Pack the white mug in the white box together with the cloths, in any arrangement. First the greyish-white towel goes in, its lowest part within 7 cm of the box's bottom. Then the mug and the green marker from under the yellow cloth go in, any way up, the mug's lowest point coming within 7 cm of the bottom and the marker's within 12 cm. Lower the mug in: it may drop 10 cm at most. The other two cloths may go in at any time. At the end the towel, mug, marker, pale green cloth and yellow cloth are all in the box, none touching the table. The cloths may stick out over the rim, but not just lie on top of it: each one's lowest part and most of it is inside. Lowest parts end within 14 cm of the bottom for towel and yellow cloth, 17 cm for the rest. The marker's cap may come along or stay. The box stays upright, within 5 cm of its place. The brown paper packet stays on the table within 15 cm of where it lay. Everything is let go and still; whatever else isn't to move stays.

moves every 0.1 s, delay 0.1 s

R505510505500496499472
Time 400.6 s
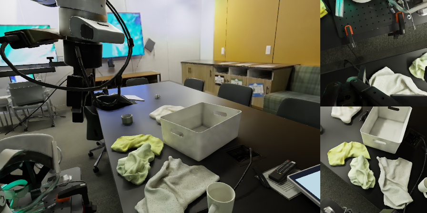C518 R449539353477597507485490598089e350452317

R511520510500491497472
R517530515500488496474
R520537518500486496484
R522539519500486497494
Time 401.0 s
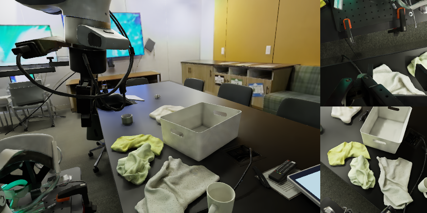C518 R451544356479598506477489597064e353451317

R523540519499486497500
R524539519499487497500
R524539519499487497500
R524539520499488497500
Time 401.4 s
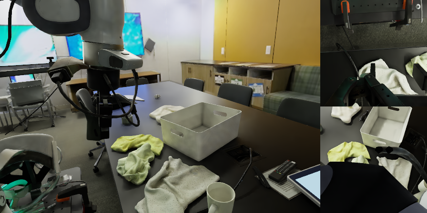C518 R457555362482598504465490593061e363447319

R524539520499489497500
R524539520499489497500
R525539520499489498500
R526539521500490498500
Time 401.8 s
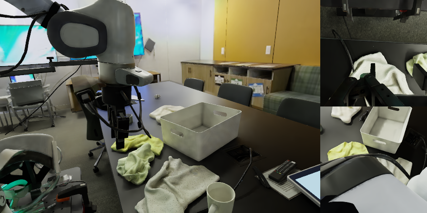C518 R463567367486599502455491589061e376443324

R527538522500490498500
R528538523500490498500
R528538524500489498500
R528538525500489498500
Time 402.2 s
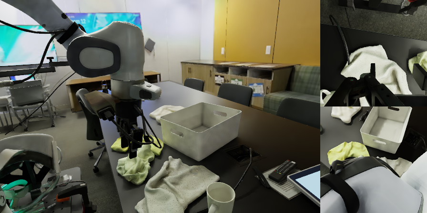C518 R469578372488599501447493584061e389442331

R528538525500488497500
R528539526501488497500
R528539525501488497500
R528540525501488497500
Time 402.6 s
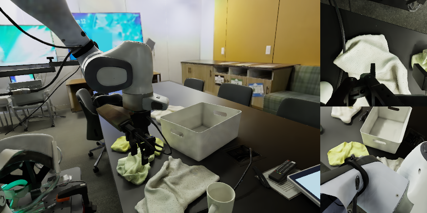C518 R476588379492600500437495578061e402444339

R529540525501488497500
R529540526500488497500
R528539525500488497500
R522529519500491498500
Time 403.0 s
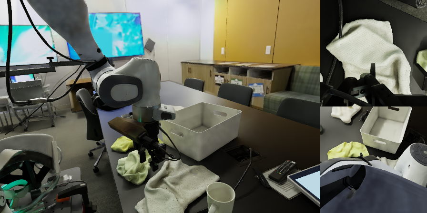C518 R482599384495600500429496570061e415449346

R521527517500492498500
R520523516500492497500
R520521515501492497500
R516517513501494498500
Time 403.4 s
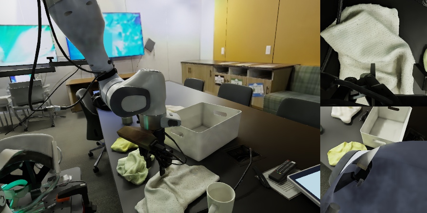C518 R487608389497600499423498564061e424454352

R514515511501494498500
R513513510500495498500
R513511509500495498500
R512509509500496498500
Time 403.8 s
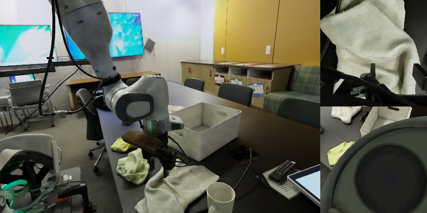C518 R489612391497600499421498561061e427457354

R511509509501496498500
R510509508501496498500
R510509508501496498500
R509507507500497498500
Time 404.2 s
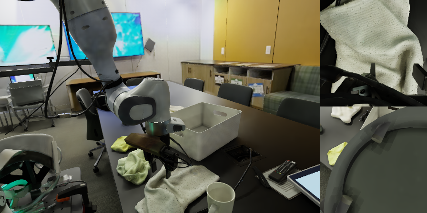C518 R491614393498600500419499559061e430459356

R508504505500497499500
R507502504
R506501504
R505500503
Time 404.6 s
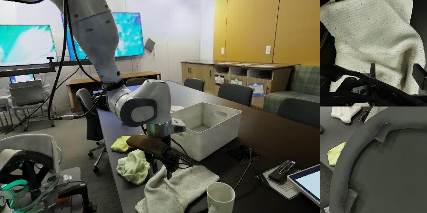C518 R492615393499600500418499558061e431460357

R505500503
R504500502
R503500501
R501501501
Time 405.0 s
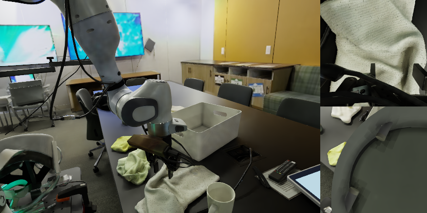C518 R493615394499600500418500557061e431460357

hold
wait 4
R501509500
R502520500
R504530501
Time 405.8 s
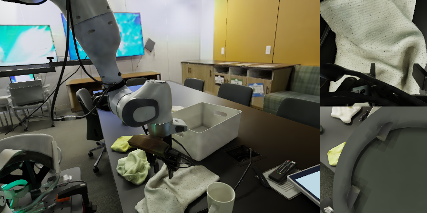C518 R493616394499600500417500557061e432461358

R505537502
R506540502500499500500
R507540503
R507537503
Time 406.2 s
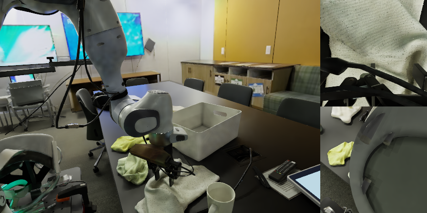C518 R493625394499600499417500556061e437467361

R508534503
R507523502
R506513502
R505507501501500499460
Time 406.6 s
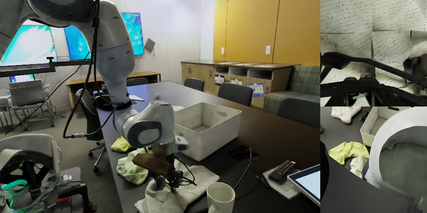C518 R494634395499600499417500556061e442473363

R504503501501500499460
R503503500501500499460
R501503499500500500460
R501502499500500500462
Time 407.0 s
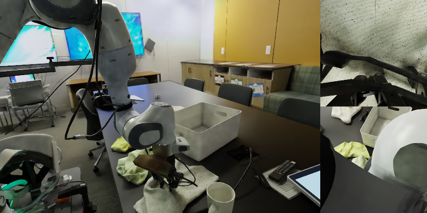C518 R495635395499600500417500556037e443474364

R500499499500500500465
R500499499500500500465
R500499499500500500465
hold
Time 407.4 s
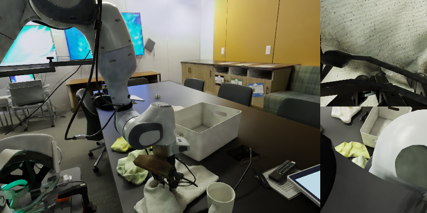C518 R495635395500600500417500556036e443474364

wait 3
R500485499
R499471499
R499448500
R496428499
R492419496
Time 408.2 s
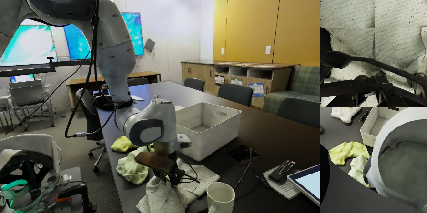C518 R498630396501600500417501556036e441471362

R488417494
R485439493
R484462492
R484482492
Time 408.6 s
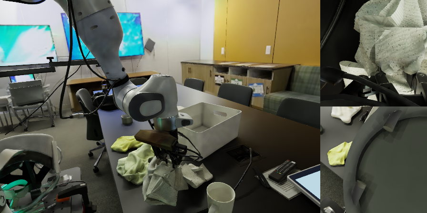C518 R499610397502600501417501556036e431460356

R485494493
R488497495
R490496496
R492495497
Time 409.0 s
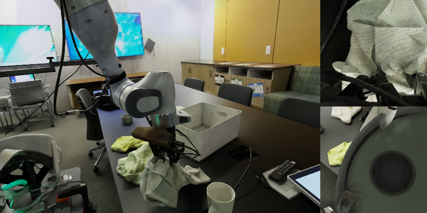C518 R497609395501600500417500556036e429458355

R495494498
R497494499
R498496500
R499498500
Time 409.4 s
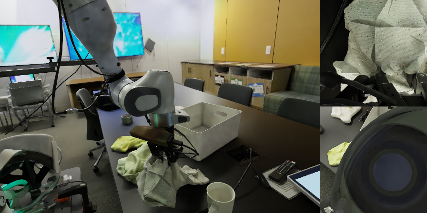C518 R495607395500600500417500555036e428457354

hold
hold
R501502501
R501502501
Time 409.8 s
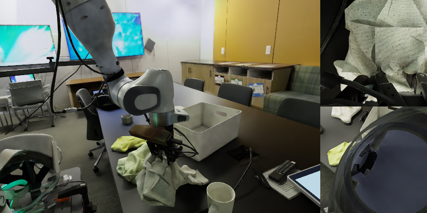C518 R495607395499600500417500556036e427456354

R501501501
R501501501
R501501501
R501502501
R501501501
R501501501
R501501501
R501501501
R501501501
R501501501
R503484505501500499490
R505467509
R507445514502501498490
R506428516503502498490
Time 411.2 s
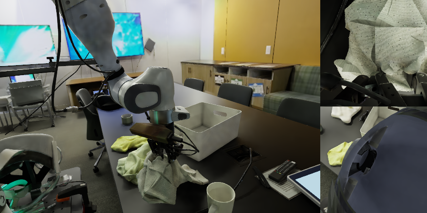C518 R496604396500600500417500556035e425455353

R505417516504502498490
R502414515504503498490
R501415516504503499490
R500418517504503499490
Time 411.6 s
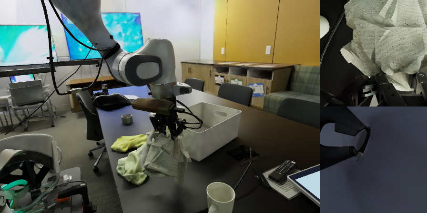C518 R500582401504600503418501557035e416449348

R501421519505503499490
R502423521505503499490
R504431526505503500490
R506438531505502500490
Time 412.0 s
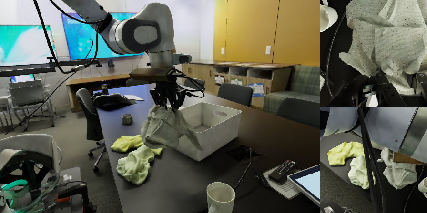C518 R503559406507600505420502560035e406445343

R508452536505503500490
R510463539506503500490
R513475543506503499490
R516484546507503499490
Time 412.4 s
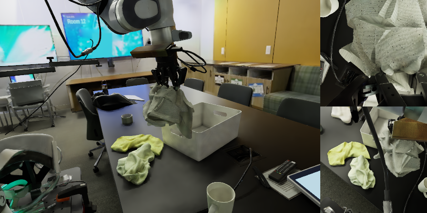C518 R506542416511599510422502562035e404445343

R519492549506503500490
R521498551506503500490
R524501553507503499490
R525502554507503498490
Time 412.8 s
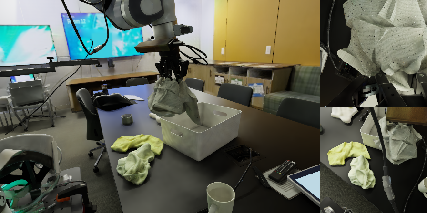C518 R510539426513598513424501565035e408446346

R526502555507503498490
R527502555507503497490
R527501555507503497490
R528501554506503496490
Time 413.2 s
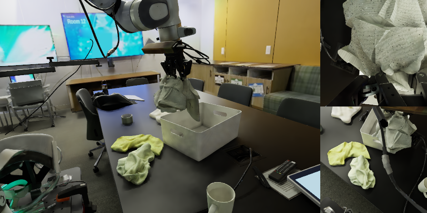C518 R515539439515597518426499567035e415450352

R528501554506503496490
R529501554506503496490
R529501554506503496490
R529501554506503496490
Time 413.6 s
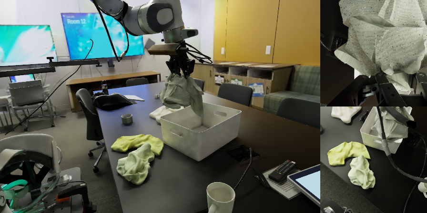C518 R521539452518596522429498570035e421455358

R529501554506503495490
R529501555506503495490
R529502555506503495490
R530502555506503495490
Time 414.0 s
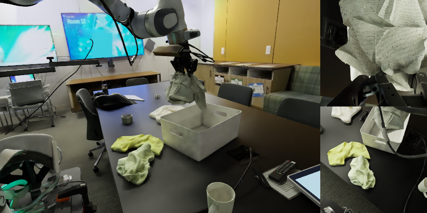C518 R527539465522594525431496573035e427462365

R530505554506503495490
R530508554506503494490
R529516551506504494490
R528522550506504493490
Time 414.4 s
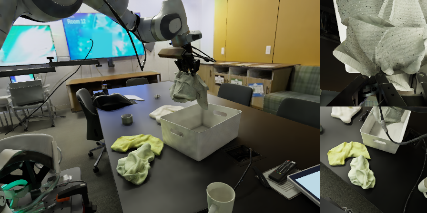C518 R533540478525592529434494575035e433471373

R525530545505502494490
R523535540504501495490
R519540532502500496490
R517542526502500496490
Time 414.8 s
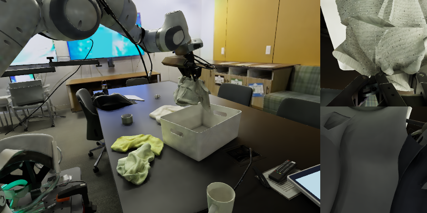C518 R538550488528591532436493577035e437482379

R514543520502500496490
R511544516502499496490
R508544512501499496490
R506544510501499496490
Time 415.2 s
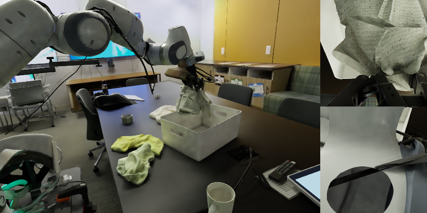C518 R541564491529590532436493577035e441491383

R505544509501499496490
R505544509501499496490
R504545508501499496490
R504544507500499496490
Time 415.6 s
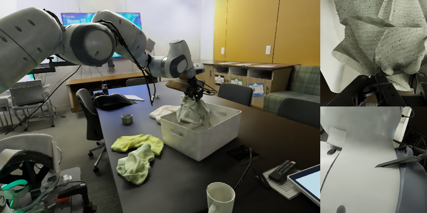C518 R541577492529590532436493577035e442498385

R504532507500499496490
R504527508501499496490
R505522508501499496490
R505520508501499497490
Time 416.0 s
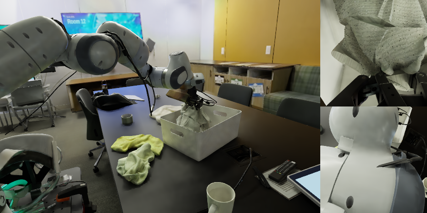C518 R541589492529590532436493577035e443503386

R505518508501499497490
R505513508501499496490
R505511508501499496490
R504509507501499496490
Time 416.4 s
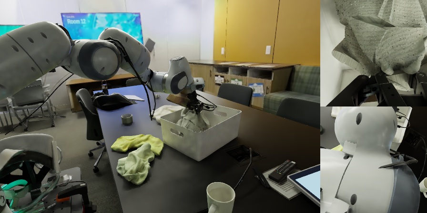C518 R541594492529590532436493577035e444507387

R504509507501499496490
R503510507501499496490
R503510507501499496490
R503511507500499496490
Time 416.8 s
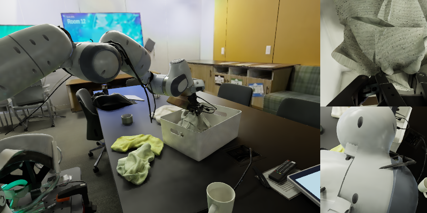C518 R541597492529590532436493577035e444509387

R504508507500499496490
R504505507500499496528
R504502507501499497528
R504501506501499497528
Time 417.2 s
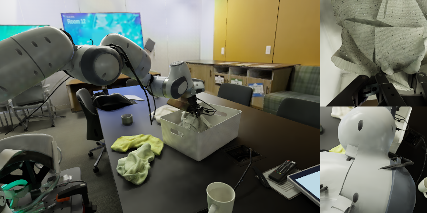C518 R541599492529590532436493577039e444510388

R503501506501499497520
R502502505500499497511
R501503504
R500502502
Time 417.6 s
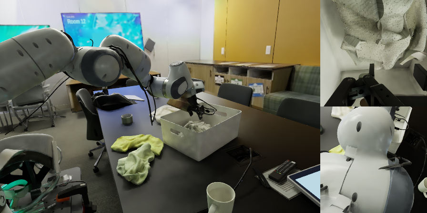C518 R542599493531589533436494576064e444512388

hold
hold
R501498498
hold
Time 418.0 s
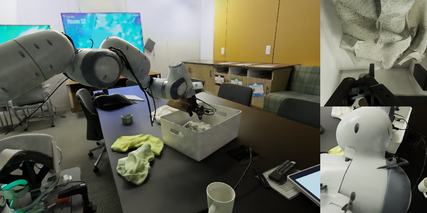C518 R542599494532589533435495576063e444513389

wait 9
R498500500
R496486498
R495472496
R492454490499501502500
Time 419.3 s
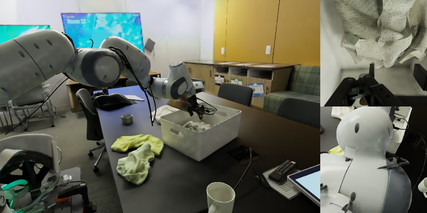C518 R543598494532589533435495576063e444511388

R488441484498502503500
R485448471497504505486
R483459459495504506486
R482477448494504507489
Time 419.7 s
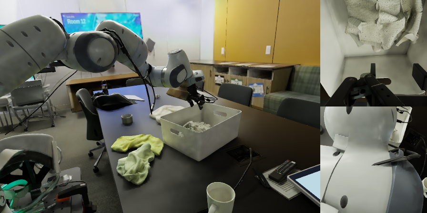C518 R543582492533588533437494577055e442500386

R483491442494504506500
R484500440495504506500
R484504441496503505500
R485504443497503504500
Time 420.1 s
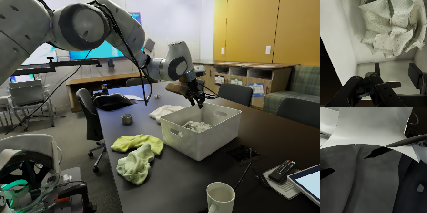C518 R540578478529592528441495580049e440486380

R486504445497502503500
R486503446497502503500
R487503447498501502500
R488502448498501502500
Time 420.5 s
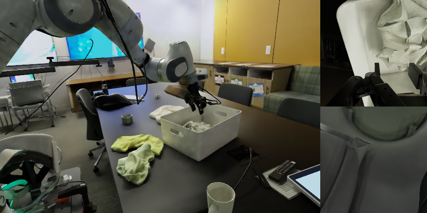C518 R538581461526594523445495583049e439477373

R489502448498501502500
R489502448498501502500
R490501449498501502500
R490501449
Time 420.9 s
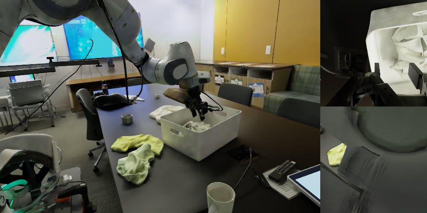C518 R536583447524595520448495585049e437471368

R491501450498501501500
R491501450498501501500
R491501451498501502500
R491501451499501502500
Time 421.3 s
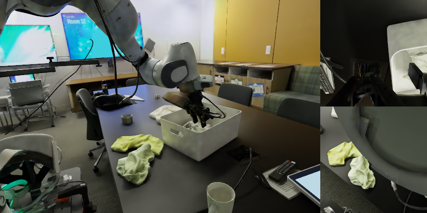C518 R535584433522596517450496587049e436466362

R492500451499501501500
R493500451499501501500
R493501452
R493501453499500501500
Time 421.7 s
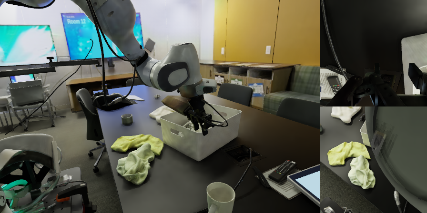C518 R533586418520597515453496588049e434462357

R493502453499500501500
R493503454498500501500
R494503454499500500500
R494505454499501500500
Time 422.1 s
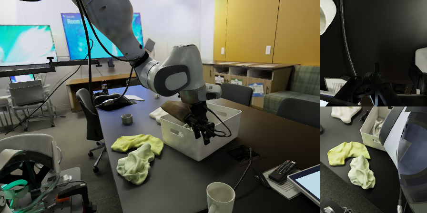C518 R531588403518598512455497589049e433460352

R495506454499501500500
R495507454498501501500
R496508455498501501500
R498504469
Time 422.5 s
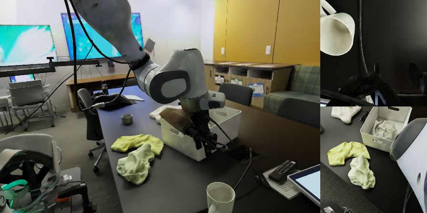C518 R529592389516598510458498591049e432458349

R499505473499500500500
R499505477499500500500
R499506478
R501504482500500499500
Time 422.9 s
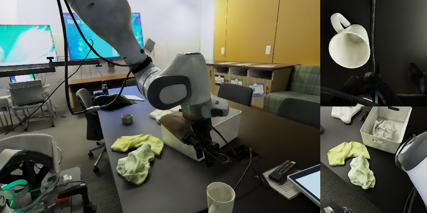C518 R528595380514599507460499592049e433458346

R502504484500500499500
R502504487
R503504489499500499500
R503504490
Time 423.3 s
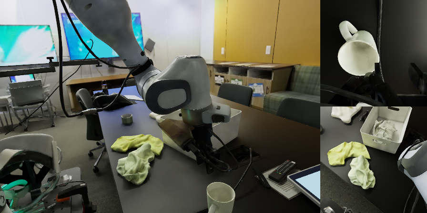C518 R527596375513599507461499592049e433458345

R504504491
R504505492499499499500
R504506491
R505505493
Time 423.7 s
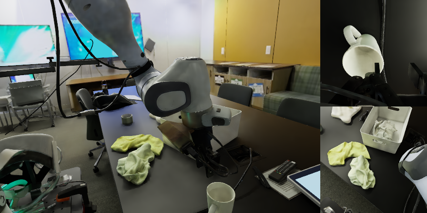C518 R526597373512599506462499593049e433458345

R506504495
R507503497
R507503498
R506503498
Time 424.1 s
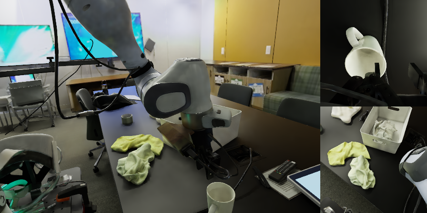C518 R526598372512599505462500592049e433458345

R505502499
R504501500
R503500501
R503499501
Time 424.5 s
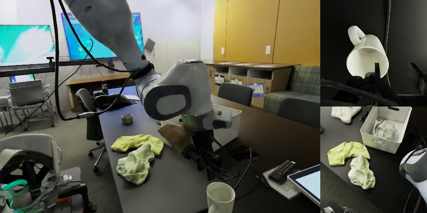C518 R527599371513599505461500592049e434458345

R502499501
hold
hold
hold
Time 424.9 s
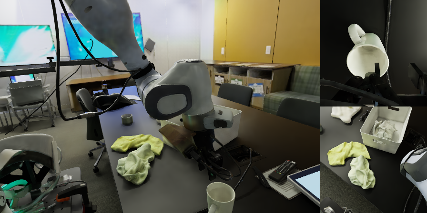C518 R528599371514599506461500592049e434459345

hold
R502509501
R506517502
R509525503
R513530503
R514532504
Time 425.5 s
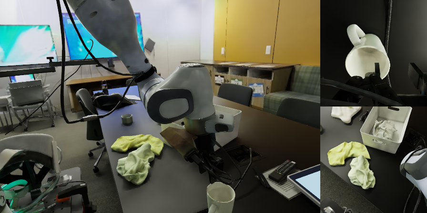C518 R529602371513599505461500592049e437461346

R515532504
R515529504
R514526505
R511517504
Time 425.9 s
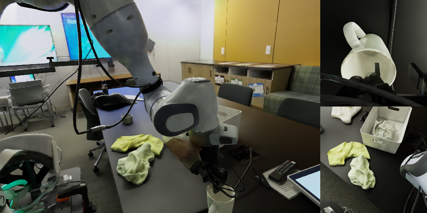C518 R532612372513599505461501592049e443467348

R507509504
R505503504501501500460
R503499503501501500460
R501498503501501500460
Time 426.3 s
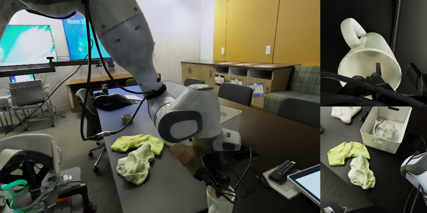C518 R534615372513599504461501592041e446470348

R500498503501501500464
R499499502501500500473
R499499502501500500483
R499499502501500500492
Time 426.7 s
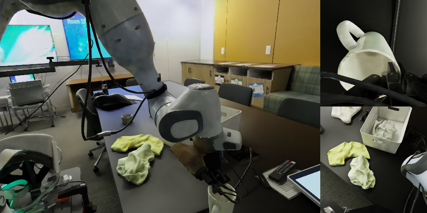C518 R535615372513599505461501592008e446470348

R496501502500500501494
R496501502500500501494
R496501502500500501494
R496501502
R496501502
R496501501
R496501501
R496488500
R496475500
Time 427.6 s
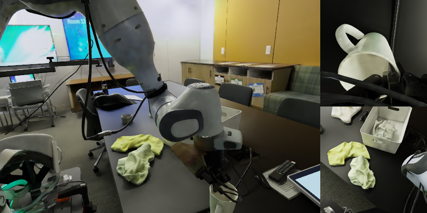C518 R535615373514599505462500592007e446470348

R496459500
R497444498
R498448497
R498458495
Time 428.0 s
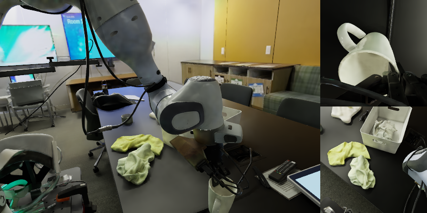C518 R535609374512599506461499592006e444467347

R496473494
R496484494
R497488494
R499488494
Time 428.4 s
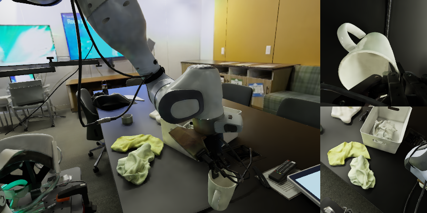C518 R534603374512599506461499592006e440464346

R501488495
R501489495
R500492496
R499497498
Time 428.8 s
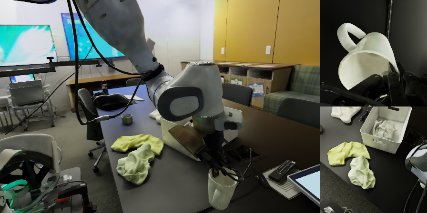C518 R534600373513599506461499592006e439462346

hold
R500503501
R501503500
R502502500
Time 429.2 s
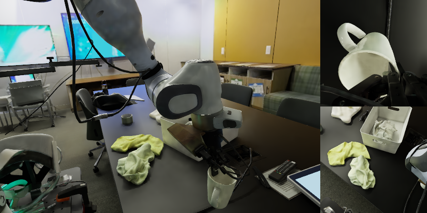C518 R533599373513599506462500592006e438462346

R503502499
R503502499
R503502500
R502502501
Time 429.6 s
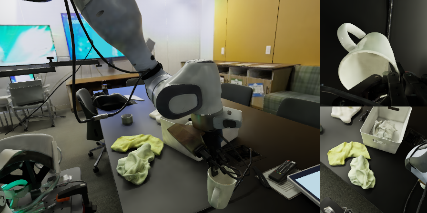C518 R533599372513599505462500592006e438462346

R502502501
R502502501
R502502501
R503502501
R503501501
R503500501
R503500501
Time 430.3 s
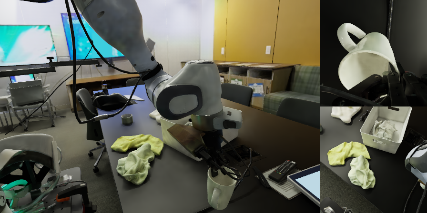C518 R533600372512599505462500592006e438462346

R502500501
hold
hold
hold
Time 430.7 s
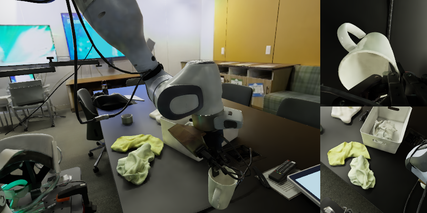C518 R534600373513599505462500592006e438462346

hold
R499484510500498500495
R498469520500496500495
R496450533500494500495
R492435540500493501495
R489425543500494501495
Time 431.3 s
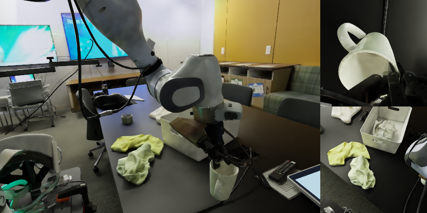C518 R536594379514599506458501591006e436461347

R487423543500494502495
R488430540500494502495
R489438537499494502495
R493454536499493502495
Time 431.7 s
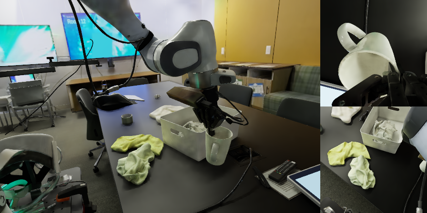C518 R535573393514599508452500588006e428455347

R496467537499491502495
R499481541499489502495
R501492544499487502495
R502499547499487502495
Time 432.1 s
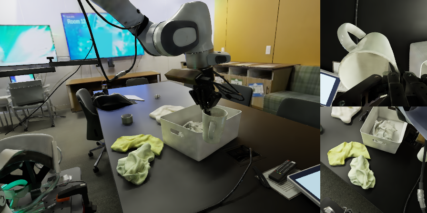C518 R534562405513599508446500584006e426454349

R502503549499487502495
R501504549499487502495
R500502550499488501495
R499501550499488501495
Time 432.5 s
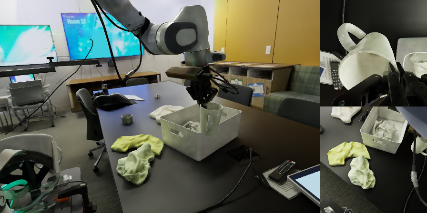C518 R535562421512599510436500577006e430458354

R498500550499489501495
R497500550499490502495
R496500549499490502495
R496500550499491502495
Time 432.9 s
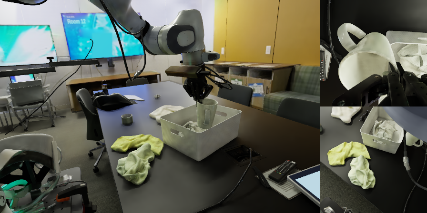C518 R534562433511599511431500572006e433462359

R496500550499491501495
R495500551499492501495
R494501551499492501495
R494502551499492502495
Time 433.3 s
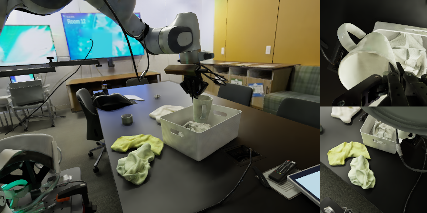C518 R532562448511599511425500566006e435467365

R494503551499492502495
R495510549499491501495
R496518547499490501495
R497529539499492501495
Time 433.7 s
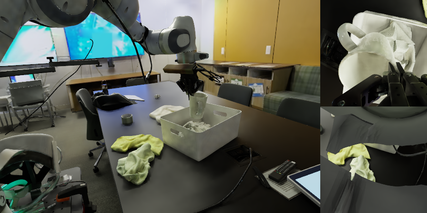C518 R530563462510599512420500561006e438474371

R498538532499494501495
R499544522499496501495
R501547515499497501495
R503547511
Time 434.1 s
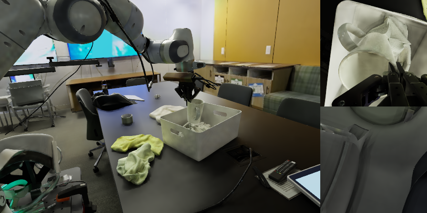C518 R528574469508599511418500557006e441483377

R504547509
R503546508
R503544507
R502531507
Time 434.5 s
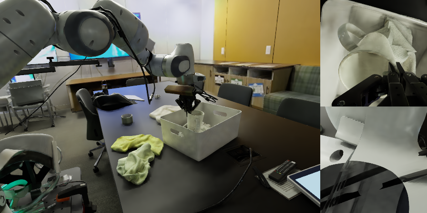C518 R528589470507599510418499557006e444490379

R503527506
R503523506
R502521506
R502520506
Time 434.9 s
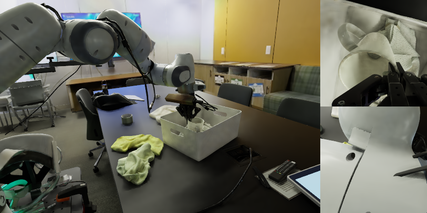C518 R528598470506599511418499557006e445495381

R502514506
R502511505
R502509505
R502509505
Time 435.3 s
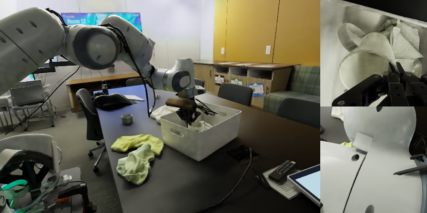C518 R528603471506599511418499557006e446498381

R502510505
R501511505
R501512504
R501511503
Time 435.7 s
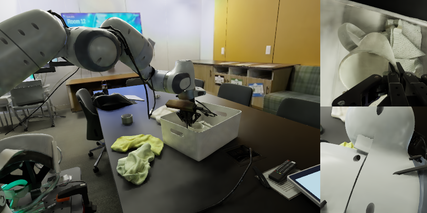C518 R529605471507599511418499557006e446499382

R501509502500498499532
R500508502500498499532
R500507501500498499529
R499507503500498499520
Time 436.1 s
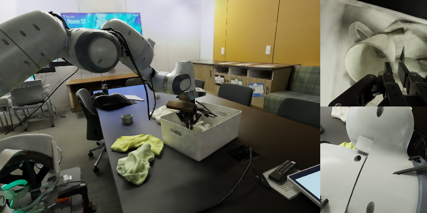C518 R529606471507599511418499557022e446500382

R498507503500498499511
R498507502
R498505502
R499503501
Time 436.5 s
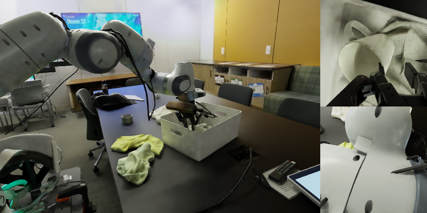C518 R529607472508599511417500556038e446501382

hold
hold
hold
hold
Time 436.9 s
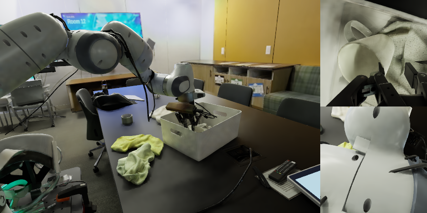C518 R529608472508599511417501556038e446501383

hold
hold
hold
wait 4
R499486499
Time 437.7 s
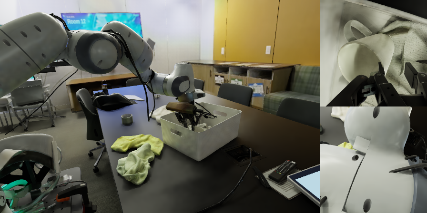C518 R529607472508599512417500556038e446501383

R499472498
R497450496499499501500
R494433493
R483431486496495503540
R473436481495492503540
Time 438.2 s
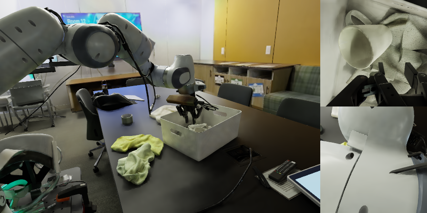C518 R531595473510599513417501555039e445496381

R460457474495491504540
R451476469494491504539
R446495465494491504530
R444505463495492504521
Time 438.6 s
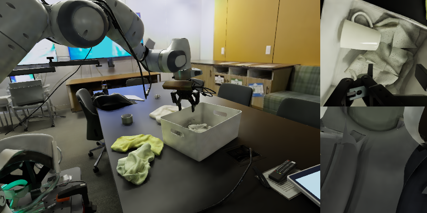C518 R524581471508599511412502548072e440484378

R446511464496493503513
R448513465497493502500
R449513466497493501500
R449513467498493500500
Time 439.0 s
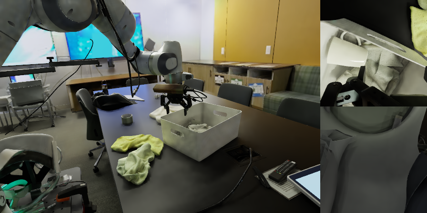C518 R511585464504600508409500542089e436475374

R449512467498494500500
R449511467498494500500
R450511467498494500500
R451510467498494499500
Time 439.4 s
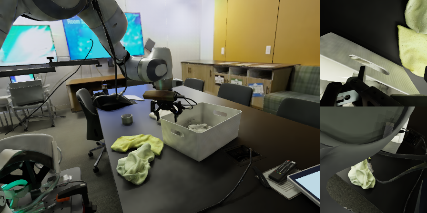C518 R498591458502600507407499537089e432469371

R452511468498494499500
R453511468497494499500
R453512468497493499500
R454513469497493498500
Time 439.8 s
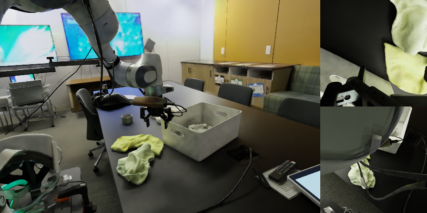C518 R486596452500600505406499533089e428464369

R454514470497493498500
R455514472498493498500
R466508478498495498500
R469507480498495499500
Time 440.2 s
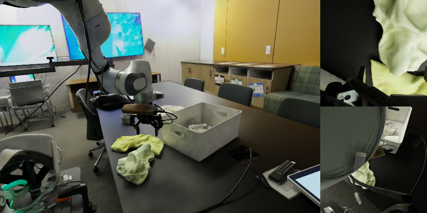C518 R474602445500600504404499527089e425461368

R473506482498495499500
R474507483498494498500
R478505485499495498500
R480504487499495498500
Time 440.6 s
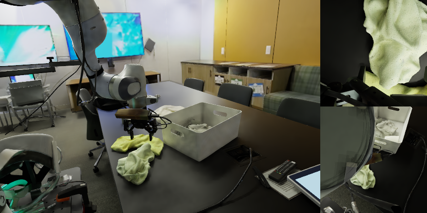C518 R468606442499600502403499524089e424461367

R482503488499496498500
R484502489498496498500
R485502490498496499500
R486501491499496499500
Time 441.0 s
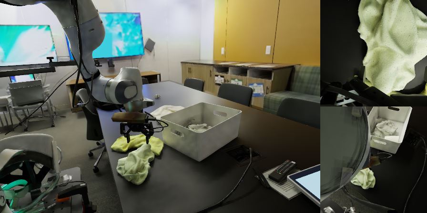C518 R464608440499600501402499521089e423460368

R487502492499496499500
R487502492499496498500
R488502493499496498500
R490500494499497498500
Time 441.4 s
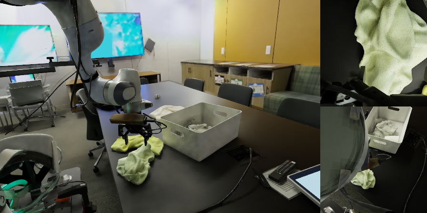C518 R462609439499600501402499519089e423460368

R493499495
R494498495
R495498495
R495498495
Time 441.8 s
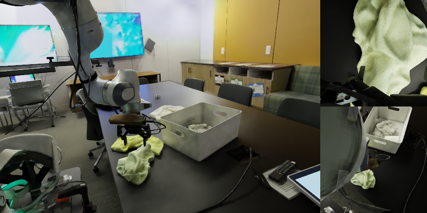C518 R461610439499600500402499518089e423460368

R495498495
R496497497
R497496498
R499497499
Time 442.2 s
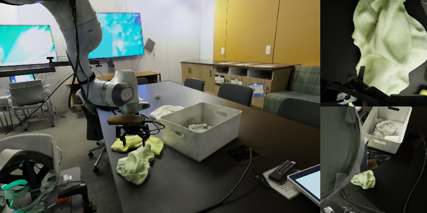C518 R460610437500600500401500516089e422460368

hold
hold
hold
hold
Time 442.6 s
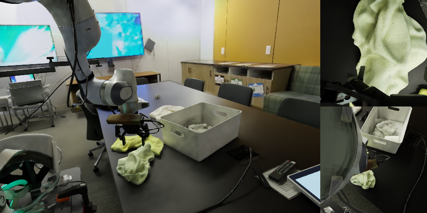C518 R460609437501600500401501517089e422459367

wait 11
R500511501
R500521500
R501530501
R502536501
R503538502
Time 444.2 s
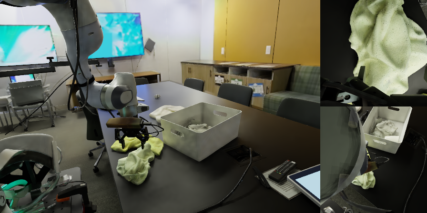C518 R459615436500600499401500517089e424462370

R504538504
R504537505501501499500
R504537505
R504534505
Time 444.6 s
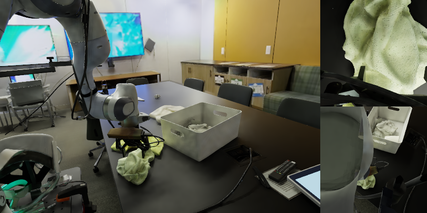C518 R459625435499600500402499517089e428468374

R504532505
R505522505
R504513505
R504508504500500499460
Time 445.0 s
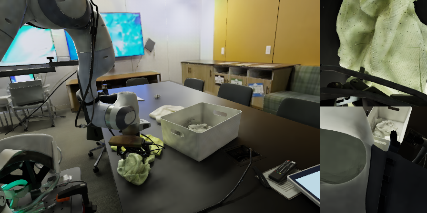C518 R459633436499600500402499518089e431473378

R504506504500500498460
R504506503500500499460
R502507502499500499460
R502507501499500499460
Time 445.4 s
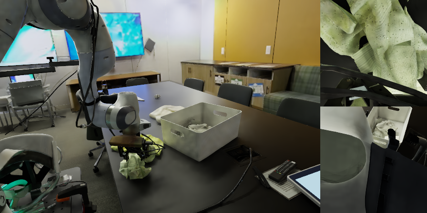C518 R459632436499600500402499518062e431474378

R502506501499500499460
R503505501500500499460
R503505501500500499460
R503505501500500499460
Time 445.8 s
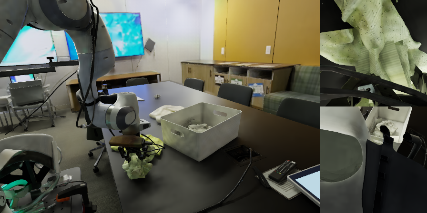C518 R459633436500600500402500518049e431474379

R503505500500500499460
R503505500
R503505500
R503505500
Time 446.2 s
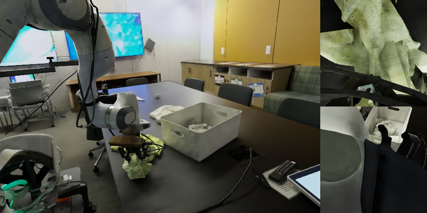C518 R459633436500600500402500518049e430474379

R503505500
R503494500
R503483500
R503464500
R502447498500499500460
R499437495499500501460
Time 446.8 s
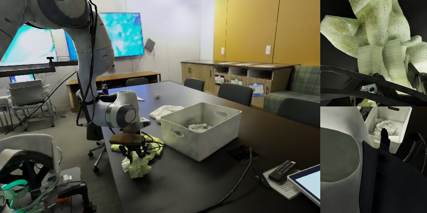C518 R460630438501600501402501518038e429472377

R497432491498499501465
R495446488498499501465
R493462487498499501465
R491478487
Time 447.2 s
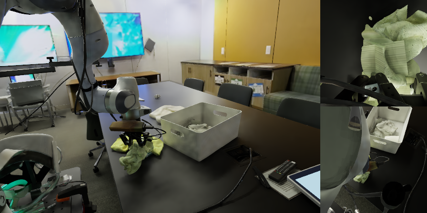C518 R462616440502600501402502519035e426465371

R491487488498499502490
R492490489498499503490
R494490491499499502490
R496489493
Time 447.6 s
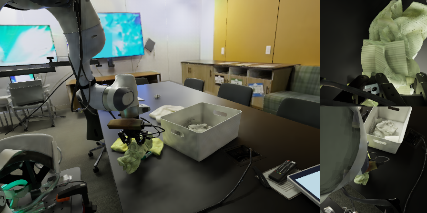C518 R461614438501600500402501519035e424462370

R498490494
R498493496
R499497498
hold
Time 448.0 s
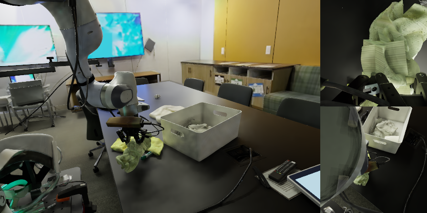C518 R460611436501600500402501518035e423460368

R500502501
R501503502
R501502502
R501502502
R501502502
R501502502
R501502502
R501502502
R501502502
R501502502
R501502502
R501502503
R501501502
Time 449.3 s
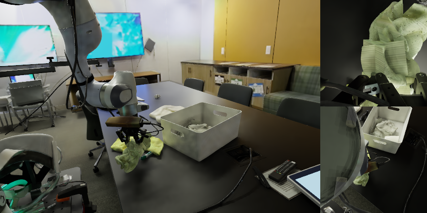C518 R460611436500600500402500518035e423460367

R501501502
hold
hold
hold
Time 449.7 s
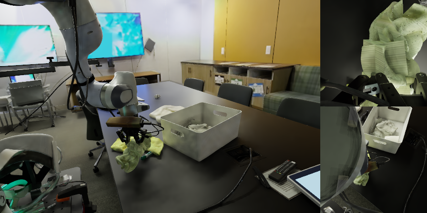C518 R460612437500600500402500518035e423460368

hold
R508484505501499499490
R516468510502499498490
R524449514503498497490
R529434514502498496490
R530425513502497495490
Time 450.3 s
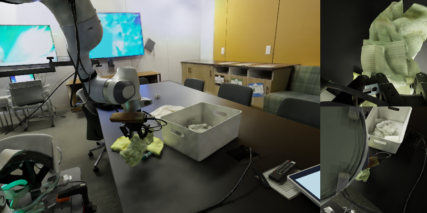C518 R465605441502600504402502518035e422459366

R530422512502497495490
R528429512502497495490
R527438511501497496490
R527452512501498496490
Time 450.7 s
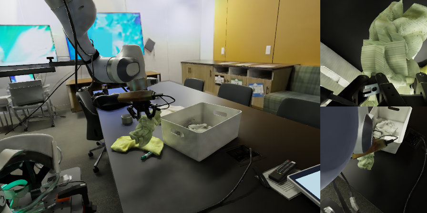C518 R476584447508599508401507515035e417454360

R528462513501498497490
R531471515502497497490
R533477517502497496490
R537484520503497495490
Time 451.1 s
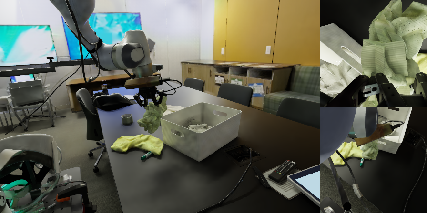C518 R486571453514598512402512514035e417453359

R539490522502497495490
R543496524502497494490
R546500525503496494490
R548502526503496493490
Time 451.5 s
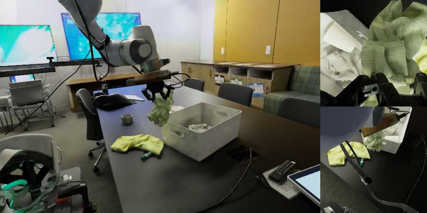C518 R495567458517597516402515512035e420455361

R549503528504496493490
R549503529504496492490
R549502530504496492490
R549502530504496492490
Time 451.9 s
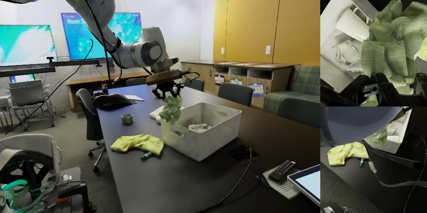C518 R508568465521595521402520510035e427461365

R549501530504497492490
R549501530504497492490
R550501530504496492490
R550501531504496491490
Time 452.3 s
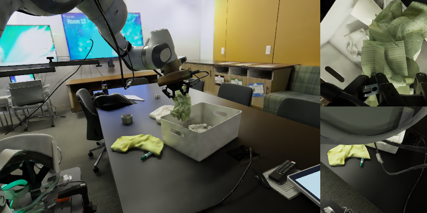C518 R520568472526593526403524509035e433468369

R550501532504496491490
R550503532504496491490
R550504532505496491490
R549509532505496490490
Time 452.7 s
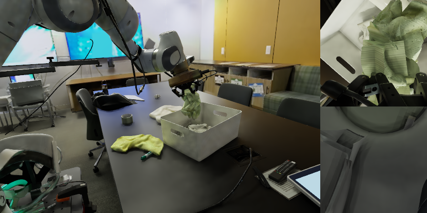C518 R533568479530590530405529508035e439477373

R549514532505496489490
R545523530505496490490
R541529528504497491490
R534536525502498493490
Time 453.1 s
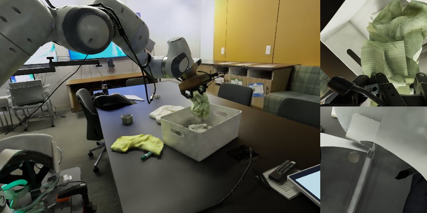C518 R544572485535587536407535507035e445490377

R528540523501498494490
R520542520501498495490
R514542517500498495490
R510529514500499495490
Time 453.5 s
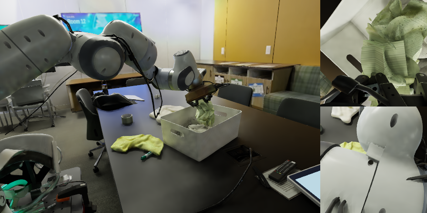C518 R551585489536585537407536507035e449505381

R508524512500499495490
R506519510500499495490
R505517509500499495490
R504516508499498495490
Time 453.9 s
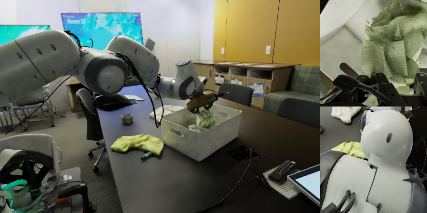C518 R552595490536585538407536507035e450514383

R504510508499498495490
R503508508499498495490
R503506507499499495490
R502506507499499495490
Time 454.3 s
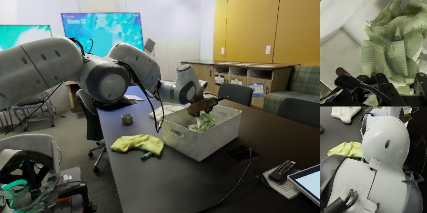C518 R553600490536585538407536507035e450519383

R502507507499499495490
R502508507499499495490
R502508506499499496490
R502506506499499496490
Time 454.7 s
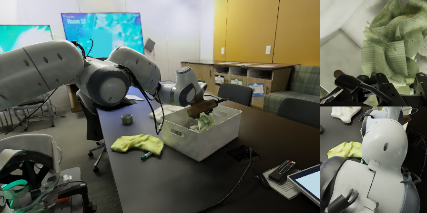C518 R553602490536585538407536507035e449521384

R501503506499499496528
R501500506499498496528
R500498507499498496528
R500497507499498496520
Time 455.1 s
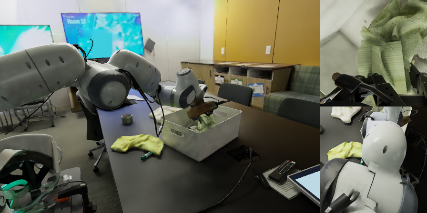C518 R553604490536585538407537507047e449523384

R500497507499499496511
R500498505499499496500
R501500503
hold
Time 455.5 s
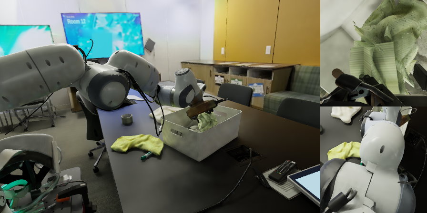C518 R553603492538584538408539505063e449524384

R502500499
R502500498
hold
hold
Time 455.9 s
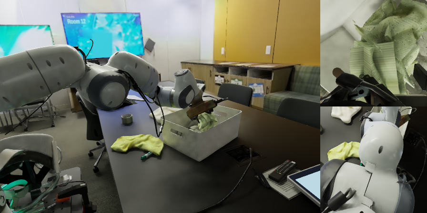C518 R553603492539584538409541505063e448524385

hold
hold
hold
hold
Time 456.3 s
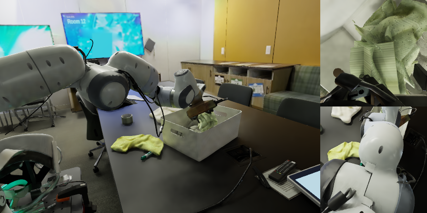C518 R553603492540584538409540506063e448524385

hold
R497486498
R495472495
R490452491499503503500
R484437485498505505500
R473438481497510508526
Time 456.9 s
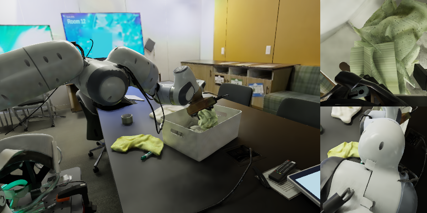C518 R554593493541582539409541509063e448516384

R462447477495514511526
R450467475493516513523
R443481475493516513514
R439494476493515513505
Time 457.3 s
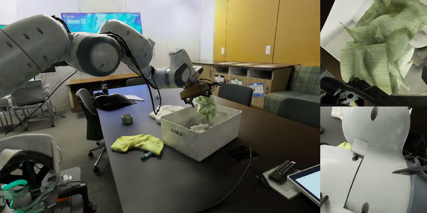C518 R548580492540585535409535520086e445501383

R438501476494514512500
R439505476494513511500
R439506476495513510500
R440506477495513510500
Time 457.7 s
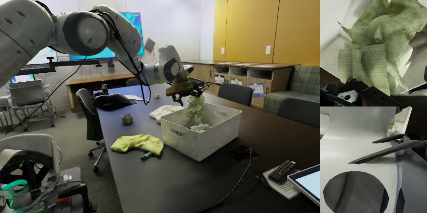C518 R533580490537589527409528532089e438489384

R440505477495513510500
R440504478495513510500
R441504478495513510500
R441504478495513510500
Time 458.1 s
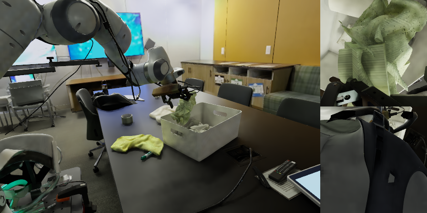C518 R518582489533592522412521543089e432482385

R441504479495513510500
R441506479495513510500
R441508480495514510500
R442510482495514511500
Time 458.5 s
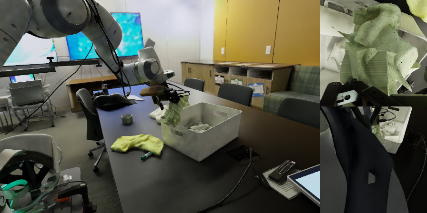C518 R502585487529595516418516555089e425477386

R442512483496514511500
R444515485496514511500
R445518486496514511500
R448521488495515511500
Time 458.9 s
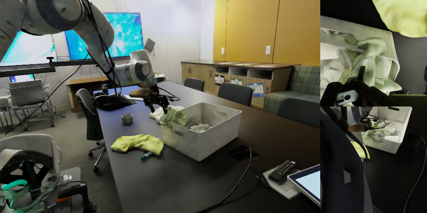C518 R490590487523597512424510564089e421475387

R449522489495515511500
R452525492495515511500
R455529496496515511500
R458535499496515511500
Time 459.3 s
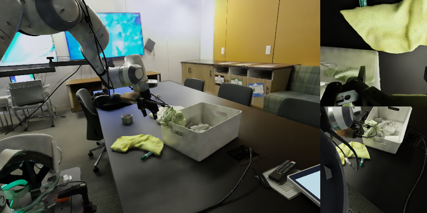C518 R477596486516598507434506575089e418475389

R461538501496514510500
R471529501496510508500
R475527504496509508500
R479523506497508508500
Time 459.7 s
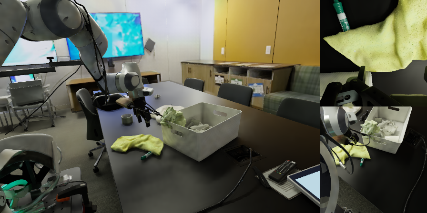C518 R468606487511599504444503583089e417479392

R480522506497508508500
R482519505497506507500
R482517505497505507500
R483515504497505507500
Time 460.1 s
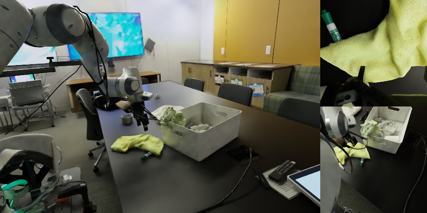C518 R465612488508600503450501586089e417483395

R483513504497504506500
R484512504497504506500
R484511503497503506500
R484511503497503506500
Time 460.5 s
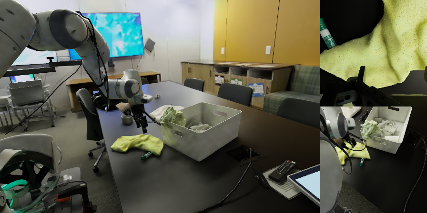C518 R464615489506600502453501588089e418486396

R484510503497503506500
R485509502497503506500
R486506501498502505500
R487504500498501505500
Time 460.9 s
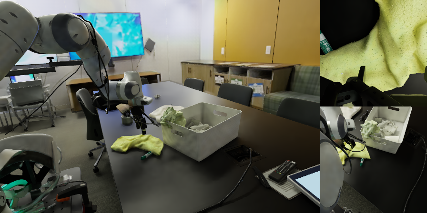C518 R463618490504600502455500590089e418488398

R488502500498501505500
R488501500498501505500
R488501500498500505500
R490501500498500504500
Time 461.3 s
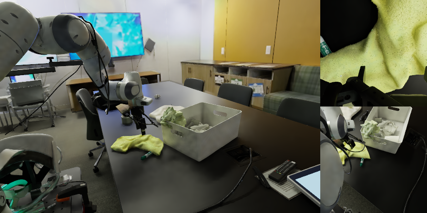C518 R461618490503600501457500590089e418489398

R494501500
R498501499
hold
hold
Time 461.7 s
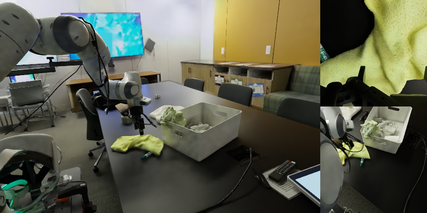C518 R459618490500600500457500590089e418489398

hold
hold
hold
hold
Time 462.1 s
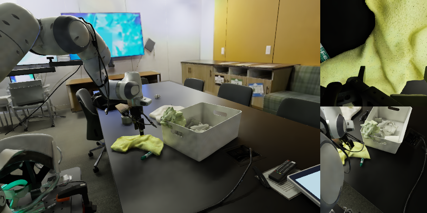C518 R459618490500600500456500590089e418489398

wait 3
R499508500
R499516500
R500525500
R501530502501499499500
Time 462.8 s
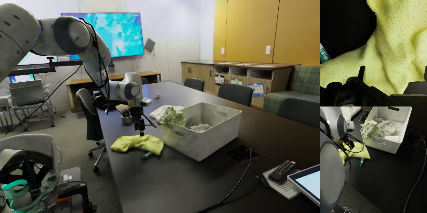C518 R459620489499600499456501590089e418490398

R502533504
R503533506
R504530506502499499500
R504527507502499499500
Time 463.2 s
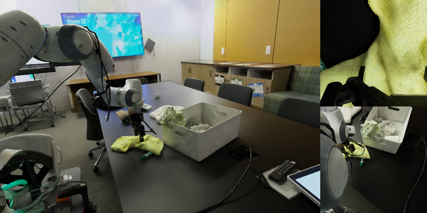C518 R459630488499600497456502590089e419496400

R504518507503499498500
R504510508503499498500
R504505507503499498460
R504501506503499498460
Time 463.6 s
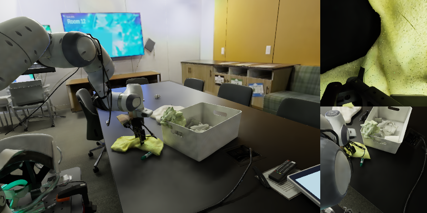C518 R459634488499600497455502589087e420499402

R503501506503500499460
R503501505502500499460
R502502503502500499460
R501502502501500499460
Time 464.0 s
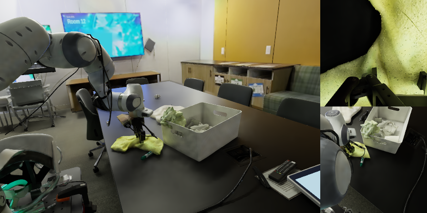C518 R459634489499600499455501589053e420500402

R501502501501500499460
R500502500500500500460
R500501499500500500460
R500501499500500500460
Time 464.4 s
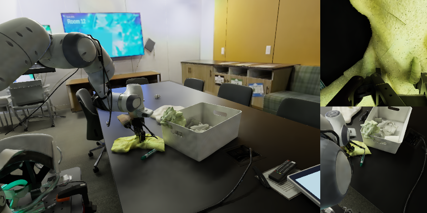C518 R460634490500600500455500589047e420500402

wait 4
R500490499
R500480499
R500464499
R499448498
R498440495
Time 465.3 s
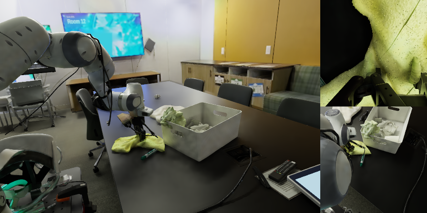C518 R461630492501600502455498589047e420497401

R496438490
R494452486496500501490
R494469485496500501490
R494483485496500501490
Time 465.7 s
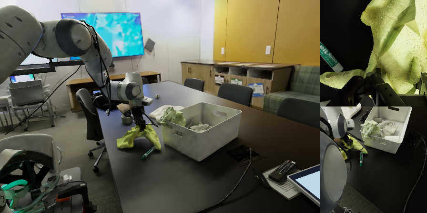C518 R461618494501600503455498589047e419491399

R494491486496500501490
R495493487496500501490
R495491489497500501490
R496490491
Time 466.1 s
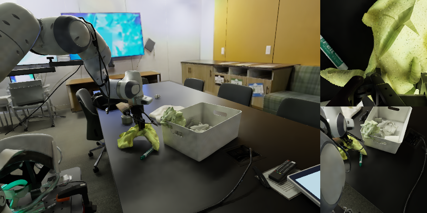C518 R460617492500600501455499589047e418489398

R497491493
R498493496
R499497498
hold
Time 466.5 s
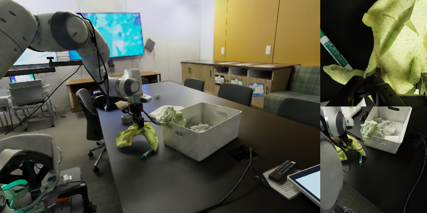C518 R460614490500600500455500589047e418487397

R500503501
R501503501
R501503502
R501502503
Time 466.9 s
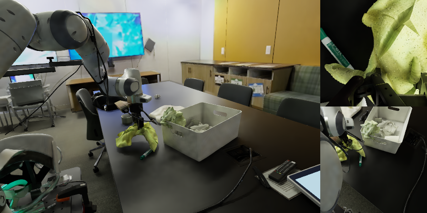C518 R459614489500600499455500589047e418486396

R501502503
R501502503
R501502503
R501502503
R501502503
R501502503
R501502503
R502502503
R502501503
R502501503
R501500502
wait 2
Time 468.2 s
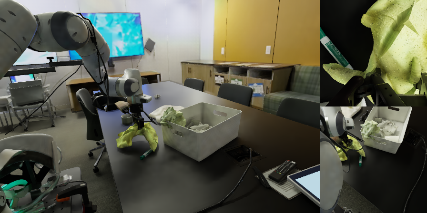C518 R460614490500600500455500589047e418486397

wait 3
R505485491500499499490
R510469482501499498490
R515449470501498497490
R518433459501497497490
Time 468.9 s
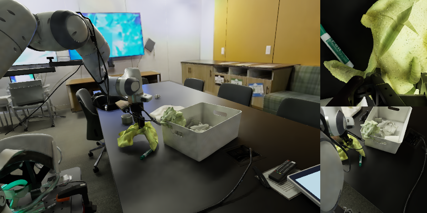C518 R462612490501600501455500589047e418485395

R515422453501496497490
R507440458501497499490
R503440457500496499490
R500438459499496499490
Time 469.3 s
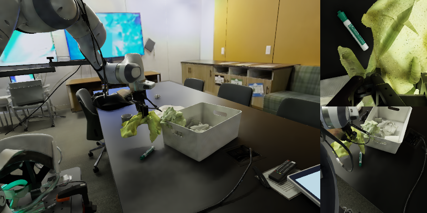C518 R469593484505600505455498589047e417472387

R500430461499495498490
R500422464499495498490
R499417466499495498490
R505421470499495498490
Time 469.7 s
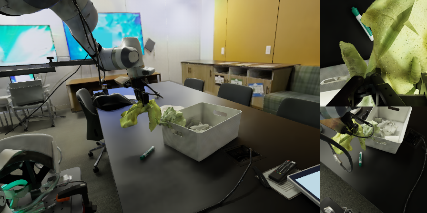C518 R471574478508599507452498588047e413462377

R512427474499495498490
R522444479500494497490
R530458485501494496490
R536474492501494496490
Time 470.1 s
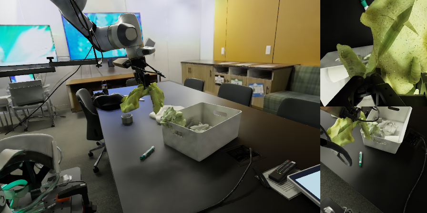C518 R476552475513599510450497586047e410455368

R540485497501493496490
R543492501501493496490
R547497506502493495490
R549501510502493495490
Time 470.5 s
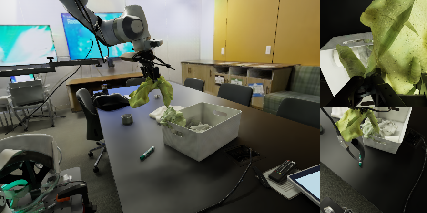C518 R488546474517598513446498584047e412455367

R551503512502493495490
R551503514503494495490
R552502514503494495490
R551501514503494495490
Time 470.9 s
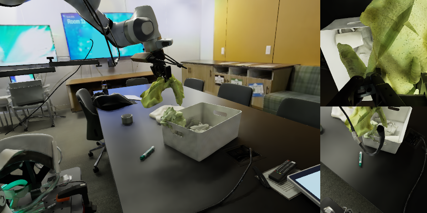C518 R502546476522596517443498582047e417459371

R551500515503493495490
R551500515504493495490
R550500516504493495490
R550501517504493495490
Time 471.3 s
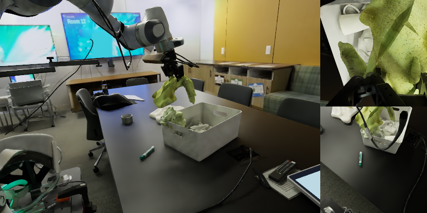C518 R517546478527594520440500580047e423465374

R549501518504493496490
R549502519505493496490
R549503519505493496490
R549508519506493495490
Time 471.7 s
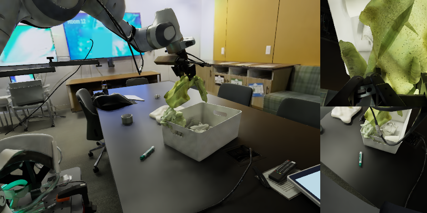C518 R532547480531592524436502577047e430473377

R548512520506492495490
R544521519506493495490
R540528518505493496490
R532535517504495498490
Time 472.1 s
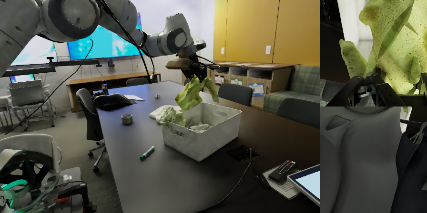C518 R545551483535589529433502575047e437483380

R526539516504496499490
R518542515503496499490
R512544513503496500490
R507544511503496500490
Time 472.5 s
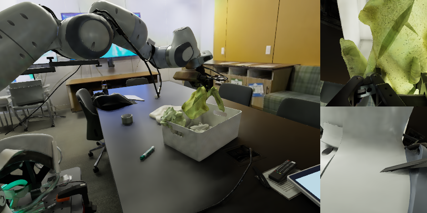C518 R552564485536588530433503574047e443494383

R504544509502497500490
R503544508502497500490
R502544507502497500490
R502544507502497500490
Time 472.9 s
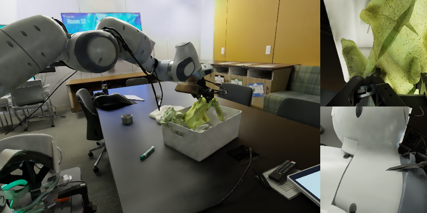C518 R553579486536588531432502573047e445503385

R502542506502497500490
R502530506502497499490
R502525506502497499490
R502521506502497499490
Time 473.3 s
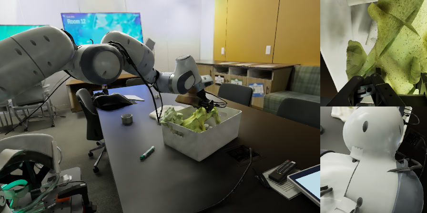C518 R553592486536588531432502573047e446511386

R501519506502497500490
R501518505501497500490
R501512505501497500490
R501510505502497500490
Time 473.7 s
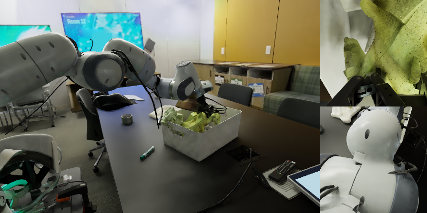C518 R553598486536588531432502573046e447515386

R501508505502497499490
R501508505502497500490
R501508505501497500490
R501509505501497500490
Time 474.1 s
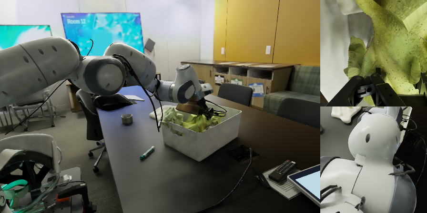C518 R554601486536588531432502573046e447518386

R500509504501497500490
R500507504
R500504504501497500540
R500501504501497500540
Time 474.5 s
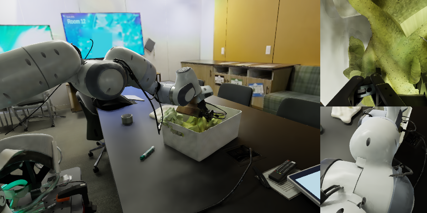C518 R554604486536588531432502573046e447521386

R500500504501497500540
R499499504501497500535
R499499504501497500526
R499500503501498500517
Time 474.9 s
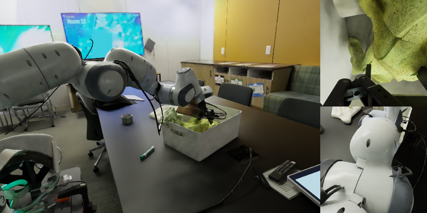C518 R554604486536588532431502573077e447522386

R499500502501499500508
hold
hold
hold
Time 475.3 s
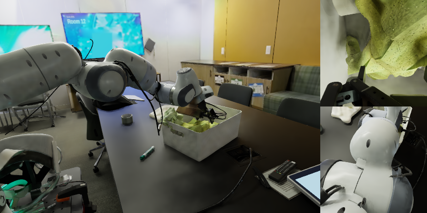C518 R554604487535587533430501572089e447522386

hold
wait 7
R498488498
R496475496
R490456492499500501500
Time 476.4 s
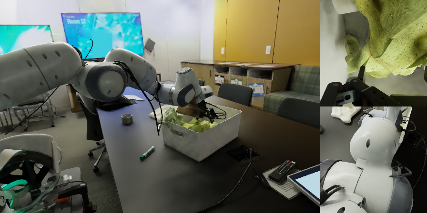C518 R554603488536587534430501572089e447521386

R484440488498500503500
R471431484496501506500
R459430481494502509500
R450441479492503511500
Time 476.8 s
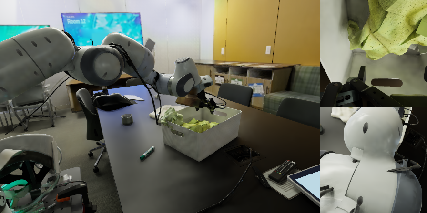C518 R552585488536586535430500572089e445506385

R447452477492503511500
R446465477492504511500
R448475476492504510500
R447484476493504510500
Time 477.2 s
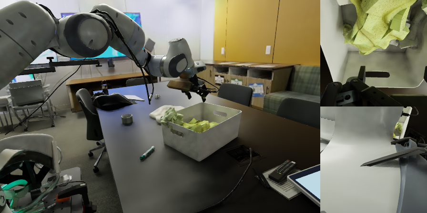C518 R541573487530590532431498572089e440491384

R447488477493504509500
R446494478493504509500
R446497479493504509500
R459498481494504507500
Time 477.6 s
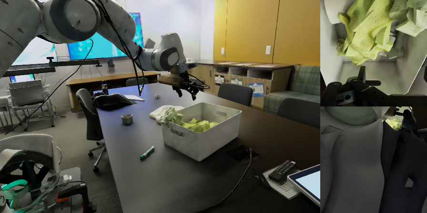C518 R528570486525593528432496573089e435481382

R463500482495504506500
R467501482495504505500
R469502483495504505500
R474500484495503504500
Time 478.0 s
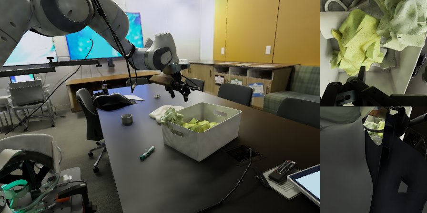C518 R518571485521594525433495574089e431477381

R477499485496503504500
R480498485496503503500
R482498486496503503500
R483497487496503503500
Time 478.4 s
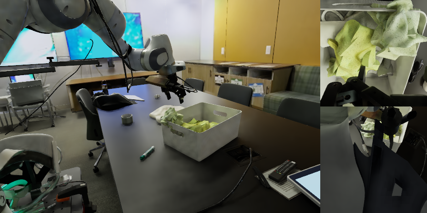C518 R513573484519595524434494575089e429475381

R484497487496503503500
R484497487496503503500
R484497487496503503500
R487496487497503502500
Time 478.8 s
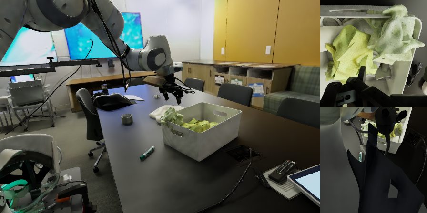C518 R510574484517596523434494575089e428474381

R490495487497502502500
R492494487497502502500
R494494488497502501500
R494494489497502501500
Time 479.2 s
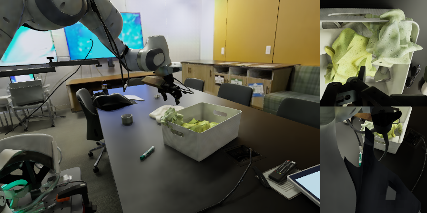C518 R508574484517596523435494575089e427473380

R495495489497502501500
R495495490497502501500
R497496492
R499498495
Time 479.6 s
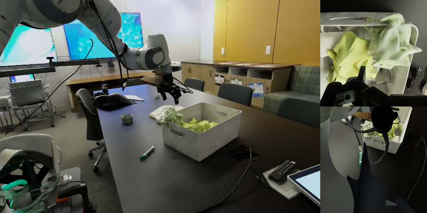C518 R507573482516596521436494576089e427472380

R501500497
R502502499
R502502500
R502502501
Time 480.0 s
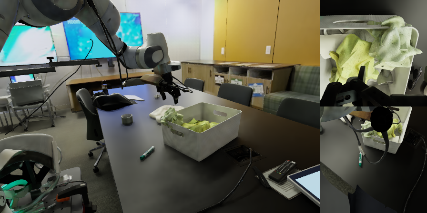C518 R506572481516597520436495577089e426471379

R502501502
R501501502
R501501502
R501501502
R501501502
R502501502
R502501502
R502501502
R502501502
R502501502
R502501502
R502500502
R502500502
R502500502
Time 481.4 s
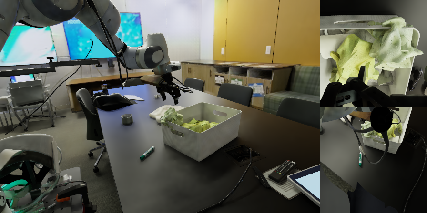C518 R506573481516597520436495577089e426471379

R501500502
hold
hold
hold
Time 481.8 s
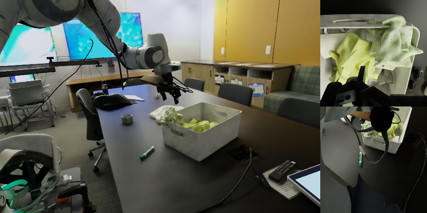C518 R507573481516597520436495577089e426471380

hold
R500510502
R501520503
R502530505
R503536507
R504538509
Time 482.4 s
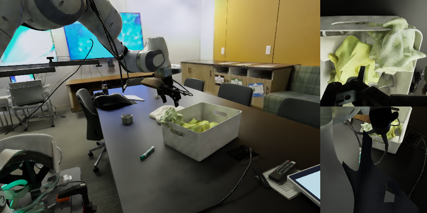C518 R507578481516597519436495577089e427473381

R504537510
R504533510
R504530509
R503519507
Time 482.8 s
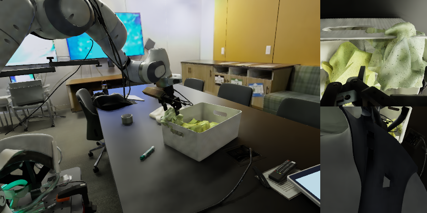C518 R507589483516597519436495577089e430479384

R502509506
R502502504501500500460
R501497503501500500460
R500497502501500500460
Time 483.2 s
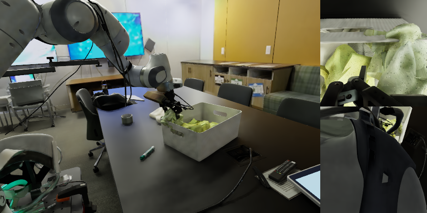C518 R508593484516597519436495577081e431482386

R500498501501500500460
R499499501501500500460
R499500500500500500460
R498500500500500500460
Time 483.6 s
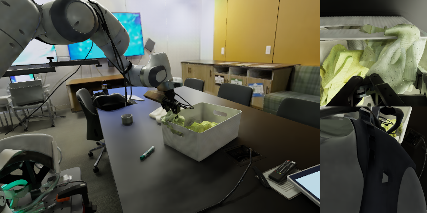C518 R509593484516597520436495577043e431482386

R498500499500500500462
R498500499500500500471
R498501499500500500481
R498500499500500500482
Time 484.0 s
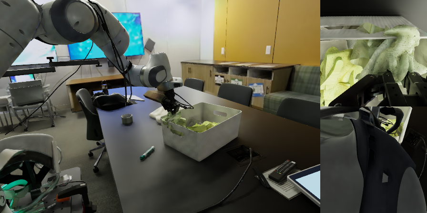C518 R509593485516597520436495577018e431482386

R499500499500500500483
R499500499500500500483
R498500499
R499500499
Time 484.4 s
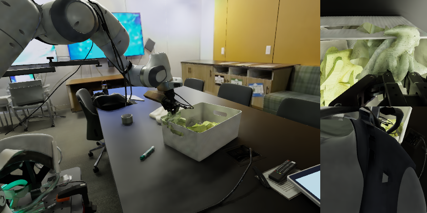C518 R509593485516597520436495577018e431482386

R498500499
hold
R500490500
R502479501
R505467502
R507456503
R508448503
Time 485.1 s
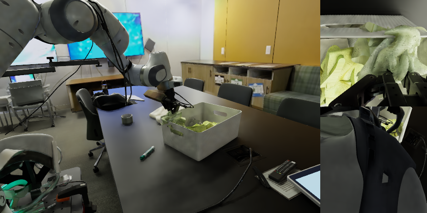C518 R509591485517596521436495577017e431481385

R510444503
R508456501
R505474498
R503489497
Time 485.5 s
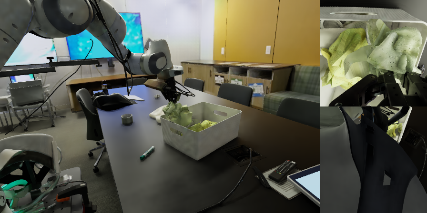C518 R511577487518596522436495577016e429478384

R503497497
R503498497
R503498497
R504497499
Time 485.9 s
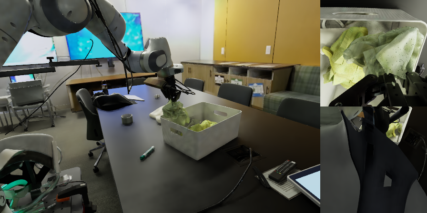C518 R511576486517596521436495577016e429477383

R503497501
R502498502
R501500503
R501502502
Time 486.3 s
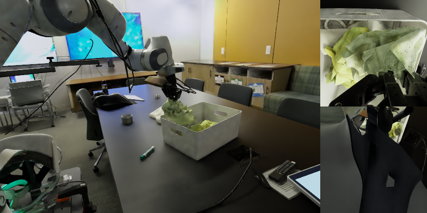C518 R511575485516597520437495577016e429477383

R501503502
R501503501
hold
hold
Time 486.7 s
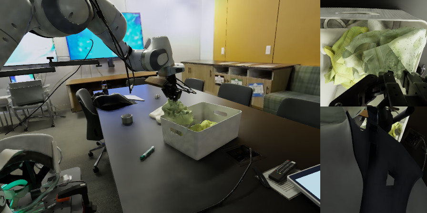C518 R511576486516597520436495577016e430478383

hold
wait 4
R508500507501493496490
R517500513501486492490
R526500519501481488490
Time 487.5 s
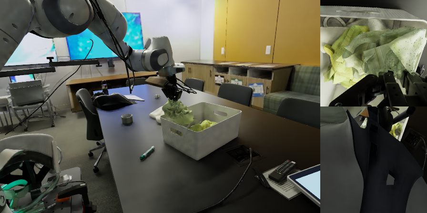C518 R512576486517596520433496574016e430478383

R533502522501479485490
R535504525501477484490
R535505526502477484490
R534507526502476484490
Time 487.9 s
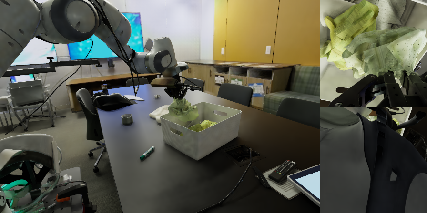C518 R520575491523594525419505558016e433483384

R533507526502476483490
R531509524502476483490
R528511524502476483490
R525514523502479485490
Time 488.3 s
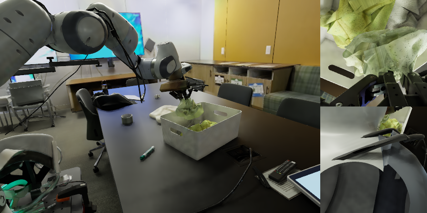C518 R529578497530589533408519535016e438491386

R524517522502481486490
R523526522502487490490
R521532522502492493490
R516526519502496495490
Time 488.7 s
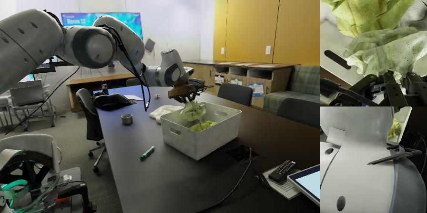C518 R534583500533587537406526522016e441499386

R512526517502498496490
R509524515502499497490
R507521513501499497490
R505519512501499497490
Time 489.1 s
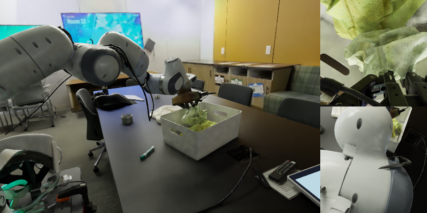C518 R538592502533586539406527521016e443510388

R502513511500498497490
R500510510500498497490
R499508510500498497490
R498509509
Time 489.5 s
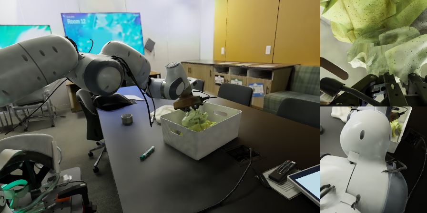C518 R540597503534585540406527521016e444517389

R498509508
R497510508
R497511508
R497509507
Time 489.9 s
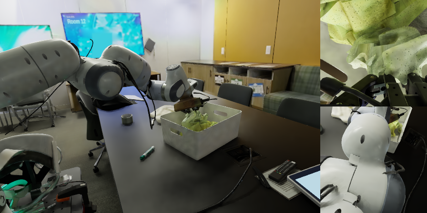C518 R540599503534585540406528521016e444520389

R497506507499499498540
R496503507499499498540
R496501507499499498540
R495501506499499498540
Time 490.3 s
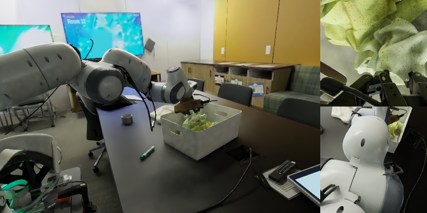C518 R541601504534585540406528521030e444522390

R495501506499499499540
R496501505499499499540
R498501503499500499537
R500501500499500499527
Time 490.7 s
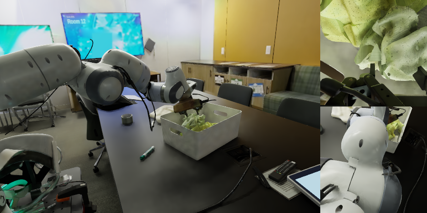C518 R539601505534585540406528520066e443523390

R501501499499500499519
R502501498500501500510
R501500498
hold
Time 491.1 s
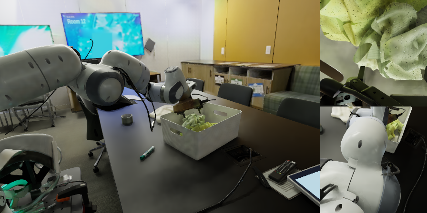C518 R539601505535585540406529519089e443524390

hold
hold
hold
hold
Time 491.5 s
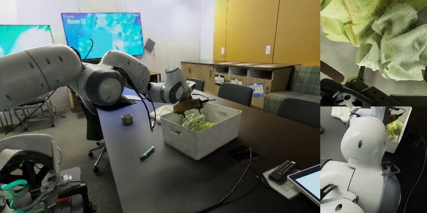C518 R539601505535585540406529520089e443524390

hold
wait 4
R498486498
R496472496
R492452491498501501500
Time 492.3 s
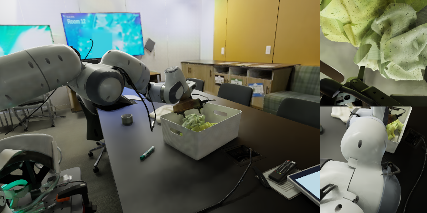C518 R539600505535585540406529520089e443522390

R487438485497502503500
R478442478494504506460
R469453471492505509460
R459472466491505510463
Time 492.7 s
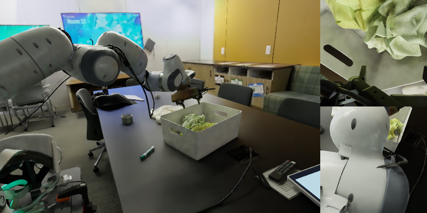C518 R538584505535585539407528522081e442508389

R454486464491505510473
R450498464492505509482
R448504464492504508492
R448507465493504507500
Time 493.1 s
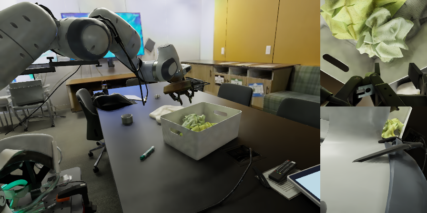C518 R527579497530590532406522526049e438491386

R448507467494504507500
R450506468494504506500
R451505470495503505500
R452505472496503505500
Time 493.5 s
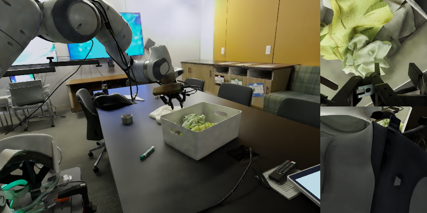C518 R512583487524594523406517530049e433480382

R452506473496503505500
R453508475496504505500
R454510476496504505500
R456513478496504505500
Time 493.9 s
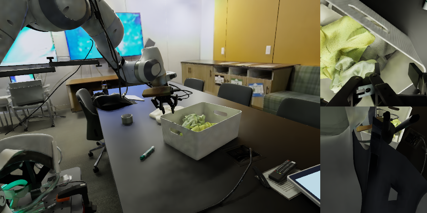C518 R501586480520596518407513533049e429474380

R457516479496503506500
R459519481496503506500
R461521482497504506500
R463525485497504506500
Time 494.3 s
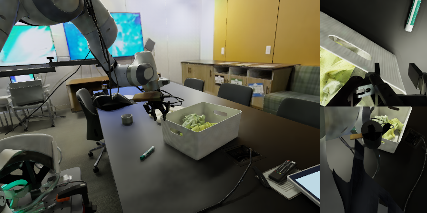C518 R490593473515598512408510537049e426470379

R465527487497504506500
R469530490497504506500
R472532493497504506500
R481524500498503505500
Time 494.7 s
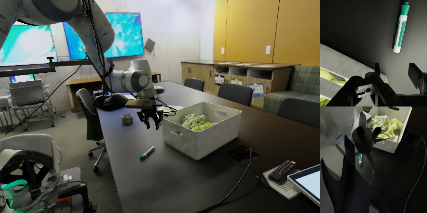C518 R481602467509599506409506542049e425470380

R485526503499502504500
R487525506499502504500
R488526506499502504500
R490521508499501503500
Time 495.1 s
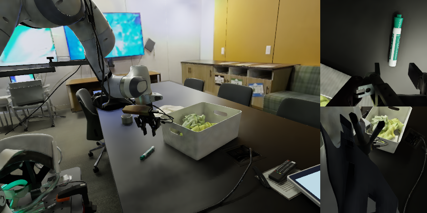C518 R476610463505600502411503545049e425472381

R492519510500501503500
R494516512
R495514513501500502500
R496514514501500502500
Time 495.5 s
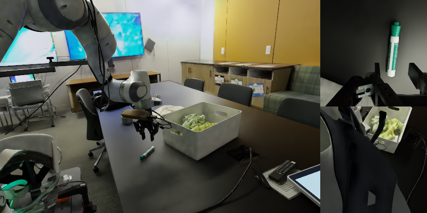C518 R474614462503600500411503546049e426474383

R496513515
R496513515501500502500
R496513516
R497511516501500502500
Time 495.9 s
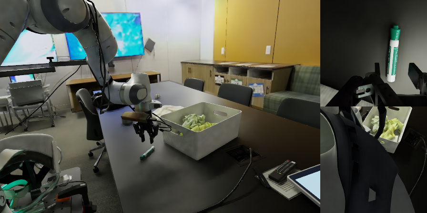C518 R473617461502600499412502547049e427476384

R498508516
R498506516
R498504516
R498503515
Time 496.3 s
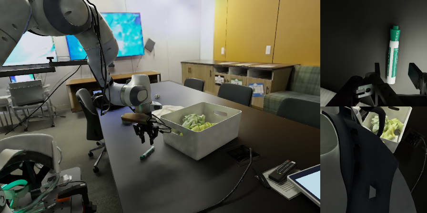C518 R473619461501600499412501548049e427477384

R498503513
R498503509
R498502505
hold
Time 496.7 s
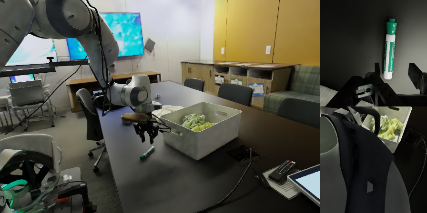C518 R473619465501600500412501548049e427479386

hold
R499498497
R499498497
R499498497
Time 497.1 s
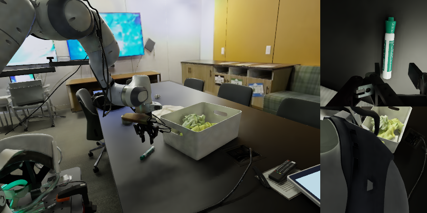C518 R473620466500600500412500547049e428479386

R500498498
R500498498
R500498498
R500498498
R500498499
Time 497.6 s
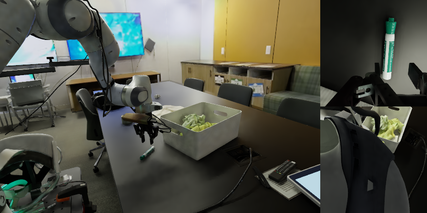C518 R473620465500600500412500547049e428479386

R499498499
R499498499
R499498499
R499499499
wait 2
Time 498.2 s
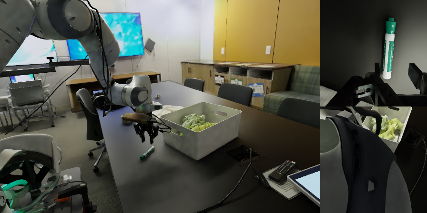C518 R473620465500600500412500547049e428479386

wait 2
R500510499
R500520500
R501530502
R503539504
R505542508
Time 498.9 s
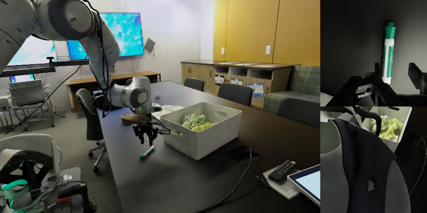C518 R471622463499600498412500547049e428480386

R507542511502499498500
R509532512502499497500
R510523513502499497500
R511514512502499497460
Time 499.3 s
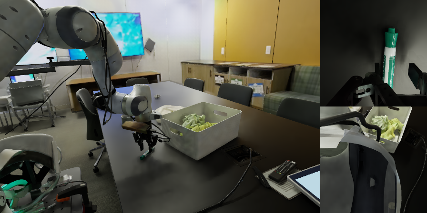C518 R470631463497600498412499547049e430485389

R511509512502499497460
R510508510502499497460
R509509509502499497464
R508509507502499497473
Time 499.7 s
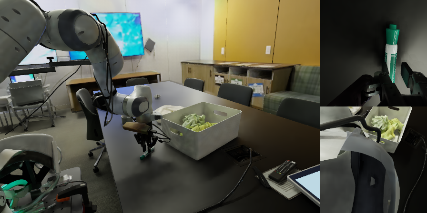C518 R471632465498600499412499547018e430487389

R506508505501499497483
R503508503500499498484
R501508501500500499484
R501508500500500499484
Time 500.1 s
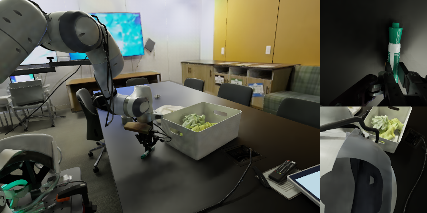C518 R473632466500600500411500546016e430488390

R500508499
R500508498
R499508498
R499508498
R499495498
R499482498
R499465498
R499449498
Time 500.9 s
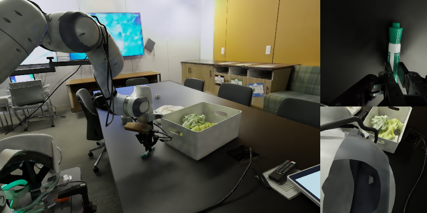C518 R473632467501600500411500545016e430487390

R498451496
R495458492
R491470488497501502490
R489480486497501503490
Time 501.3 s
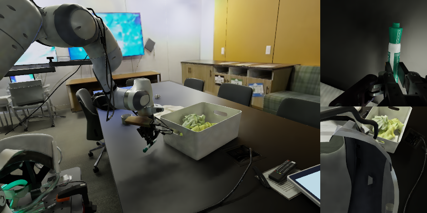C518 R476624469503600502411501545016e429484389

R489484486497501503490
R489484487497501503490
R491483491498501502490
R494484495
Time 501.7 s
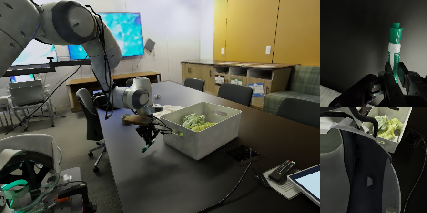C518 R474623467501600500411501545016e428482388

R497488498
R499495499
hold
R500504501
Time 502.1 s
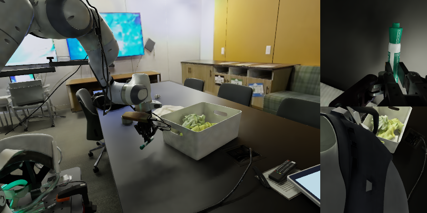C518 R473618465501600499411501546016e427478386

R500505502
R501504504
R501503504
R502503504
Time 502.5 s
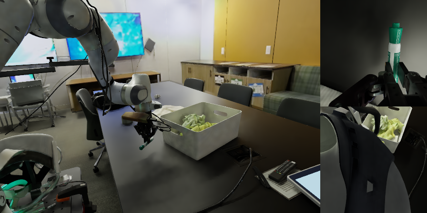C518 R472618465500600499411501546016e427478386

R502503504
R502503504
R502503504
R502502504
R502501504
R502501503
R501500502
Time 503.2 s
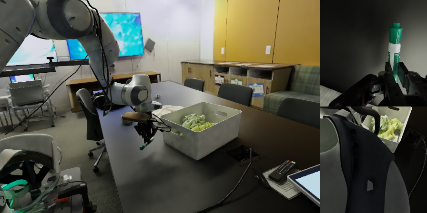C518 R473619465500600499411500546016e428479386

hold
hold
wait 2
R505483503501501500490
R510466505502502499490
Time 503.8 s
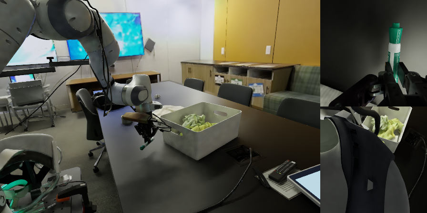C518 R473619466500600500411500546016e428479386

R515444508503502498490
R518428506503503498490
R521422505502503499490
R523422504502503499490
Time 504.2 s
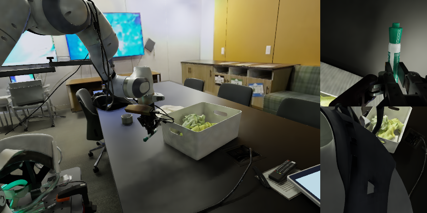C518 R479607471504600505413501549016e426475384

R525436505501503500490
R526451506501502500490
R528467509500502501490
R531477512500501501490
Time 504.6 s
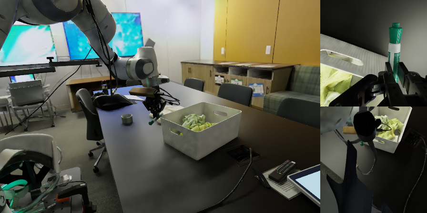C518 R489586476507599509415501553016e425470379

R535485516500501501490
R539492519501500500490
R542498522501500500490
R544502523
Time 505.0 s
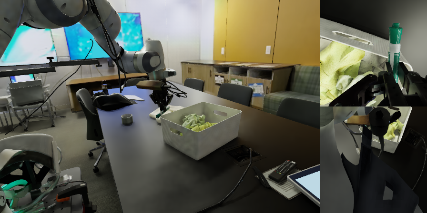C518 R498581480509599512416501555016e428474380

R545504523500500501490
R545505524501500500490
R544512524501500500490
R542518523501500500490
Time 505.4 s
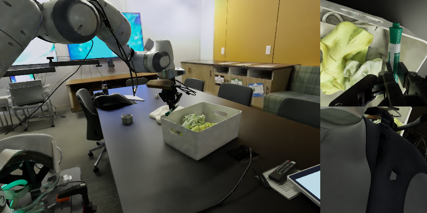C518 R510582486510599514418500557016e434484385

R534530519
R528539515
R518545510
R512545506
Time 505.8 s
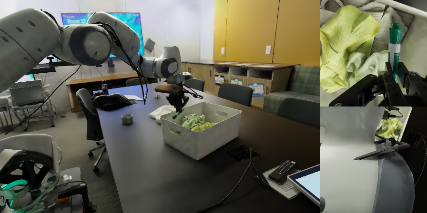C518 R518590491510598515419499558016e438498389

R508532503
R506526502
R505520502
R505518502
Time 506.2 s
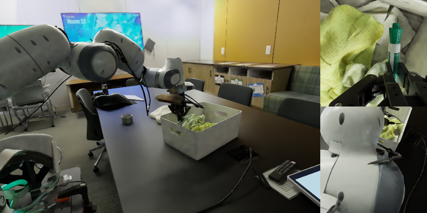C518 R520602492509599514419499558016e440509391

R504517503
R504512503
R504510503500498498490
R504508503500498498490
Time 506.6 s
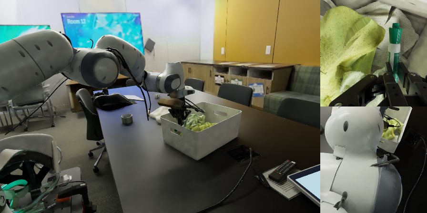C518 R520607492508599514419498558016e441512391

R504507502500498498490
R504508502499498498490
R504509501499498498490
R504509501499498498490
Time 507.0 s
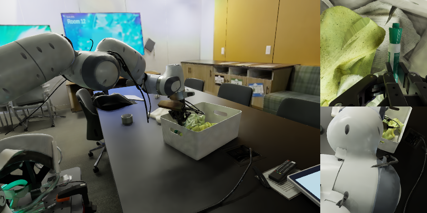C518 R520610492508599515419498558016e441515392

R504507501499498498490
R505503501499498498527
R505501501500498498527
R505499501499498498526
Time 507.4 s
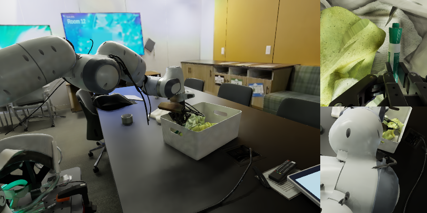C518 R520612492508599515419498558021e441517392

R504499500499498498518
R504499500499498498509
R502500499
hold
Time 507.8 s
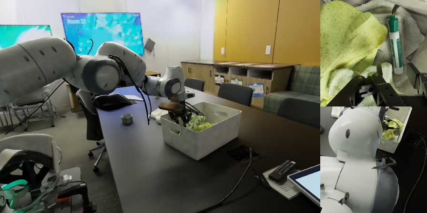C518 R521612492509598515418499558043e441517392

hold
hold
hold
hold
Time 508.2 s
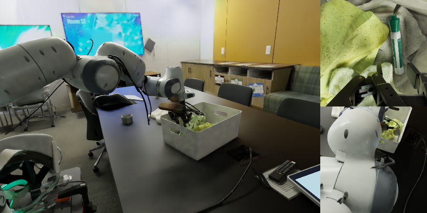C518 R521612492510598514418500557043e440517392

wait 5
R499487499
R499475498
R498454497
R496437494
R491427487
R487423480498500502500
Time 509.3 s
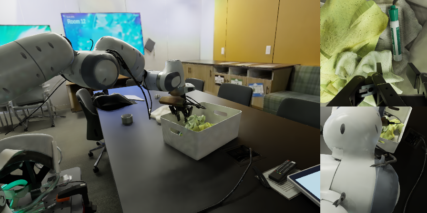C518 R523601494512598516418501557043e440512392

R482426470497500503500
R477431461497500503500
R474443454496500503500
R471453450496499503500
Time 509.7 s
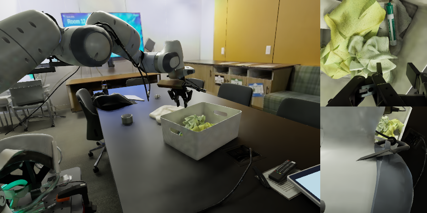C518 R522577490513598517418501557043e437493387

R470465450497499503500
R470472452497499503500
R474483463498499502500
R479491475
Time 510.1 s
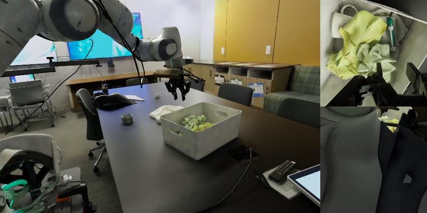C518 R518567481511598514418501557043e434480381

R483497485
R487500491
R490501493
R491500495
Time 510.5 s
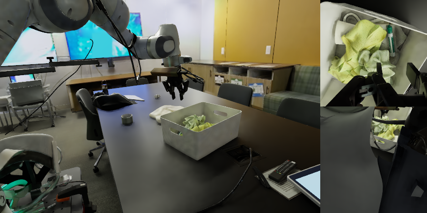C518 R515566477510599513418501557043e432475379

R492499495
R493500494
R495501495
R498502497
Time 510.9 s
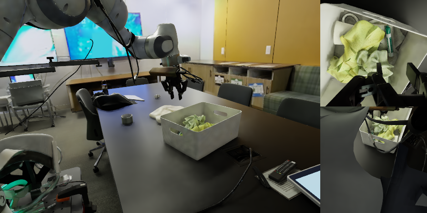C518 R513565476510598514418500557043e431473377

R500503499
R501502501
R502501502
R502501502
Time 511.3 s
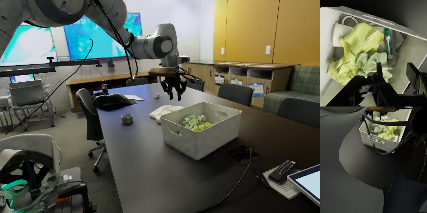C518 R513566476510599514418500557043e431472376

R503501502
R503501502
R503501502
R503500502
R503501502
R503500502
R503501502
R502501501
R501502501
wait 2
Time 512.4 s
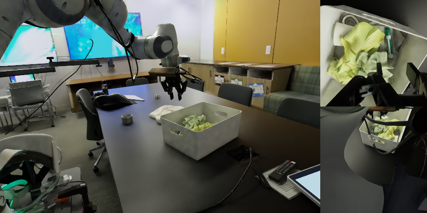C518 R513566476510598514417500556043e431472377

hold
hold
hold
hold
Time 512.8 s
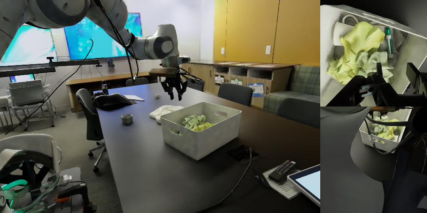C518 R513566476510598514417500556043e431473377

hold
hold
hold
hold
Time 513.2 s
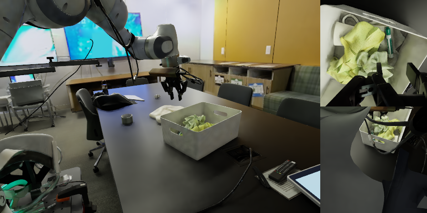C518 R513566476510598514417500556043e431473377

hold
hold
hold
hold
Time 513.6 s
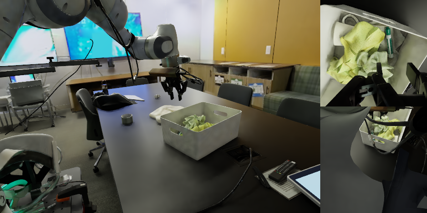C518 R513566476510598514417500556043e431473377

hold
hold
hold
hold
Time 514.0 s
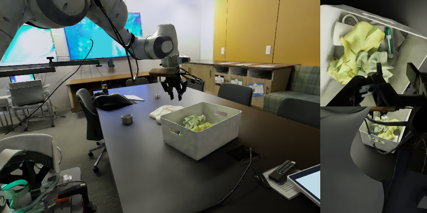C518 R513566476510598514417500556043e431473377

done
